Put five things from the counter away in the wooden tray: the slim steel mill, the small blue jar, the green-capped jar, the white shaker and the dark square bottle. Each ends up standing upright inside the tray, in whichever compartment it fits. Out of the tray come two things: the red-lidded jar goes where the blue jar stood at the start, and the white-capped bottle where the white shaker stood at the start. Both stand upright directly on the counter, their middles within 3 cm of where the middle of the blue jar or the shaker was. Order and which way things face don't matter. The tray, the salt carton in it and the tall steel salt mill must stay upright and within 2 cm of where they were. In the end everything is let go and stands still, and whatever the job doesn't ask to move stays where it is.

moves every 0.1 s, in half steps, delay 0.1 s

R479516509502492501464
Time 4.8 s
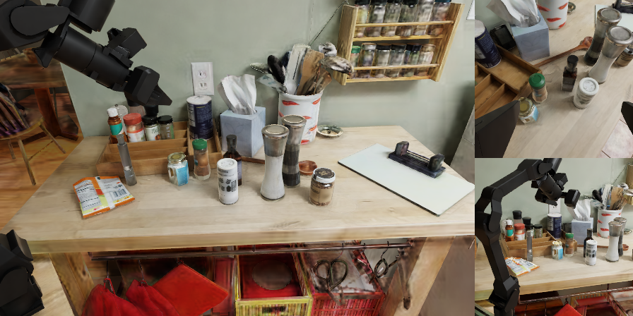C531 R456551399558565548565497424087

R458534521503484502465
R439548530502478504480
R431550534502476501500
R424554537500472500500
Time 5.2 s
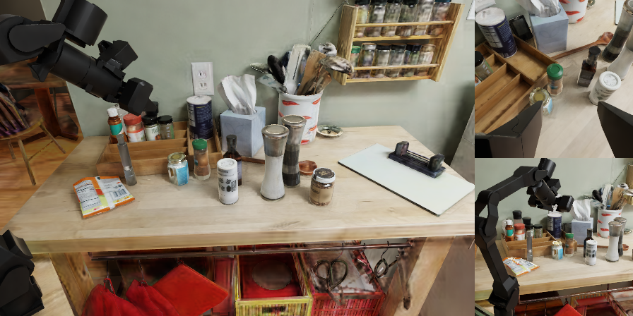C531 R447558404551566555574499432050

R422558537500472500500
R422558537501472498500
R420558539501472498500
R426554535501474498500
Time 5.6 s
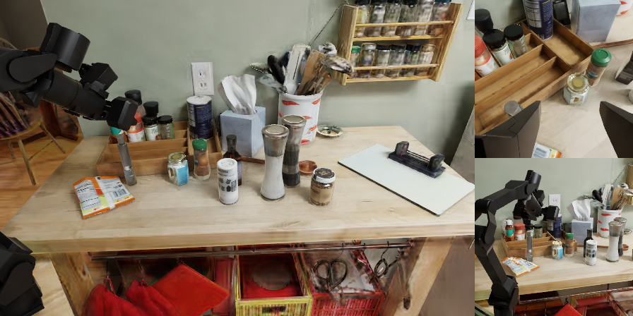C531 R431570412539565565586499449050

R430552533500476500500
R444542526502480501500
R455532522502484501500
R477518511500492500500
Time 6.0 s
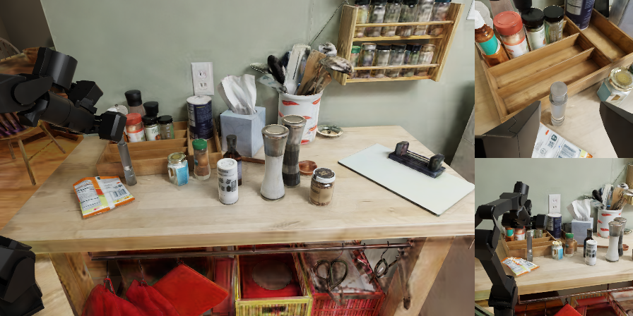C531 R418579418529565570593499463050

R490506503
hold
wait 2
R506520509
R512540521
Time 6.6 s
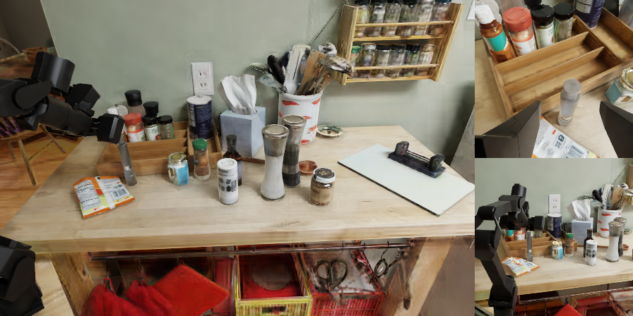C531 R416581419527565571594499465050

R517560532
R518568540
R515554530
R508534520
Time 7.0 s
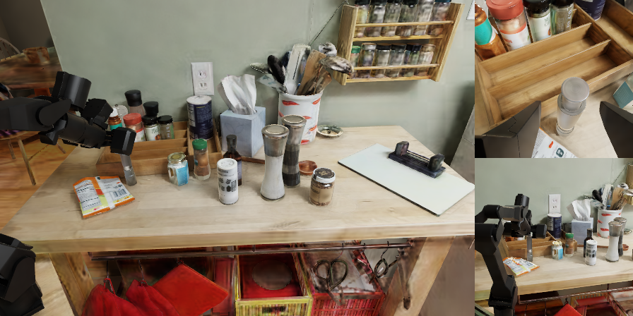C531 R419593425527565571594499465050

R503514510500500500460
R502508504500500500460
R502500501500500500464
R502500501500500500480
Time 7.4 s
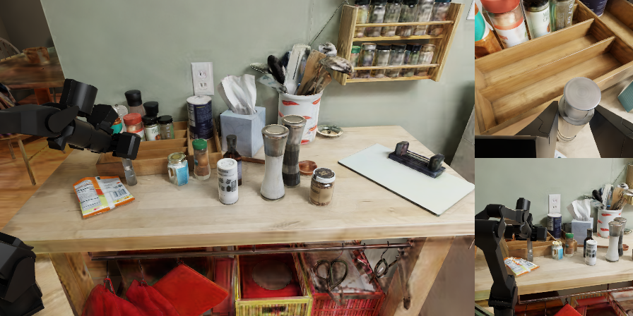C531 R420596427527565571594499465020

R502498501500500500481
R500500500500500500481
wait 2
R497478498500496500490
R491456496500494500490
R480428500500490500490
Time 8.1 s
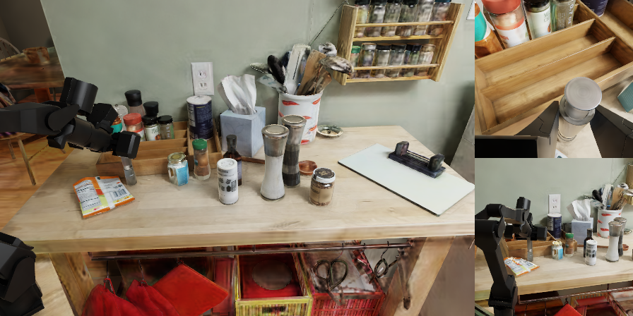C531 R420594426526566571594499466020

R472414505502486501490
R463422518502484501490
R455436529503484500490
R447468550501484498490
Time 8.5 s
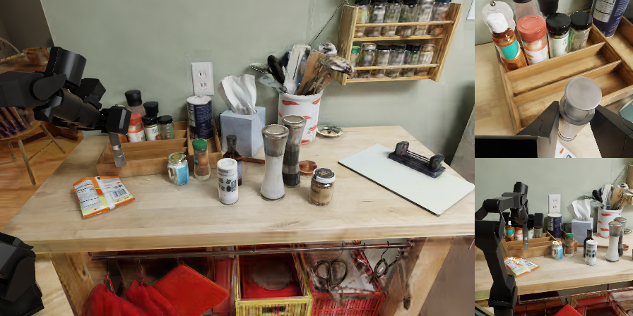C531 R414579429519565573597500476020

R444490561500486500490
R448508559500488500490
R456512555502490501490
R478508531
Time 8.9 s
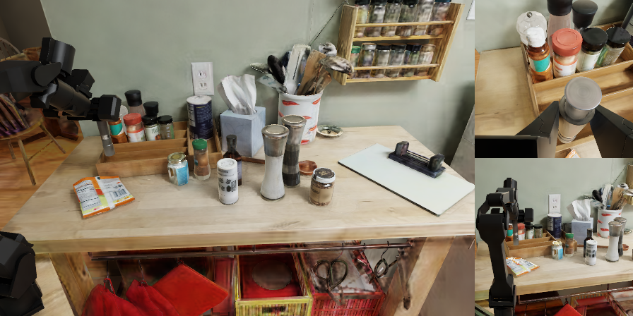C531 R403578440512566574599499485020

R492500511
hold
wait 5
R500520500
R499542502
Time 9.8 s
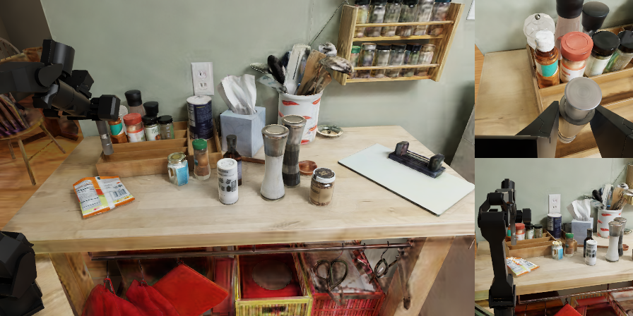C531 R401579442511565575599500486020

R500564500
R500570500
R500556500
R500538500
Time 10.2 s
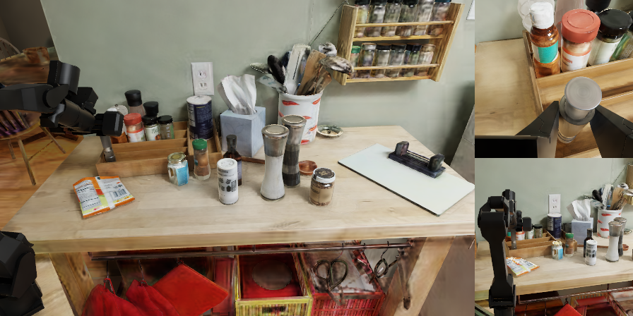C531 R401589442511565575599500486020

R500518500
R500508500
hold
hold
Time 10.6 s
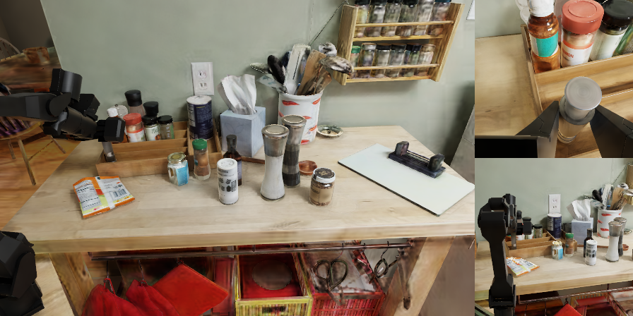C531 R401594442511565575599500486020

R500502500500500500526
R500502500498500499526
R498502499498500499524
hold
hold
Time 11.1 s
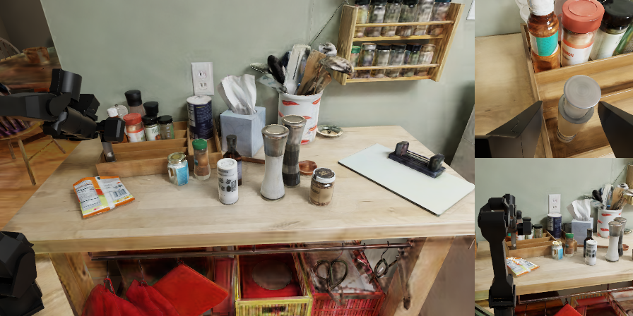C531 R401594442511565575599499486046

hold
hold
R507490476
R514482453500504500500
R533488433500512500500
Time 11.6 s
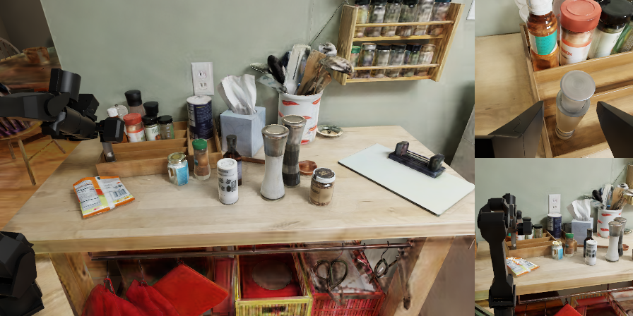C531 R402593440512565575599499485045

R549498424500516500500
R577510434500522500500
R592512450500528500500
R608516469500534500532
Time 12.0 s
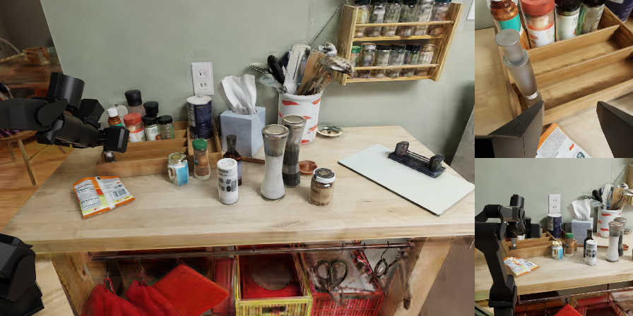C531 R414593426521565573596500473045

R617516481500536500532
R616516489500534500518
R613516493500534500500
R593512498501528498500
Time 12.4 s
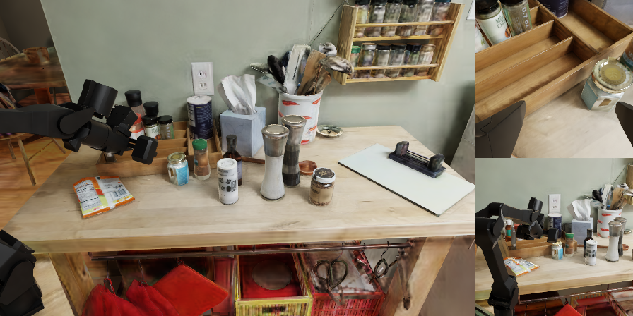C531 R437596422538565566587500451077

R576508500501524498500
R540506499500512500500
R513500499
hold
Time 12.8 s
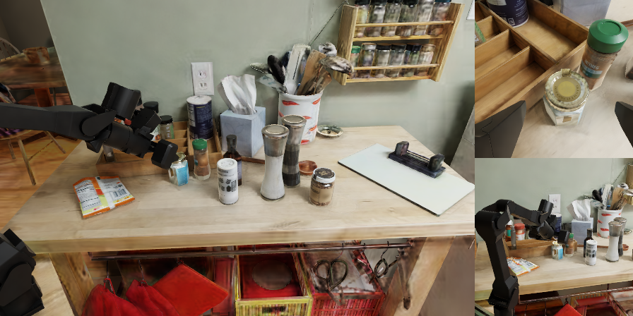C531 R449598422547565560579499439076

hold
hold
R507508510
R515518520
R521528530
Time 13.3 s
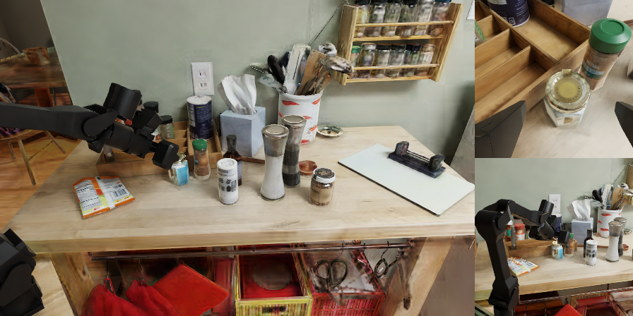C531 R450599423546565560580500439076

R524534535
R520526527
R513516519
R506508509500500500460
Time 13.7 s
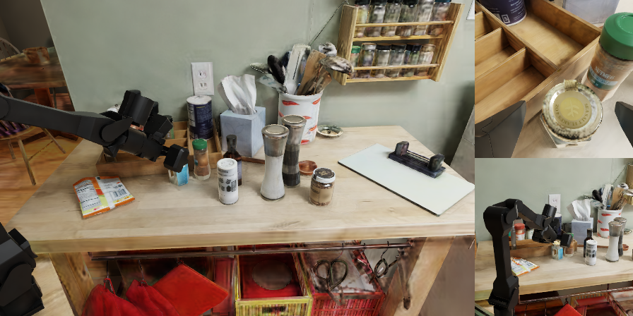C531 R454605429546565560580500440076

R502504504500500500460
R502502501500502500460
R500500500500500500460
R500500500500500500460
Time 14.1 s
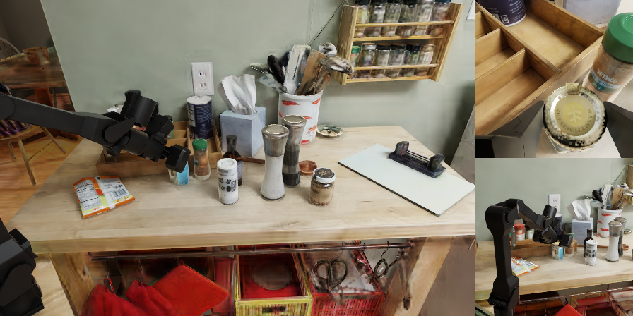C531 R454605429546565560580499440045

R500500500500500500460
hold
R501478496500498500490
R501454491500494500490
R501426496500492500490
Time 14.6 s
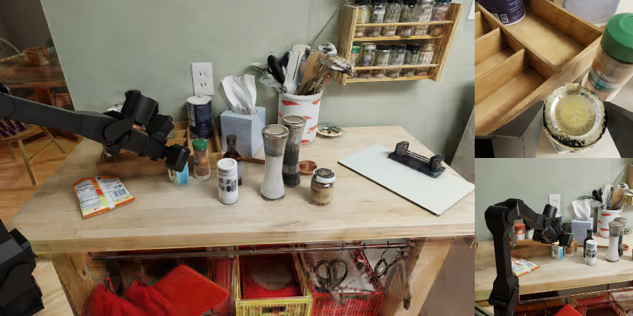C531 R454604429545566560580500440045

R501410506501488498490
R502420528501486498490
R505432548501486498490
R512458575501486498490
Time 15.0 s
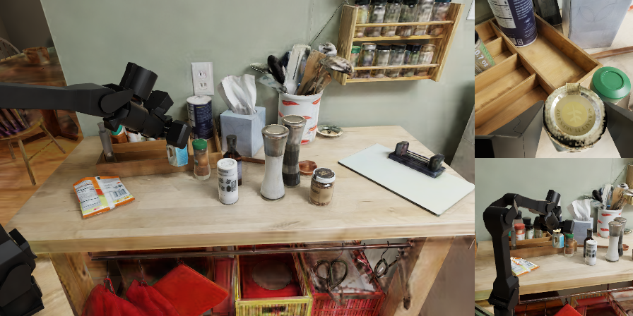C531 R455589432541566564584500446045

R519476594501486498490
R526494607501486498490
R530500613501486498490
R534502608503486500490
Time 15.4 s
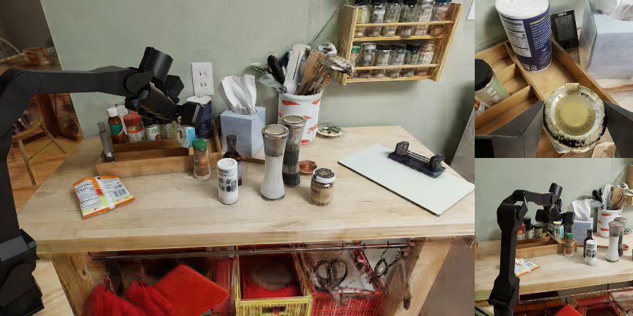C531 R460586451535566567589499454045

R534506603500488500490
R527504586500490500490
R523502568501492498490
R512498535
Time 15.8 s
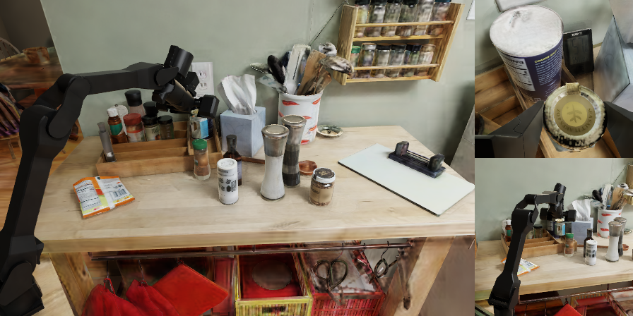C531 R466589470529566569592500461045

R505496511
R500496500
R500496500
R499496502
R499494502
hold
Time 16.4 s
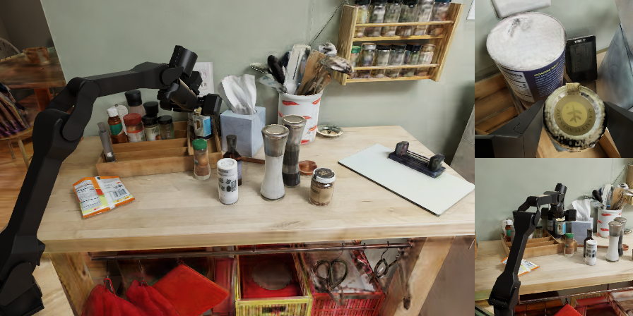C531 R468589473528566570593500463045

hold
hold
R500522500
R497542500
R499564502
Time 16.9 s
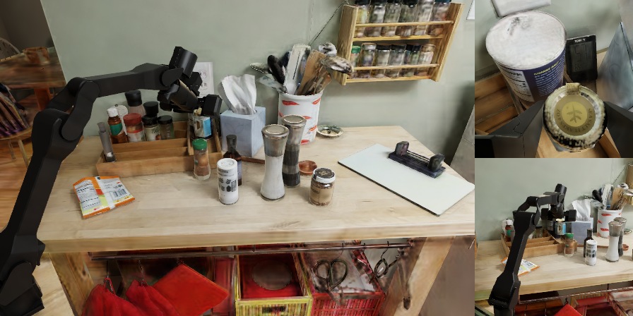C531 R468590473528565570593500463045

R499570502
R499554502
R499536502
R499514502
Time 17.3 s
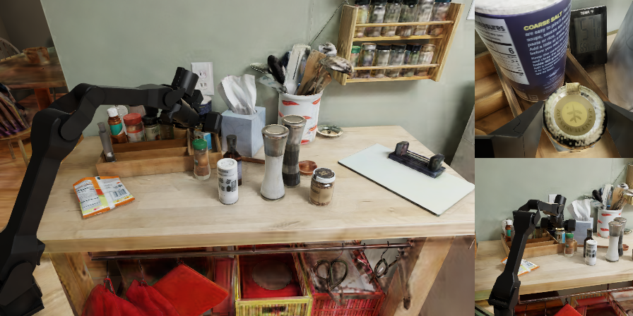C531 R467603473528566570593500463045

R502504501
hold
hold
R501502498500500500527
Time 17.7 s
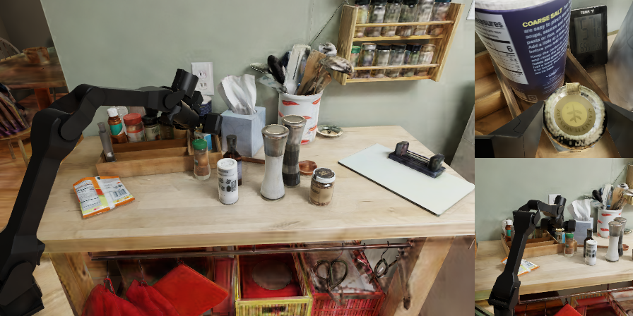C531 R467604473528565570593500463045

R501500498500500500527
R498502499500500500526
R500500500500500500506
hold
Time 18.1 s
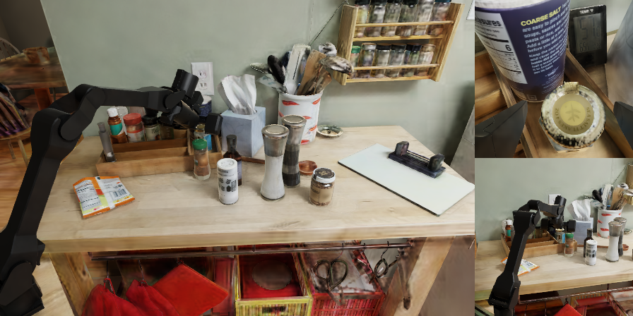C531 R467604473529565570593500463073

hold
hold
hold
R497488483500504500500
R497476466500506500500
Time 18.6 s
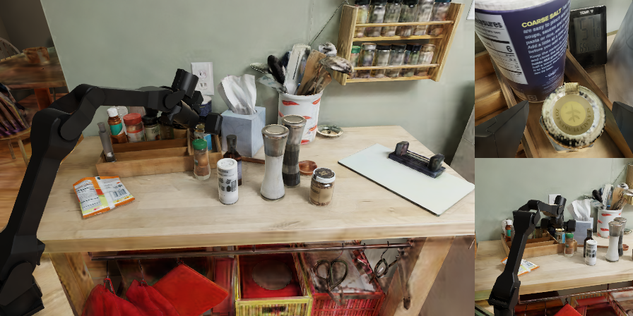C531 R467603473529565570593500463071

R499460443500512500500
R501450427500516500500
R500452411499520502500
R500452407499520502500
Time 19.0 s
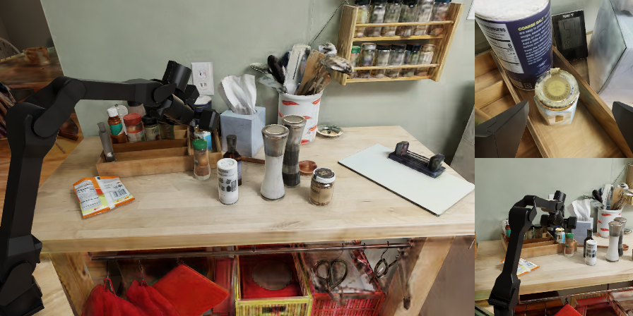C531 R467595461535565568589499455071

R499464401499522502500
R498472400500522500500
R497492402500524500500
R494506405500522500500
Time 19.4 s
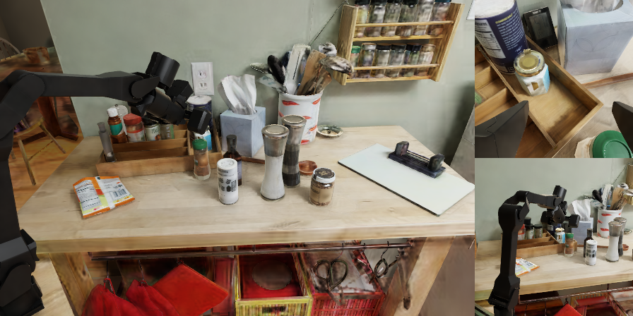C531 R466587442544565562582499443071

R494516419500518500500
R493518434500516500500
R496512465499510502500
R500504490
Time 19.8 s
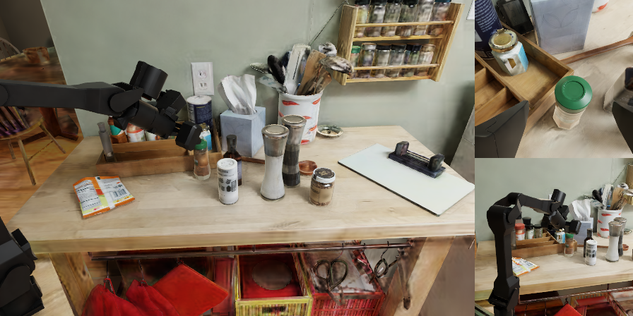C531 R465589427551565556574499433071

R503500500
R500502500
hold
hold
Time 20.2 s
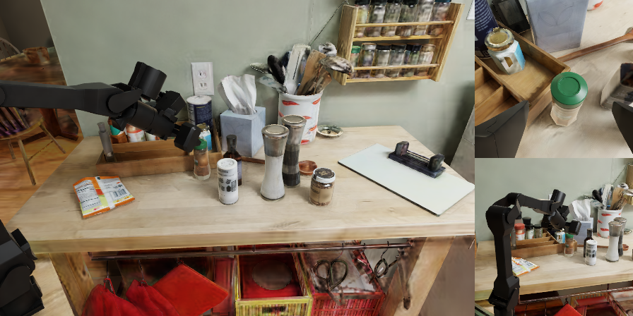C531 R465590426552565555573499432071

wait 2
R509512509
R516522519
R523532526
R530534531
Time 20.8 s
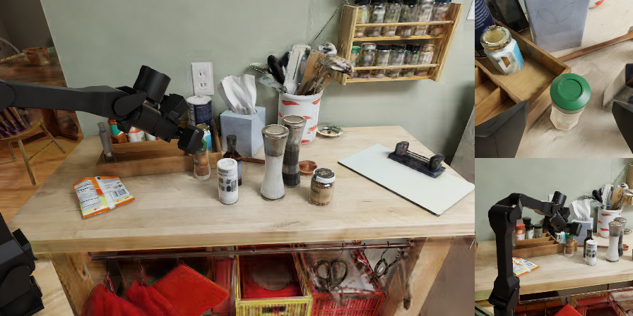C531 R467593428552566555573499432071

R524528525
R514518518
R507508507501498498460
R504502505503498500460
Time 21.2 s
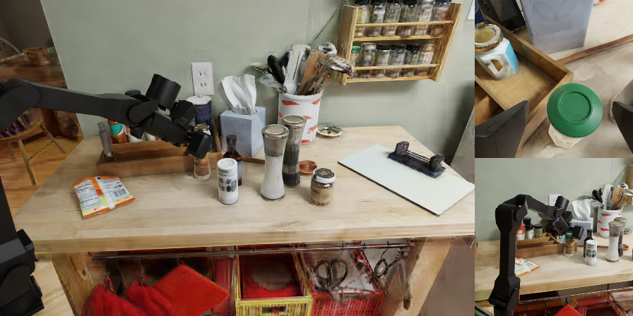C531 R471598432552566555574499432064

R502502501500500500460
R500500500500500500462
R500500500500500500464
R500500500500500500464
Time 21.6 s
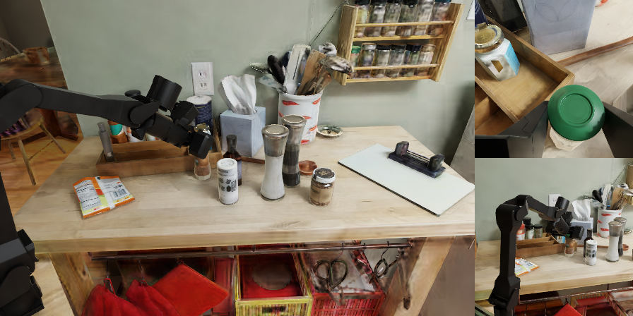C531 R471598433551565556574499433036

R496474495500498500464
R493450490500494500490
R481424492500488500490
R471408499501482498490
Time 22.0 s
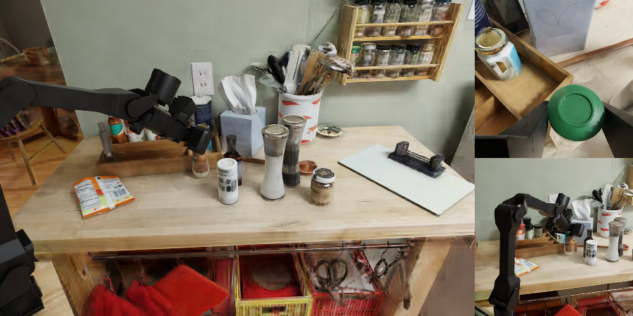C531 R470593432549566557576499435036

R456418520501480498490
R444434544501480498490
R429464572500480500490
R420486591502480501490
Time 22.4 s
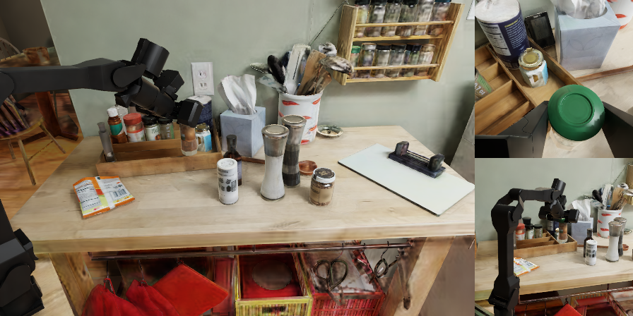C531 R461578438542565563584499446036

R418504601502480501490
R418514601500482500490
R433510587501486498490
R447510570501490498490
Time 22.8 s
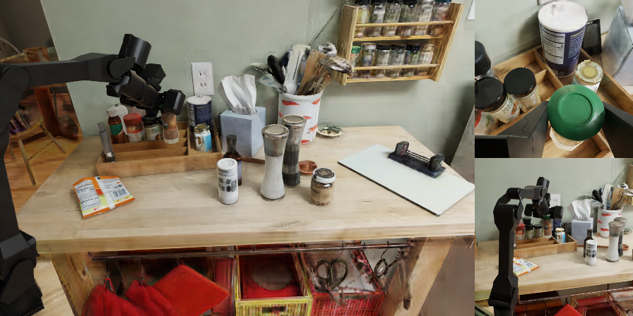C531 R444580457532566568590499457036

R474502536
R492498511
hold
hold
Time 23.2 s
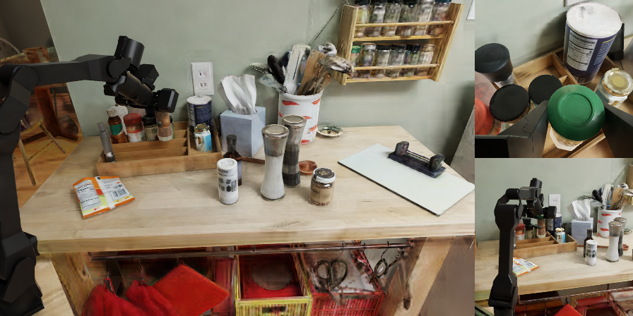C531 R440582464530566569592499460036

hold
R499496502
hold
hold
hold
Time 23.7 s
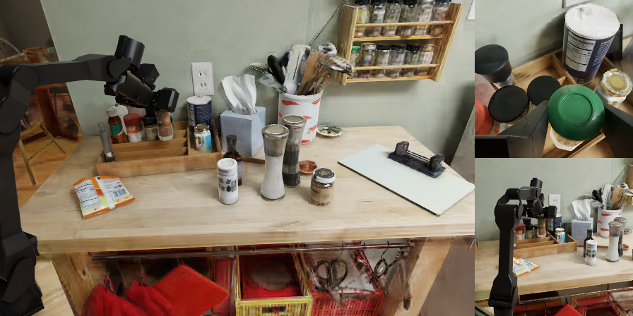C531 R440581464531566569592499460036

hold
R500520500
R499542502
R499564502
R500574500
R500558500
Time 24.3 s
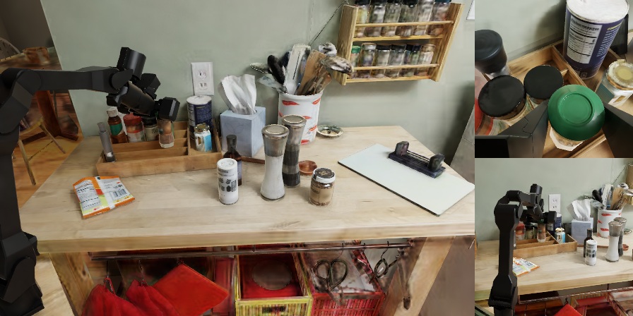C531 R440590464531565569592499460036

R500542500
R500518500
R500510500
hold
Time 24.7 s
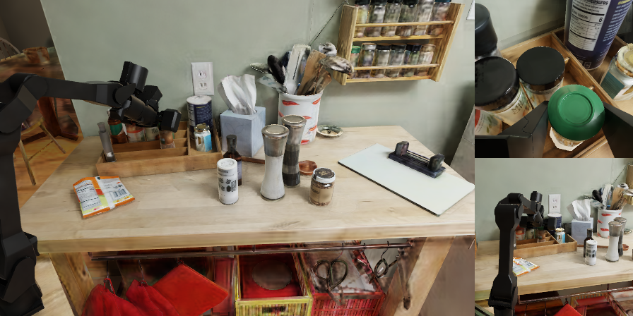C531 R440596464531565569592499460036

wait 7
R500500500500500500526
R500498500500500500527
R500498500500500500525
R500500500500500500505
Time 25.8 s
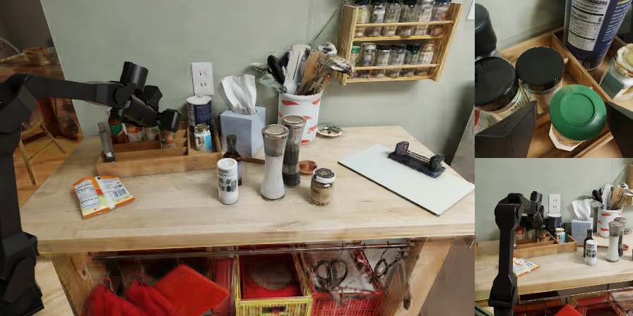C531 R440596464531565569592499460060

hold
hold
hold
R496492478
R494482457500502500500
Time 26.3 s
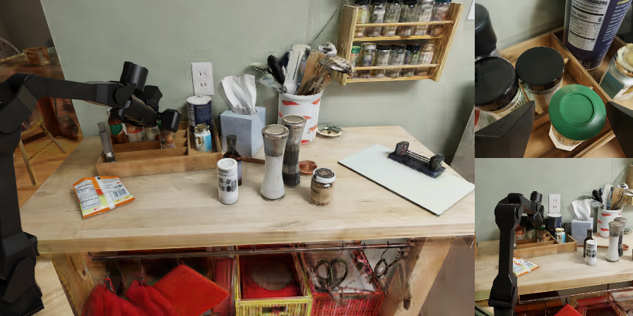C531 R439596463531565569592499460060

R503482431500506500500
R513486413500510500500
R534494404499516502500
R550496406500518500500
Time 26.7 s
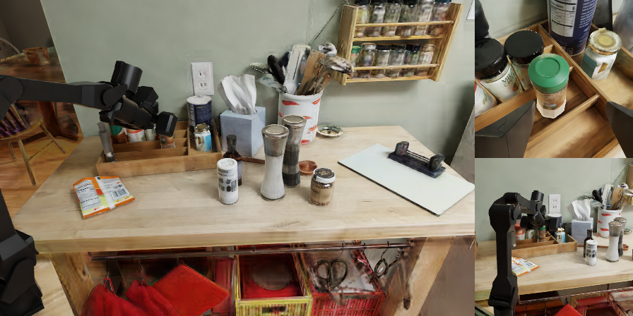C531 R441593449534565568589499455060

R567496406500522500516
R575496406500524500516
R582496409500526500506
R585498408500526500500
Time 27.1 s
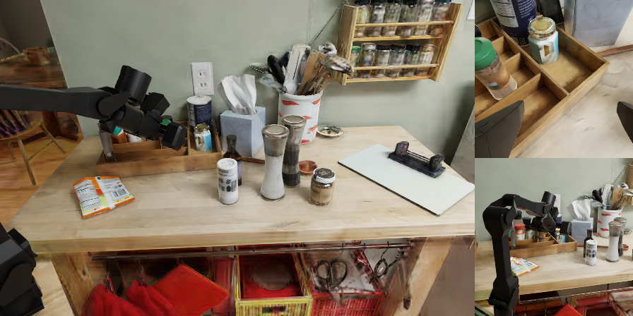C531 R453592432543565562582499443079

R586500411500524500500
R583498415500524500500
R580498419500524500500
R575498426500522500500
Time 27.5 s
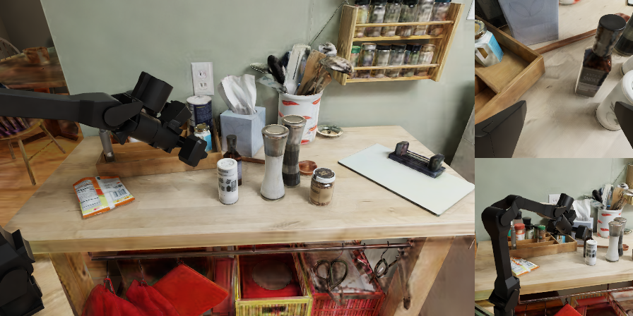C531 R472591412555565552569499428075

R559498441500518500500
R548498453500514500500
R525498476500506500500
R507498493
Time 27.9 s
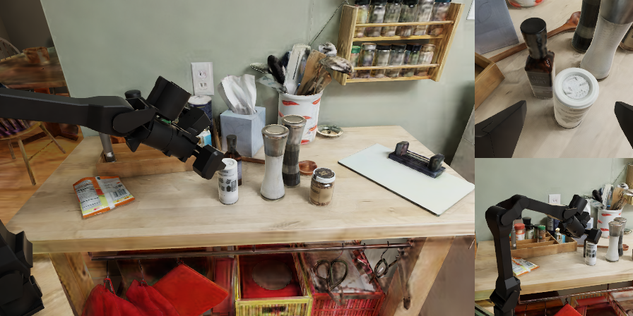C531 R483591401561565545560500420075

hold
hold
hold
hold
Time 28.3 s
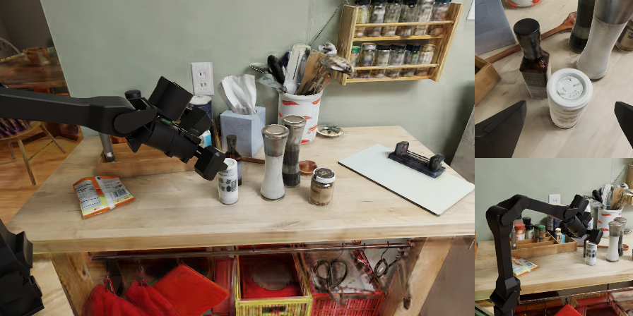C531 R484591400561565545560499420075

R510512507
R520524514
R526534521
R531536525
R525530520
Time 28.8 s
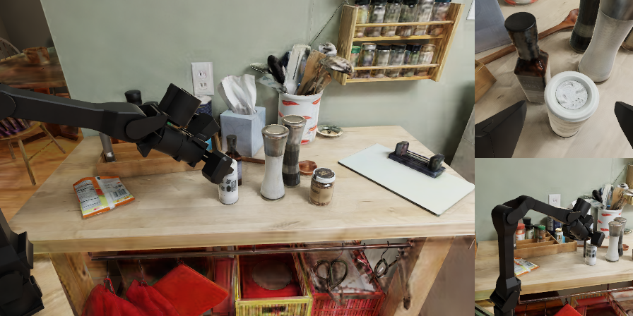C531 R487596403560565546561500421075

R517520514
R510508507501500498460
R505502503501500498460
R502500501500500500460
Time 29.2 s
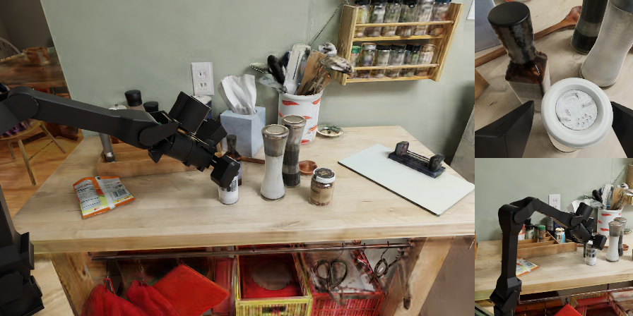C531 R491600406561565546561499421054

R500502500500502500460
R500500500500500500460
R498502499500500500460
hold
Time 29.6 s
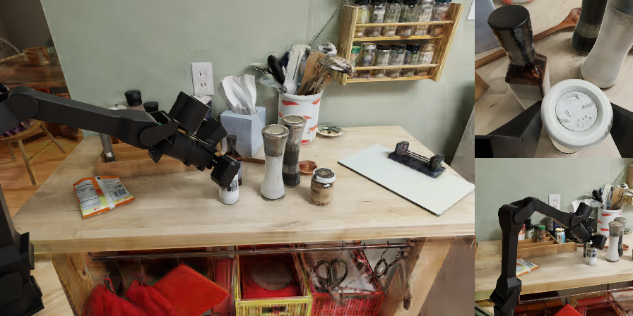C531 R491600406561565546560500420046

hold
hold
hold
R489484505500498500490
R481464506500496500490
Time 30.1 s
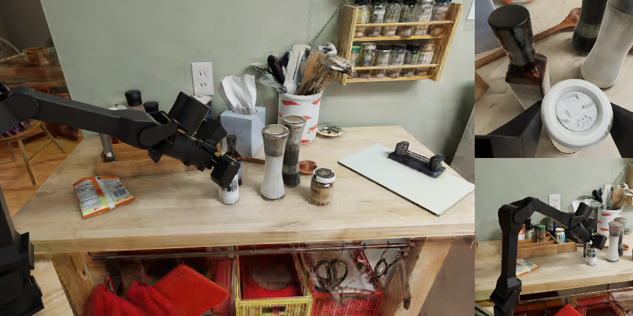C531 R490600406561565546560500420046

R459448523500490500490
R446438535501488498490
R436442555501486498490
R436448565501486498490
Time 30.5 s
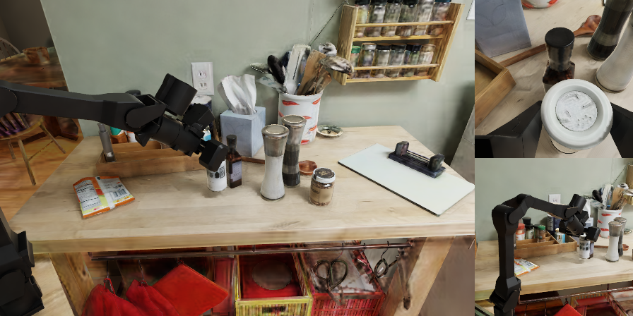C531 R482591411557566550566500425046

R449452582501486498490
R462456594501486498490
R477464601501486498490
R484474604501486498490
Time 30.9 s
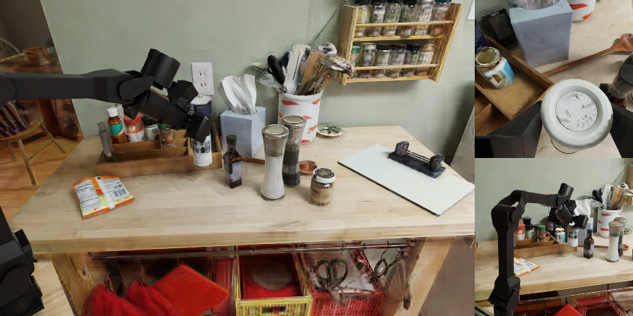C531 R472583428552565555573499432046

R492490600500488500490
R495498597502488501490
R496504581503490500490
R499506563501492498490
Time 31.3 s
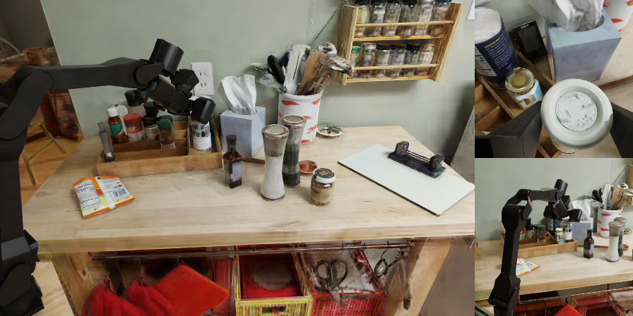C531 R471582448547566559579499438046

R501502533
R501496513
R502496501
R500494500
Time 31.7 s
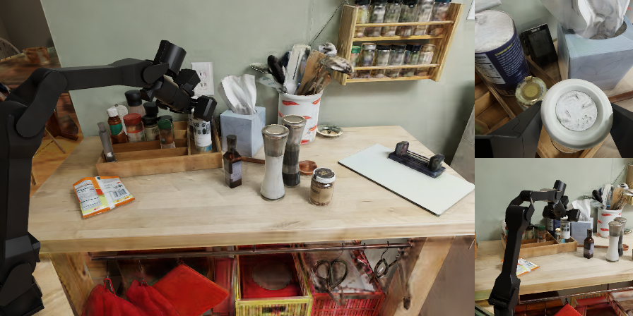C531 R470584454545566560580499441046

R500496500
R500494500
R500494500
R500496500
hold
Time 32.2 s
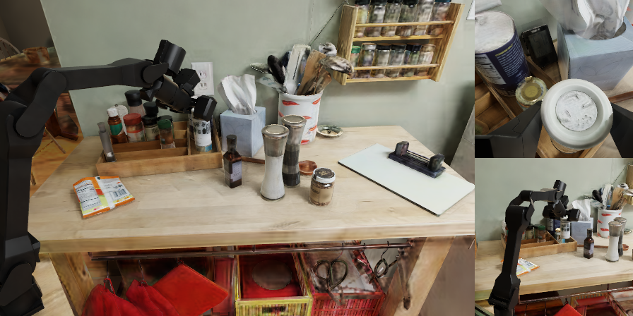C531 R470583454545566560580499441046

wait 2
R502522501
R502542501
R502562501
R502570501
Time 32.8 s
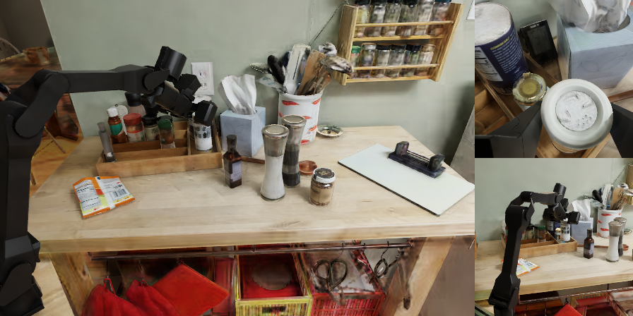C531 R471588454545565561580499441046

R502558501
R502538501
R499516502
R500504500
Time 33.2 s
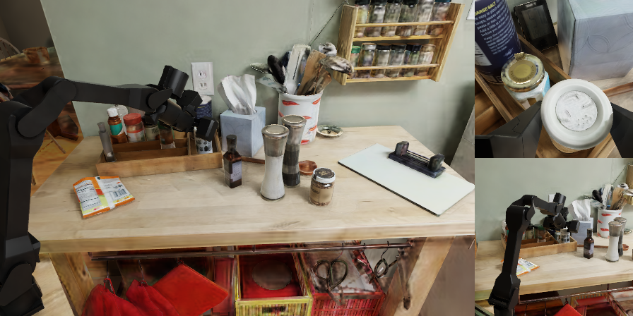C531 R471598454545565561580499441046

hold
hold
hold
R498504499
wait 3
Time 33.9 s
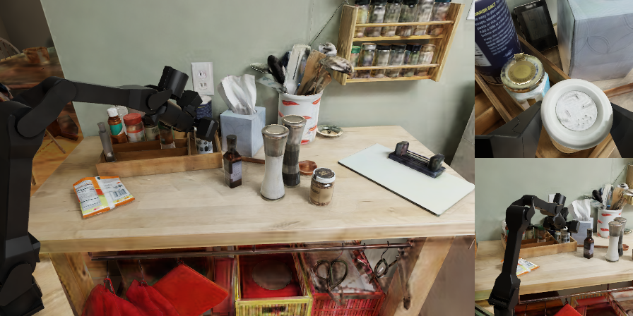C531 R471598454546565561580499441046

R500502500500500500526
R499498502500500500526
R500502500500500500525
R500498500500500500505
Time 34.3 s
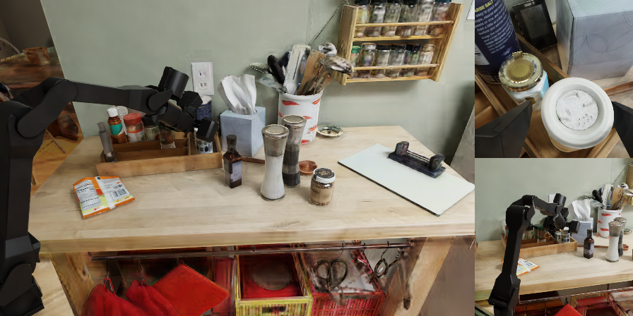C531 R471598454546565561580499440065

hold
hold
hold
hold
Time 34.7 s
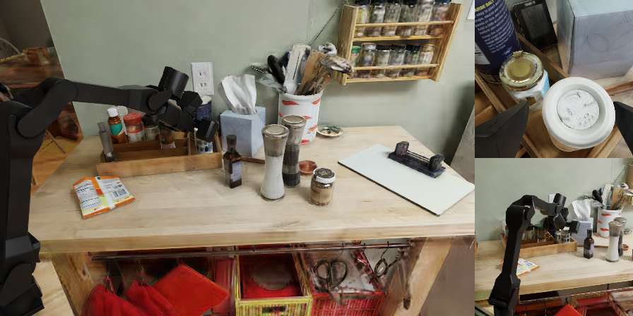C531 R471599454545565560580499440071

R495482487
R488466472
R464456467
R444454472
R412460489498498503485
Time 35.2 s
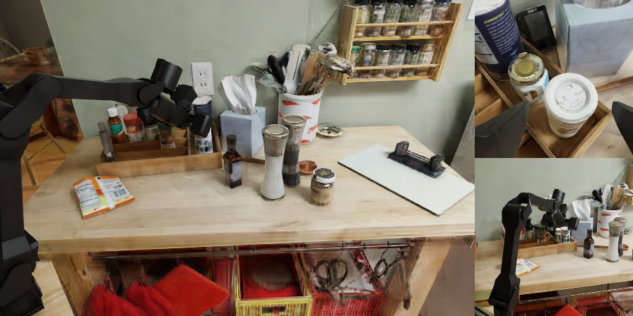C531 R466591449546565561580499441071

R394466503498496503485
R378476519498494503500
R374480525498492503506
R369482532496492502500
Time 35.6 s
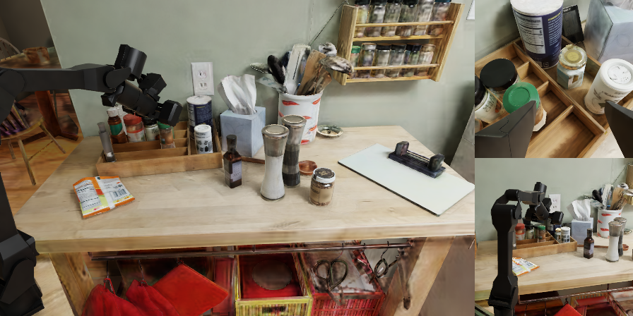C531 R445584451543567561583499444056

R365482534496492502500
R367484535499492502500
R371488536499492502500
R378492536499492502500
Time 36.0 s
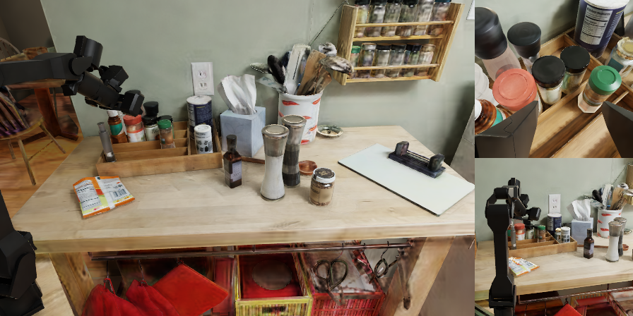C531 R418581458538568563586499449054

R388494536499494502500
R409498531499494502500
R427500526
R465502514
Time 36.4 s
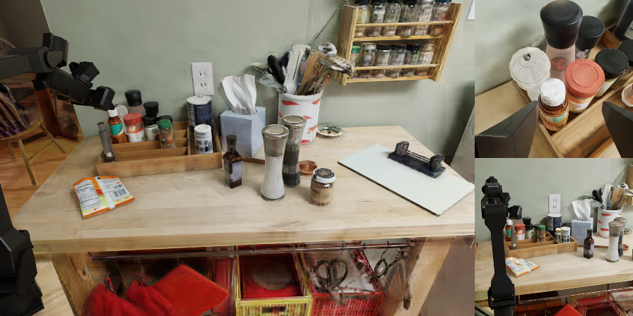C531 R397580465535569564588499453054

R487500505
hold
hold
hold
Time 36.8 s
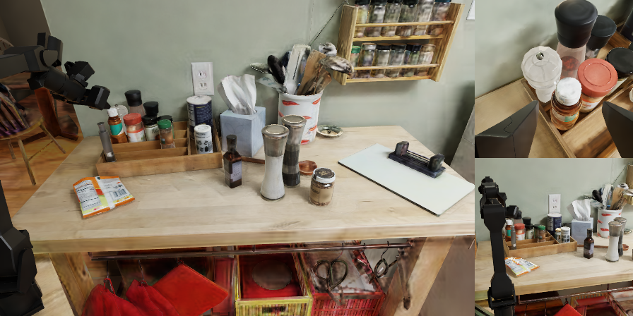C531 R394580466535569564588499453054

hold
R506512509
R512520518
R516530529500502500500
R520536534
R515528528500502500500
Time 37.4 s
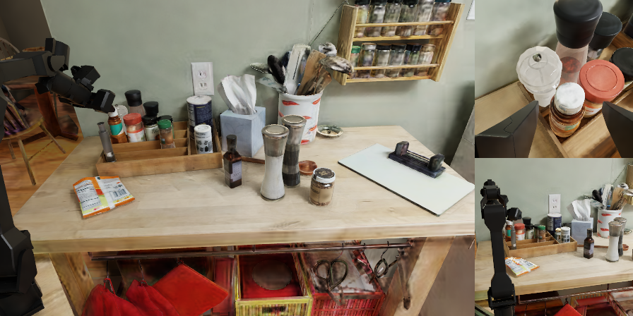C531 R396585470535569563588499452054

R509516519
R503506510500502500460
R502504504500502500460
R502500501500500500460
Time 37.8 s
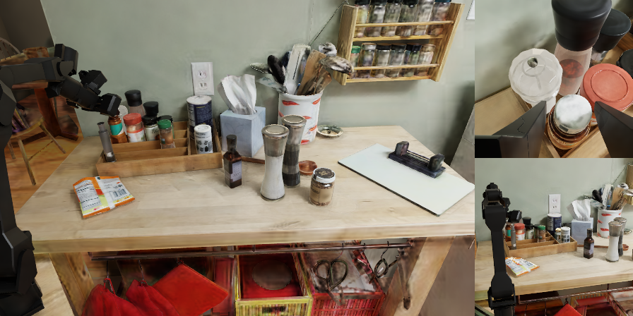C531 R398588474536569563587499451041

R500502500500500500475
R500500500500500500476
R498500499500500500476
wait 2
R500472500
R500442500
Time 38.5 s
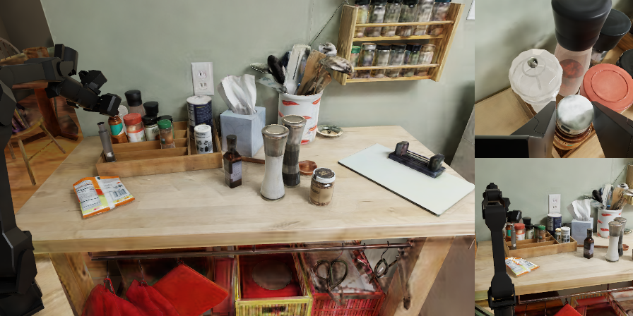C531 R398588474536569562587499451025

R499418494
R498412489
R507436459500504500490
R519458432
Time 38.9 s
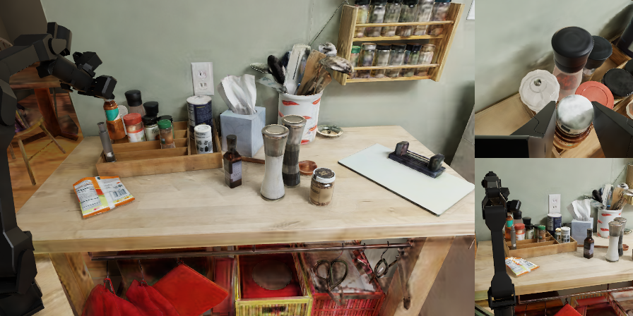C531 R398573472536569562587498451025

R543480420500508500490
R563488419500512500490
R584494420500516500490
R597498422503516500490
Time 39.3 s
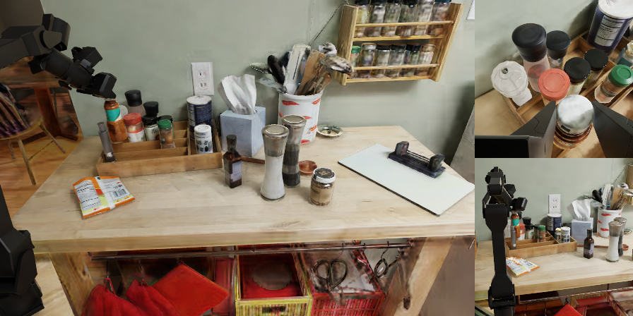C531 R408569456541570559583498445025

R608502425503516500490
R611506427501516498490
R613508428500516500490
R616510428500516500490
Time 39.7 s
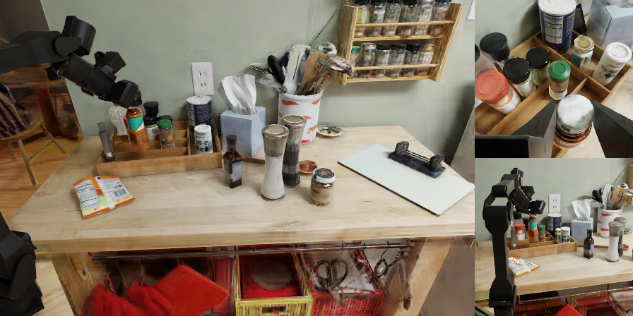C531 R430570441547569554576499435025

R616512431500516500490
R617514433501516498490
R615518435501516498490
R615520435501516498490
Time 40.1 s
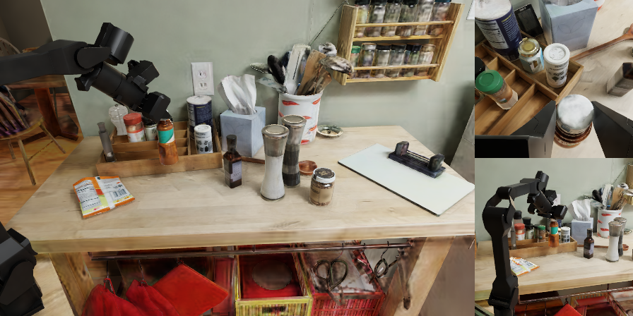C531 R453573426553570548568499427025

R613522438501516498490
R610524443501516498490
R602524447501514498490
R597520451501514498490
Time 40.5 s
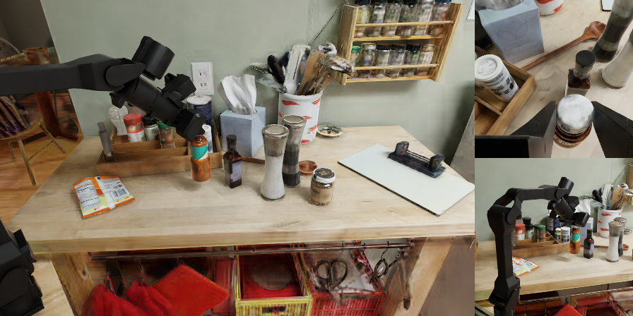C531 R476579414559569542559499419025

R578514460501510498490
R562512468500508500490
R532504486
R510500497
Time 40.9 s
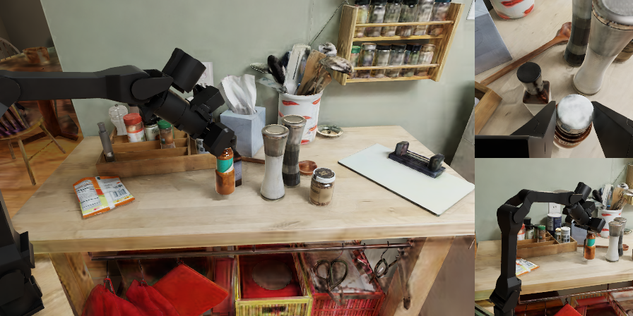C531 R490583406561570538553499415025

R499496502
hold
R500496500
hold
R502496501
hold
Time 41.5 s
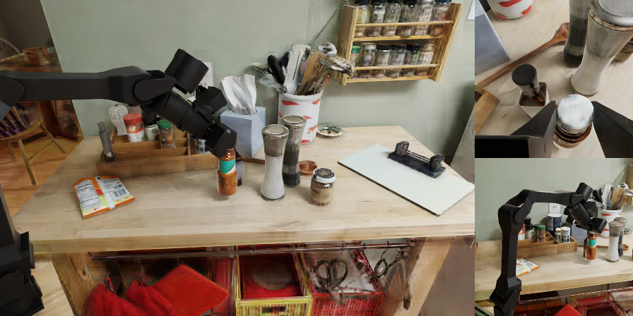C531 R491583406561569538553499415025

hold
hold
hold
R500522500
R500544500
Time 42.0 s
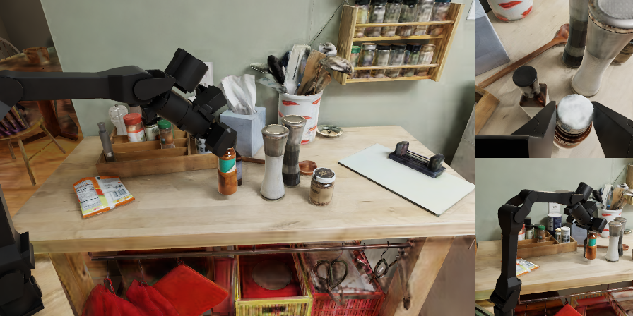C531 R491583406562569538553499415025

R500546500
R500534500
R500516500
R500504500
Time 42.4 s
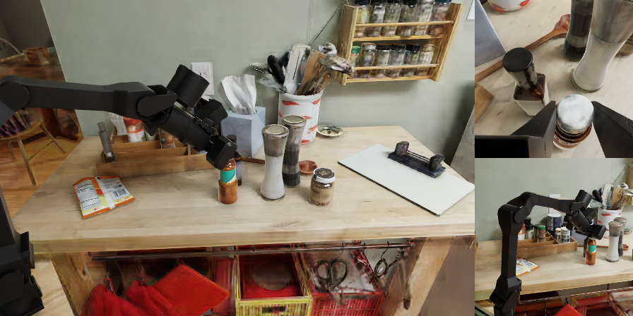C531 R491590406562569538553499415025

R500504500
hold
hold
R498504499
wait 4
R500502500500500500526
R500500500500500500526
R499500502500500500524
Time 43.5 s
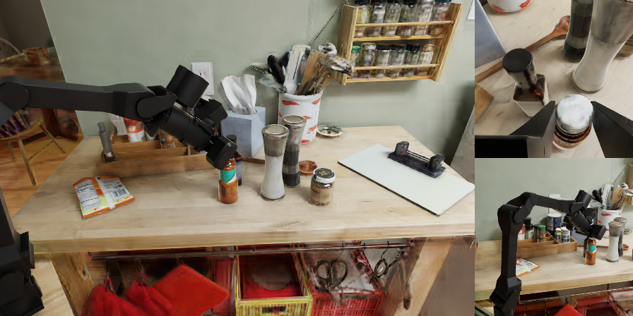C531 R491590406562569538553499415036

hold
R500496500
R500496500
hold
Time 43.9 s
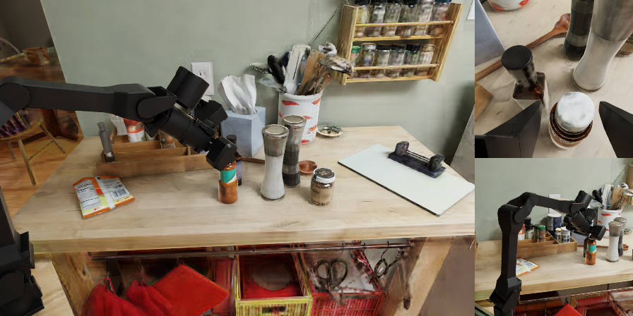C531 R491590406562569538553499415049

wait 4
R505492503499490502500
R507484507499478502500
R507476515497464500500
R505474521496456502500
R497474528495452504500
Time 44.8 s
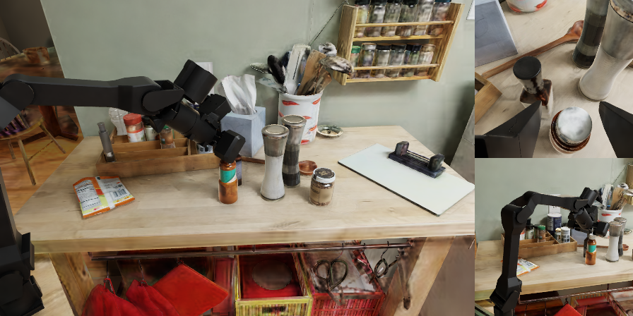C531 R492587407556569545564499423049

R490476532495452504500
R486484530496460502500
R486488527497468500500
R491496513497484500500
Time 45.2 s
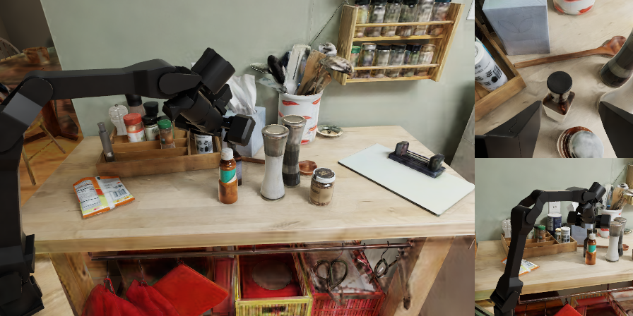C531 R490582414536572560586499449049

R497500505
hold
hold
hold
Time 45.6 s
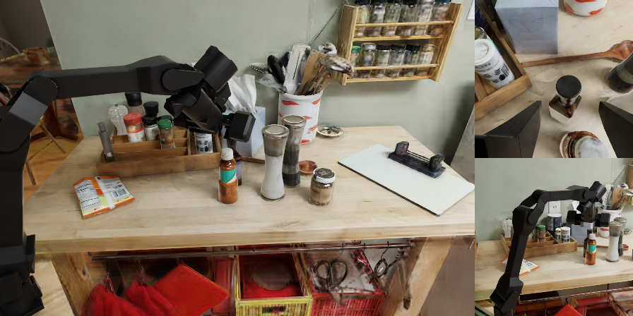C531 R489581415533572561589499454049

hold
R507512507
R510522520
R515536528
R517542534
R513534527
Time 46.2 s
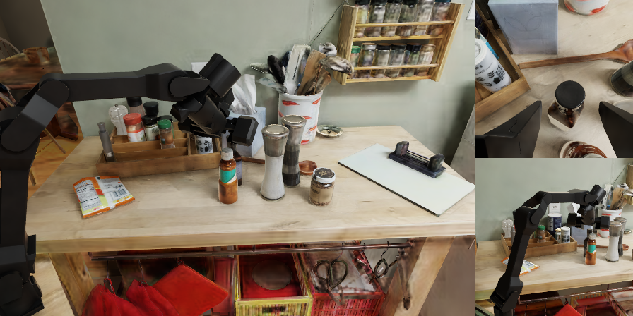C531 R491587419533572561589499454049

R510522517
R506510509500500500460
R502504504500500500460
R500500500500500500465
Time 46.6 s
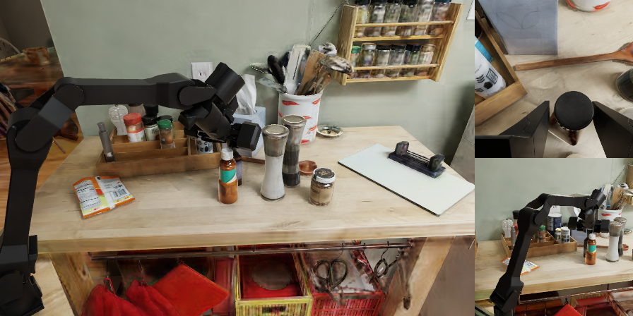C531 R493591423533573561589499454028

R500502500500500500479
R500500500500500500480
R500500500500500500480
R487478505
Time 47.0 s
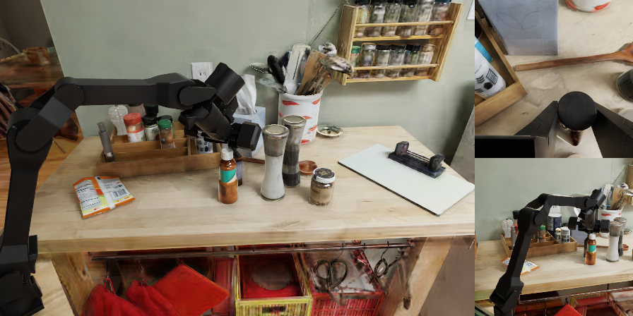C531 R493591423533572561589499454021

R471454509500504500490
R449432520501508498490
R430422529503510500490
R416428538503512500490
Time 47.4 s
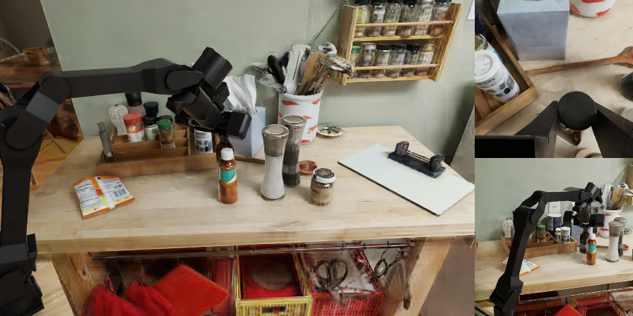C531 R486583425534573559587499450021

R409436541502514501490
R405456550500514500490
R406468556503514500490
R411492559503512500490
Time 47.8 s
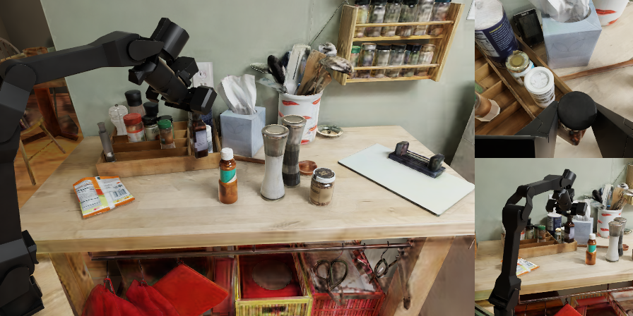C531 R468572435539573555582499443021

R414508562502512501490
R430514553500510500490
R445512546501508498490
R473508525
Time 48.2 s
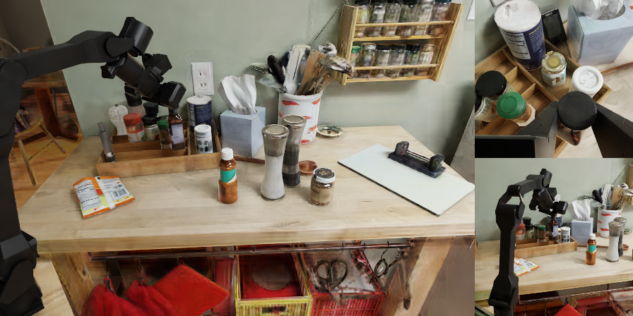C531 R452574447543573553578499437021

R491500509
hold
R500496500
R500496500
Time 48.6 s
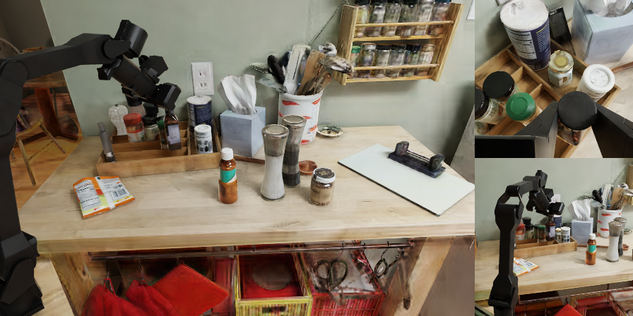C531 R450575449544573552577499436021

R500496500
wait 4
R502520501
R503542502
R502564501
R502570501
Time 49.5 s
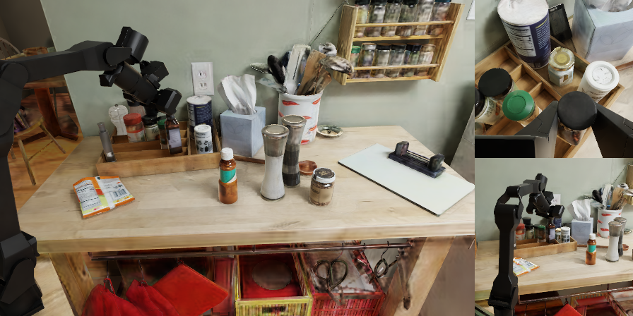C531 R450580449545573552577499436021

R500556500
R500540500
R500516500
hold
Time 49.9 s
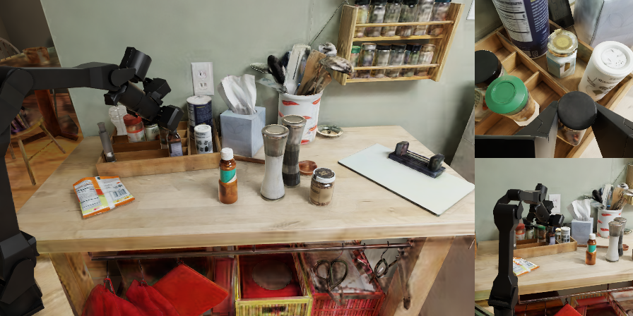C531 R450589449545572553577499436021

hold
hold
R500502500499500502527
R500500500499500502527
R500502500499500502525
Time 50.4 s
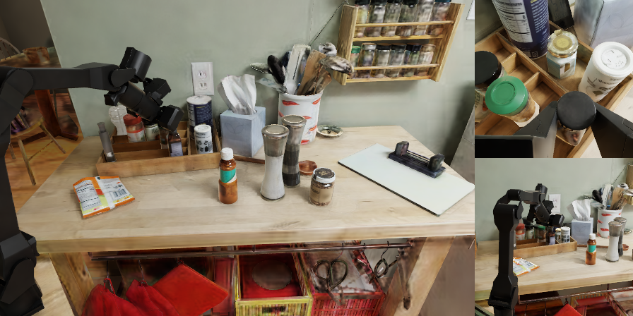C531 R450589449545572553577499436033

hold
hold
hold
hold
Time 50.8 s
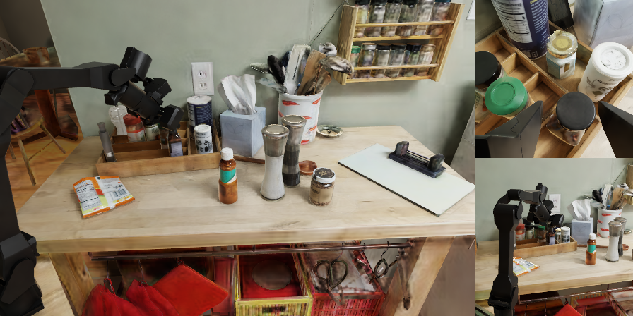C531 R450589449545573552577499436047

hold
R486482492500502500500
R471466482500504500500
R448454487499506502500
R434456492498506503500
R418472518495502504500
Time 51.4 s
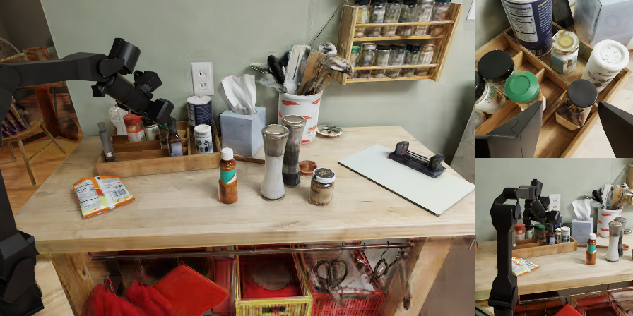C531 R445584447545573551575499434047

R413490539
R408508560498498503521
R408518567497496505521
R410520571497496505510
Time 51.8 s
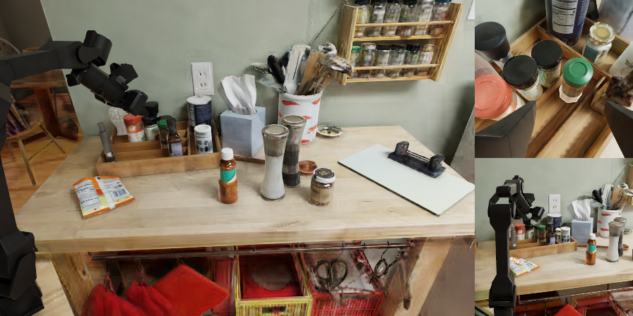C531 R425581456544576549575499434065

R414522572496496502500
R433520560499496502500
R445516549
R473510525
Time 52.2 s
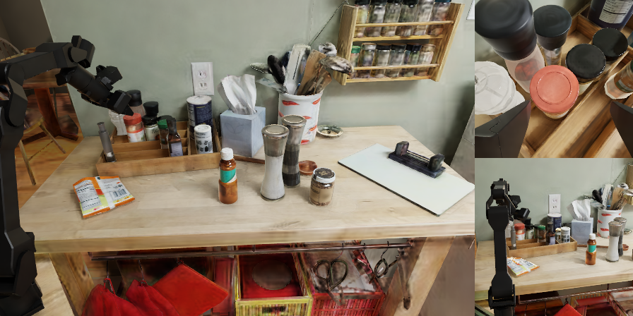C531 R409586468541577548577499437068

R493500507
hold
hold
hold
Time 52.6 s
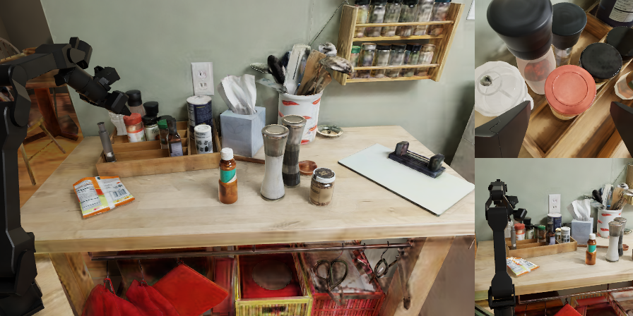C531 R407587471541577548577499436068

hold
R506510509
R511522515499502502500
R519534521
R524542525500504500500
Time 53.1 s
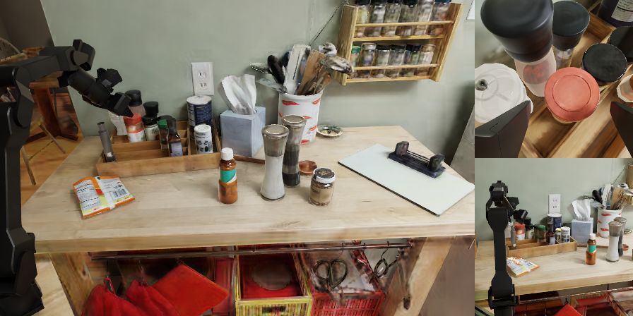C531 R408589472541578548577499436068

R519532521
R512524514498504499500
R505510506500502500460
R503506502500502500460
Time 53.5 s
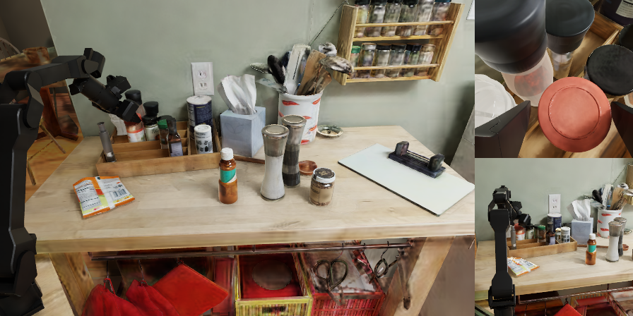C531 R412595476542578547575499434068

R502502501500500500460
R502500501500500500460
R500500500500500500460
R501500498500500500460
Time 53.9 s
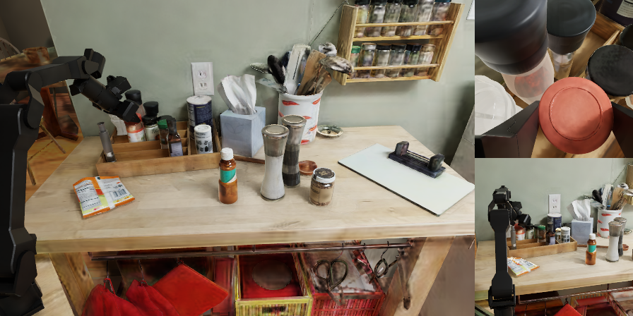C531 R412595476542578547575499434051

hold
R498482499500494500490
R496462499500486500490
R496442499500480500490
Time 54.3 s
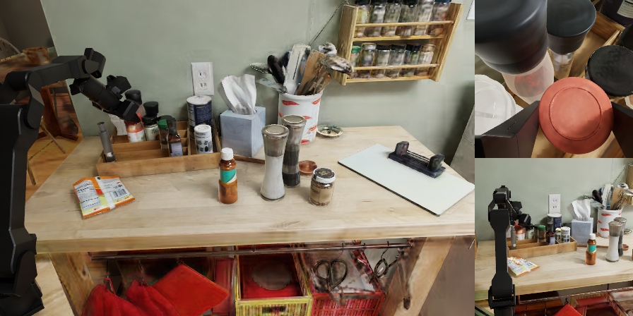C531 R412595476542578547576499435051

R494428498500476500490
R502428480501482498490
R509438460501490498490
R528456437
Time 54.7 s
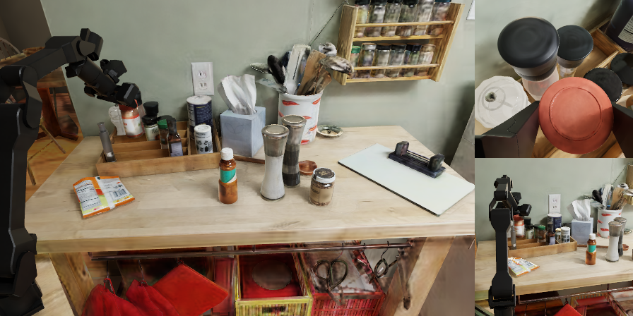C531 R411582474534578552585498447050

R541470421
R556486412
R563490412500502500490
R571496411500504500490
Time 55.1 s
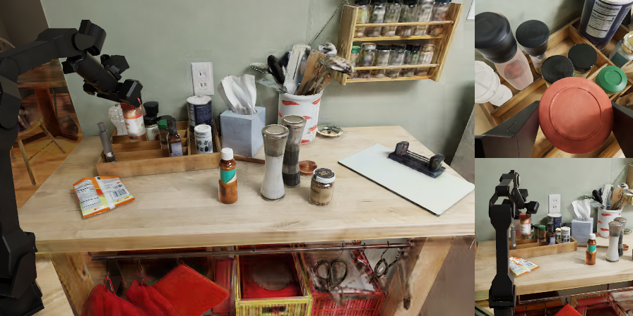C531 R420576458534578552585499447050

R574500410501506498490
R576508414
R577510417500504500490
R573516429500506500490
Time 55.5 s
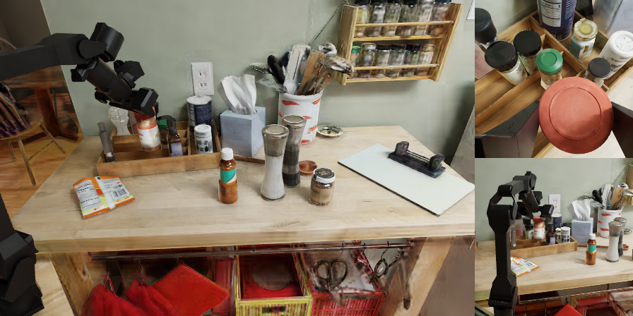C531 R435577440536578551583499444050

R571524438501506498490
R562534458
R555542471501504498490
R543544491
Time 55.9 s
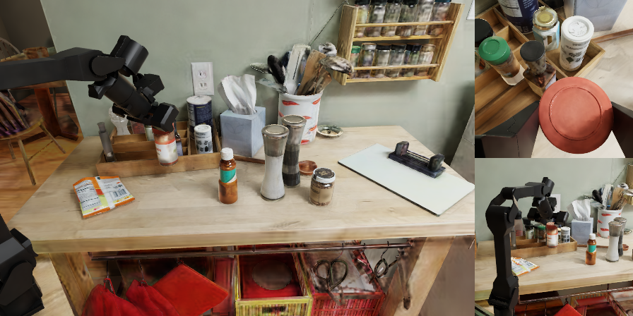C531 R448582429537578550581499441050

R530544507
R514526508
R505506503
R500496500
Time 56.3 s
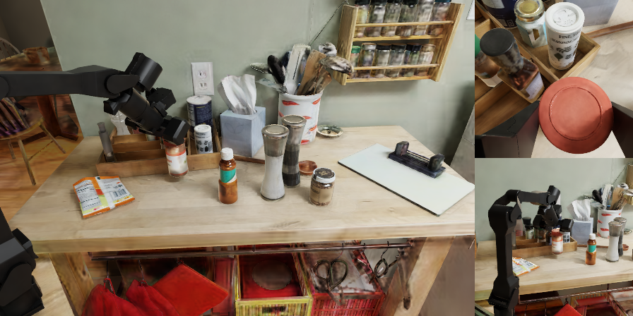C531 R454591429538578549580499440050

R500494500
hold
R500496500
hold
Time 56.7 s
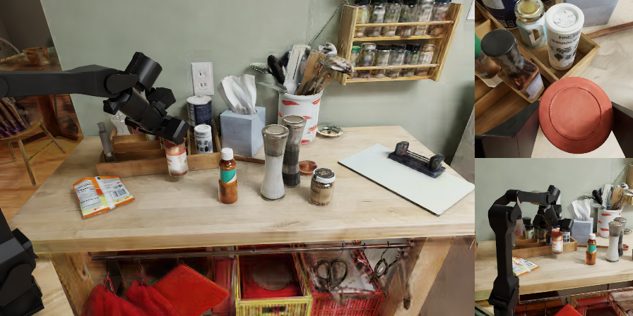C531 R454590429538578550580499440050

hold
hold
hold
hold
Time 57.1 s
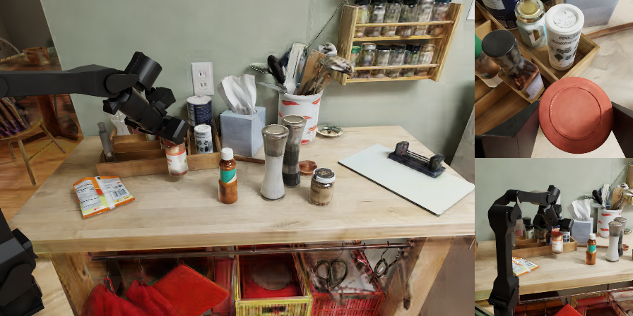C531 R454590429538578550580499440050

hold
R502522501
R499542504
R499544504
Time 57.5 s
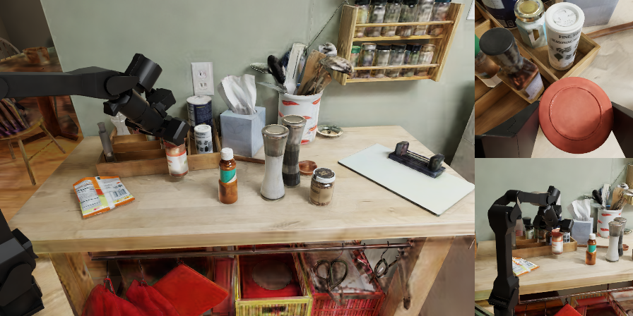C531 R454592429539578550580499440050

R500538500
R500518500
R500508500
R500504500
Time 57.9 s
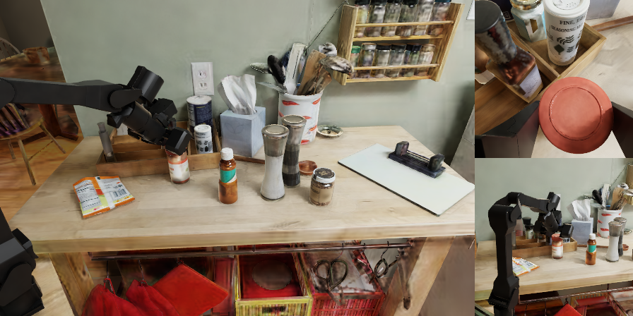C531 R454597429539577550580499440050

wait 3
R498504499
R498504499
hold
hold
R498500499499502502527
R501502498499502502527
R500500500500500500525
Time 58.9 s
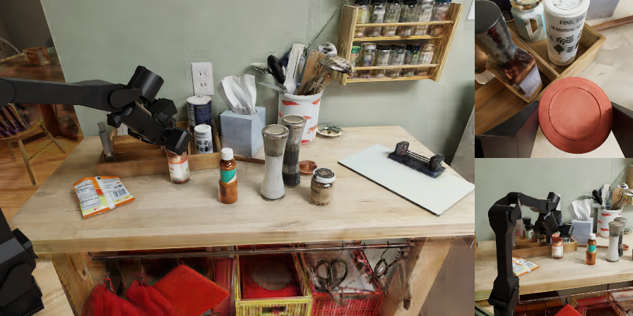C531 R454598429539578550580499440061

R500498500500500500505
R502494501
R502494501
hold
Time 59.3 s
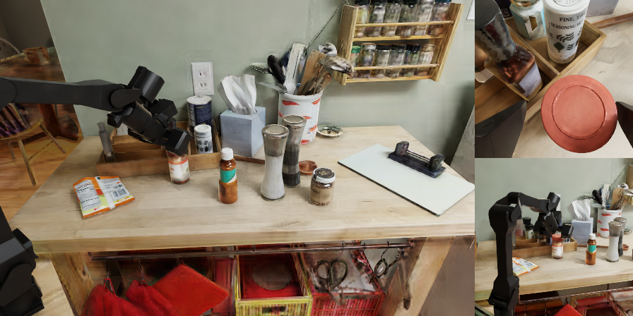C531 R454598429539578549580499440075

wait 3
R495484494
R490468486
R482444477
R478432469
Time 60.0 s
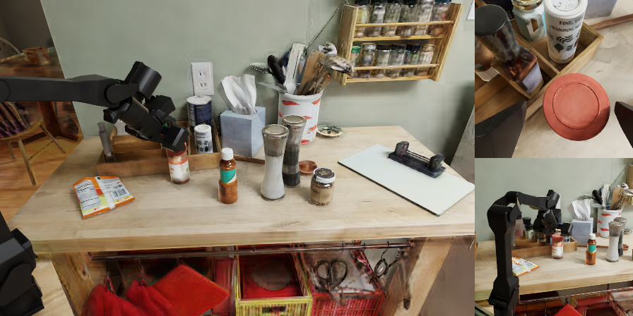C531 R453594427538578549580499440075

R474420464
R474418461
R472420463
R473422466
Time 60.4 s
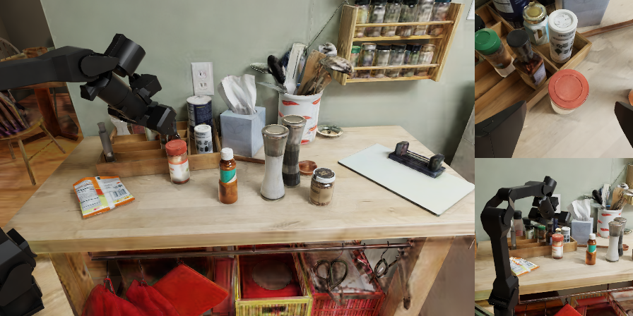C531 R448580422538578549580499440075

R478436472
R483448476
R491474489
R498492496
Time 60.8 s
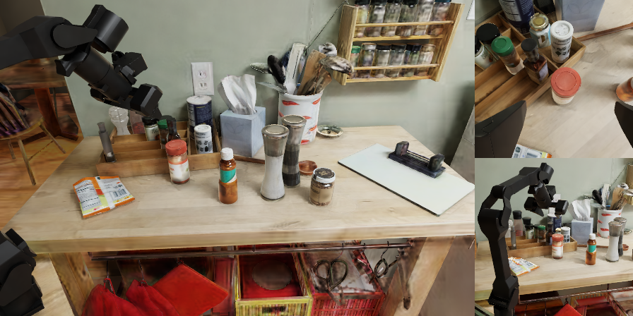C531 R444566416539578550580499440075

hold
hold
hold
hold
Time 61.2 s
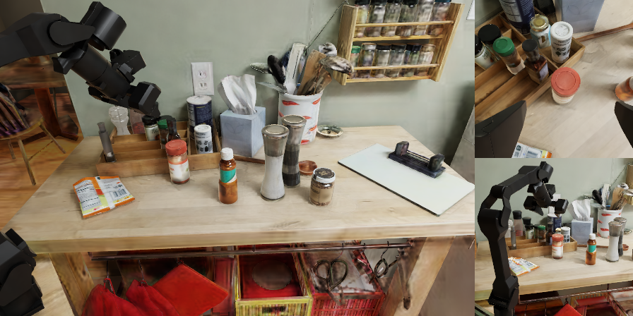C531 R444565415539578550580499440075

hold
hold
hold
hold
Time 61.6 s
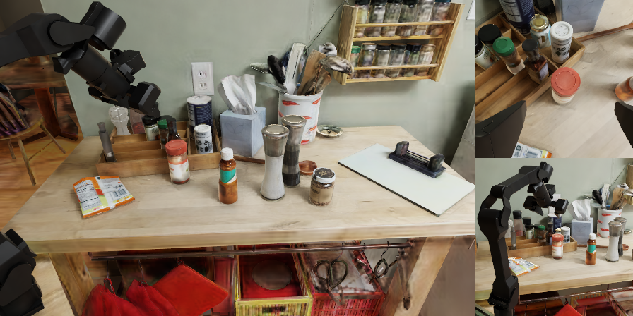C531 R444565415539578550580499440075

hold
hold
hold
hold
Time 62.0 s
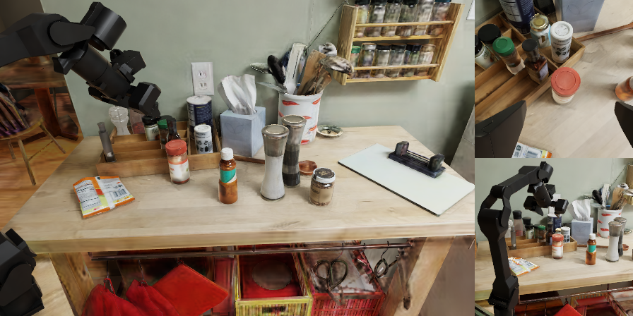C531 R444565415539578550580499440075

done
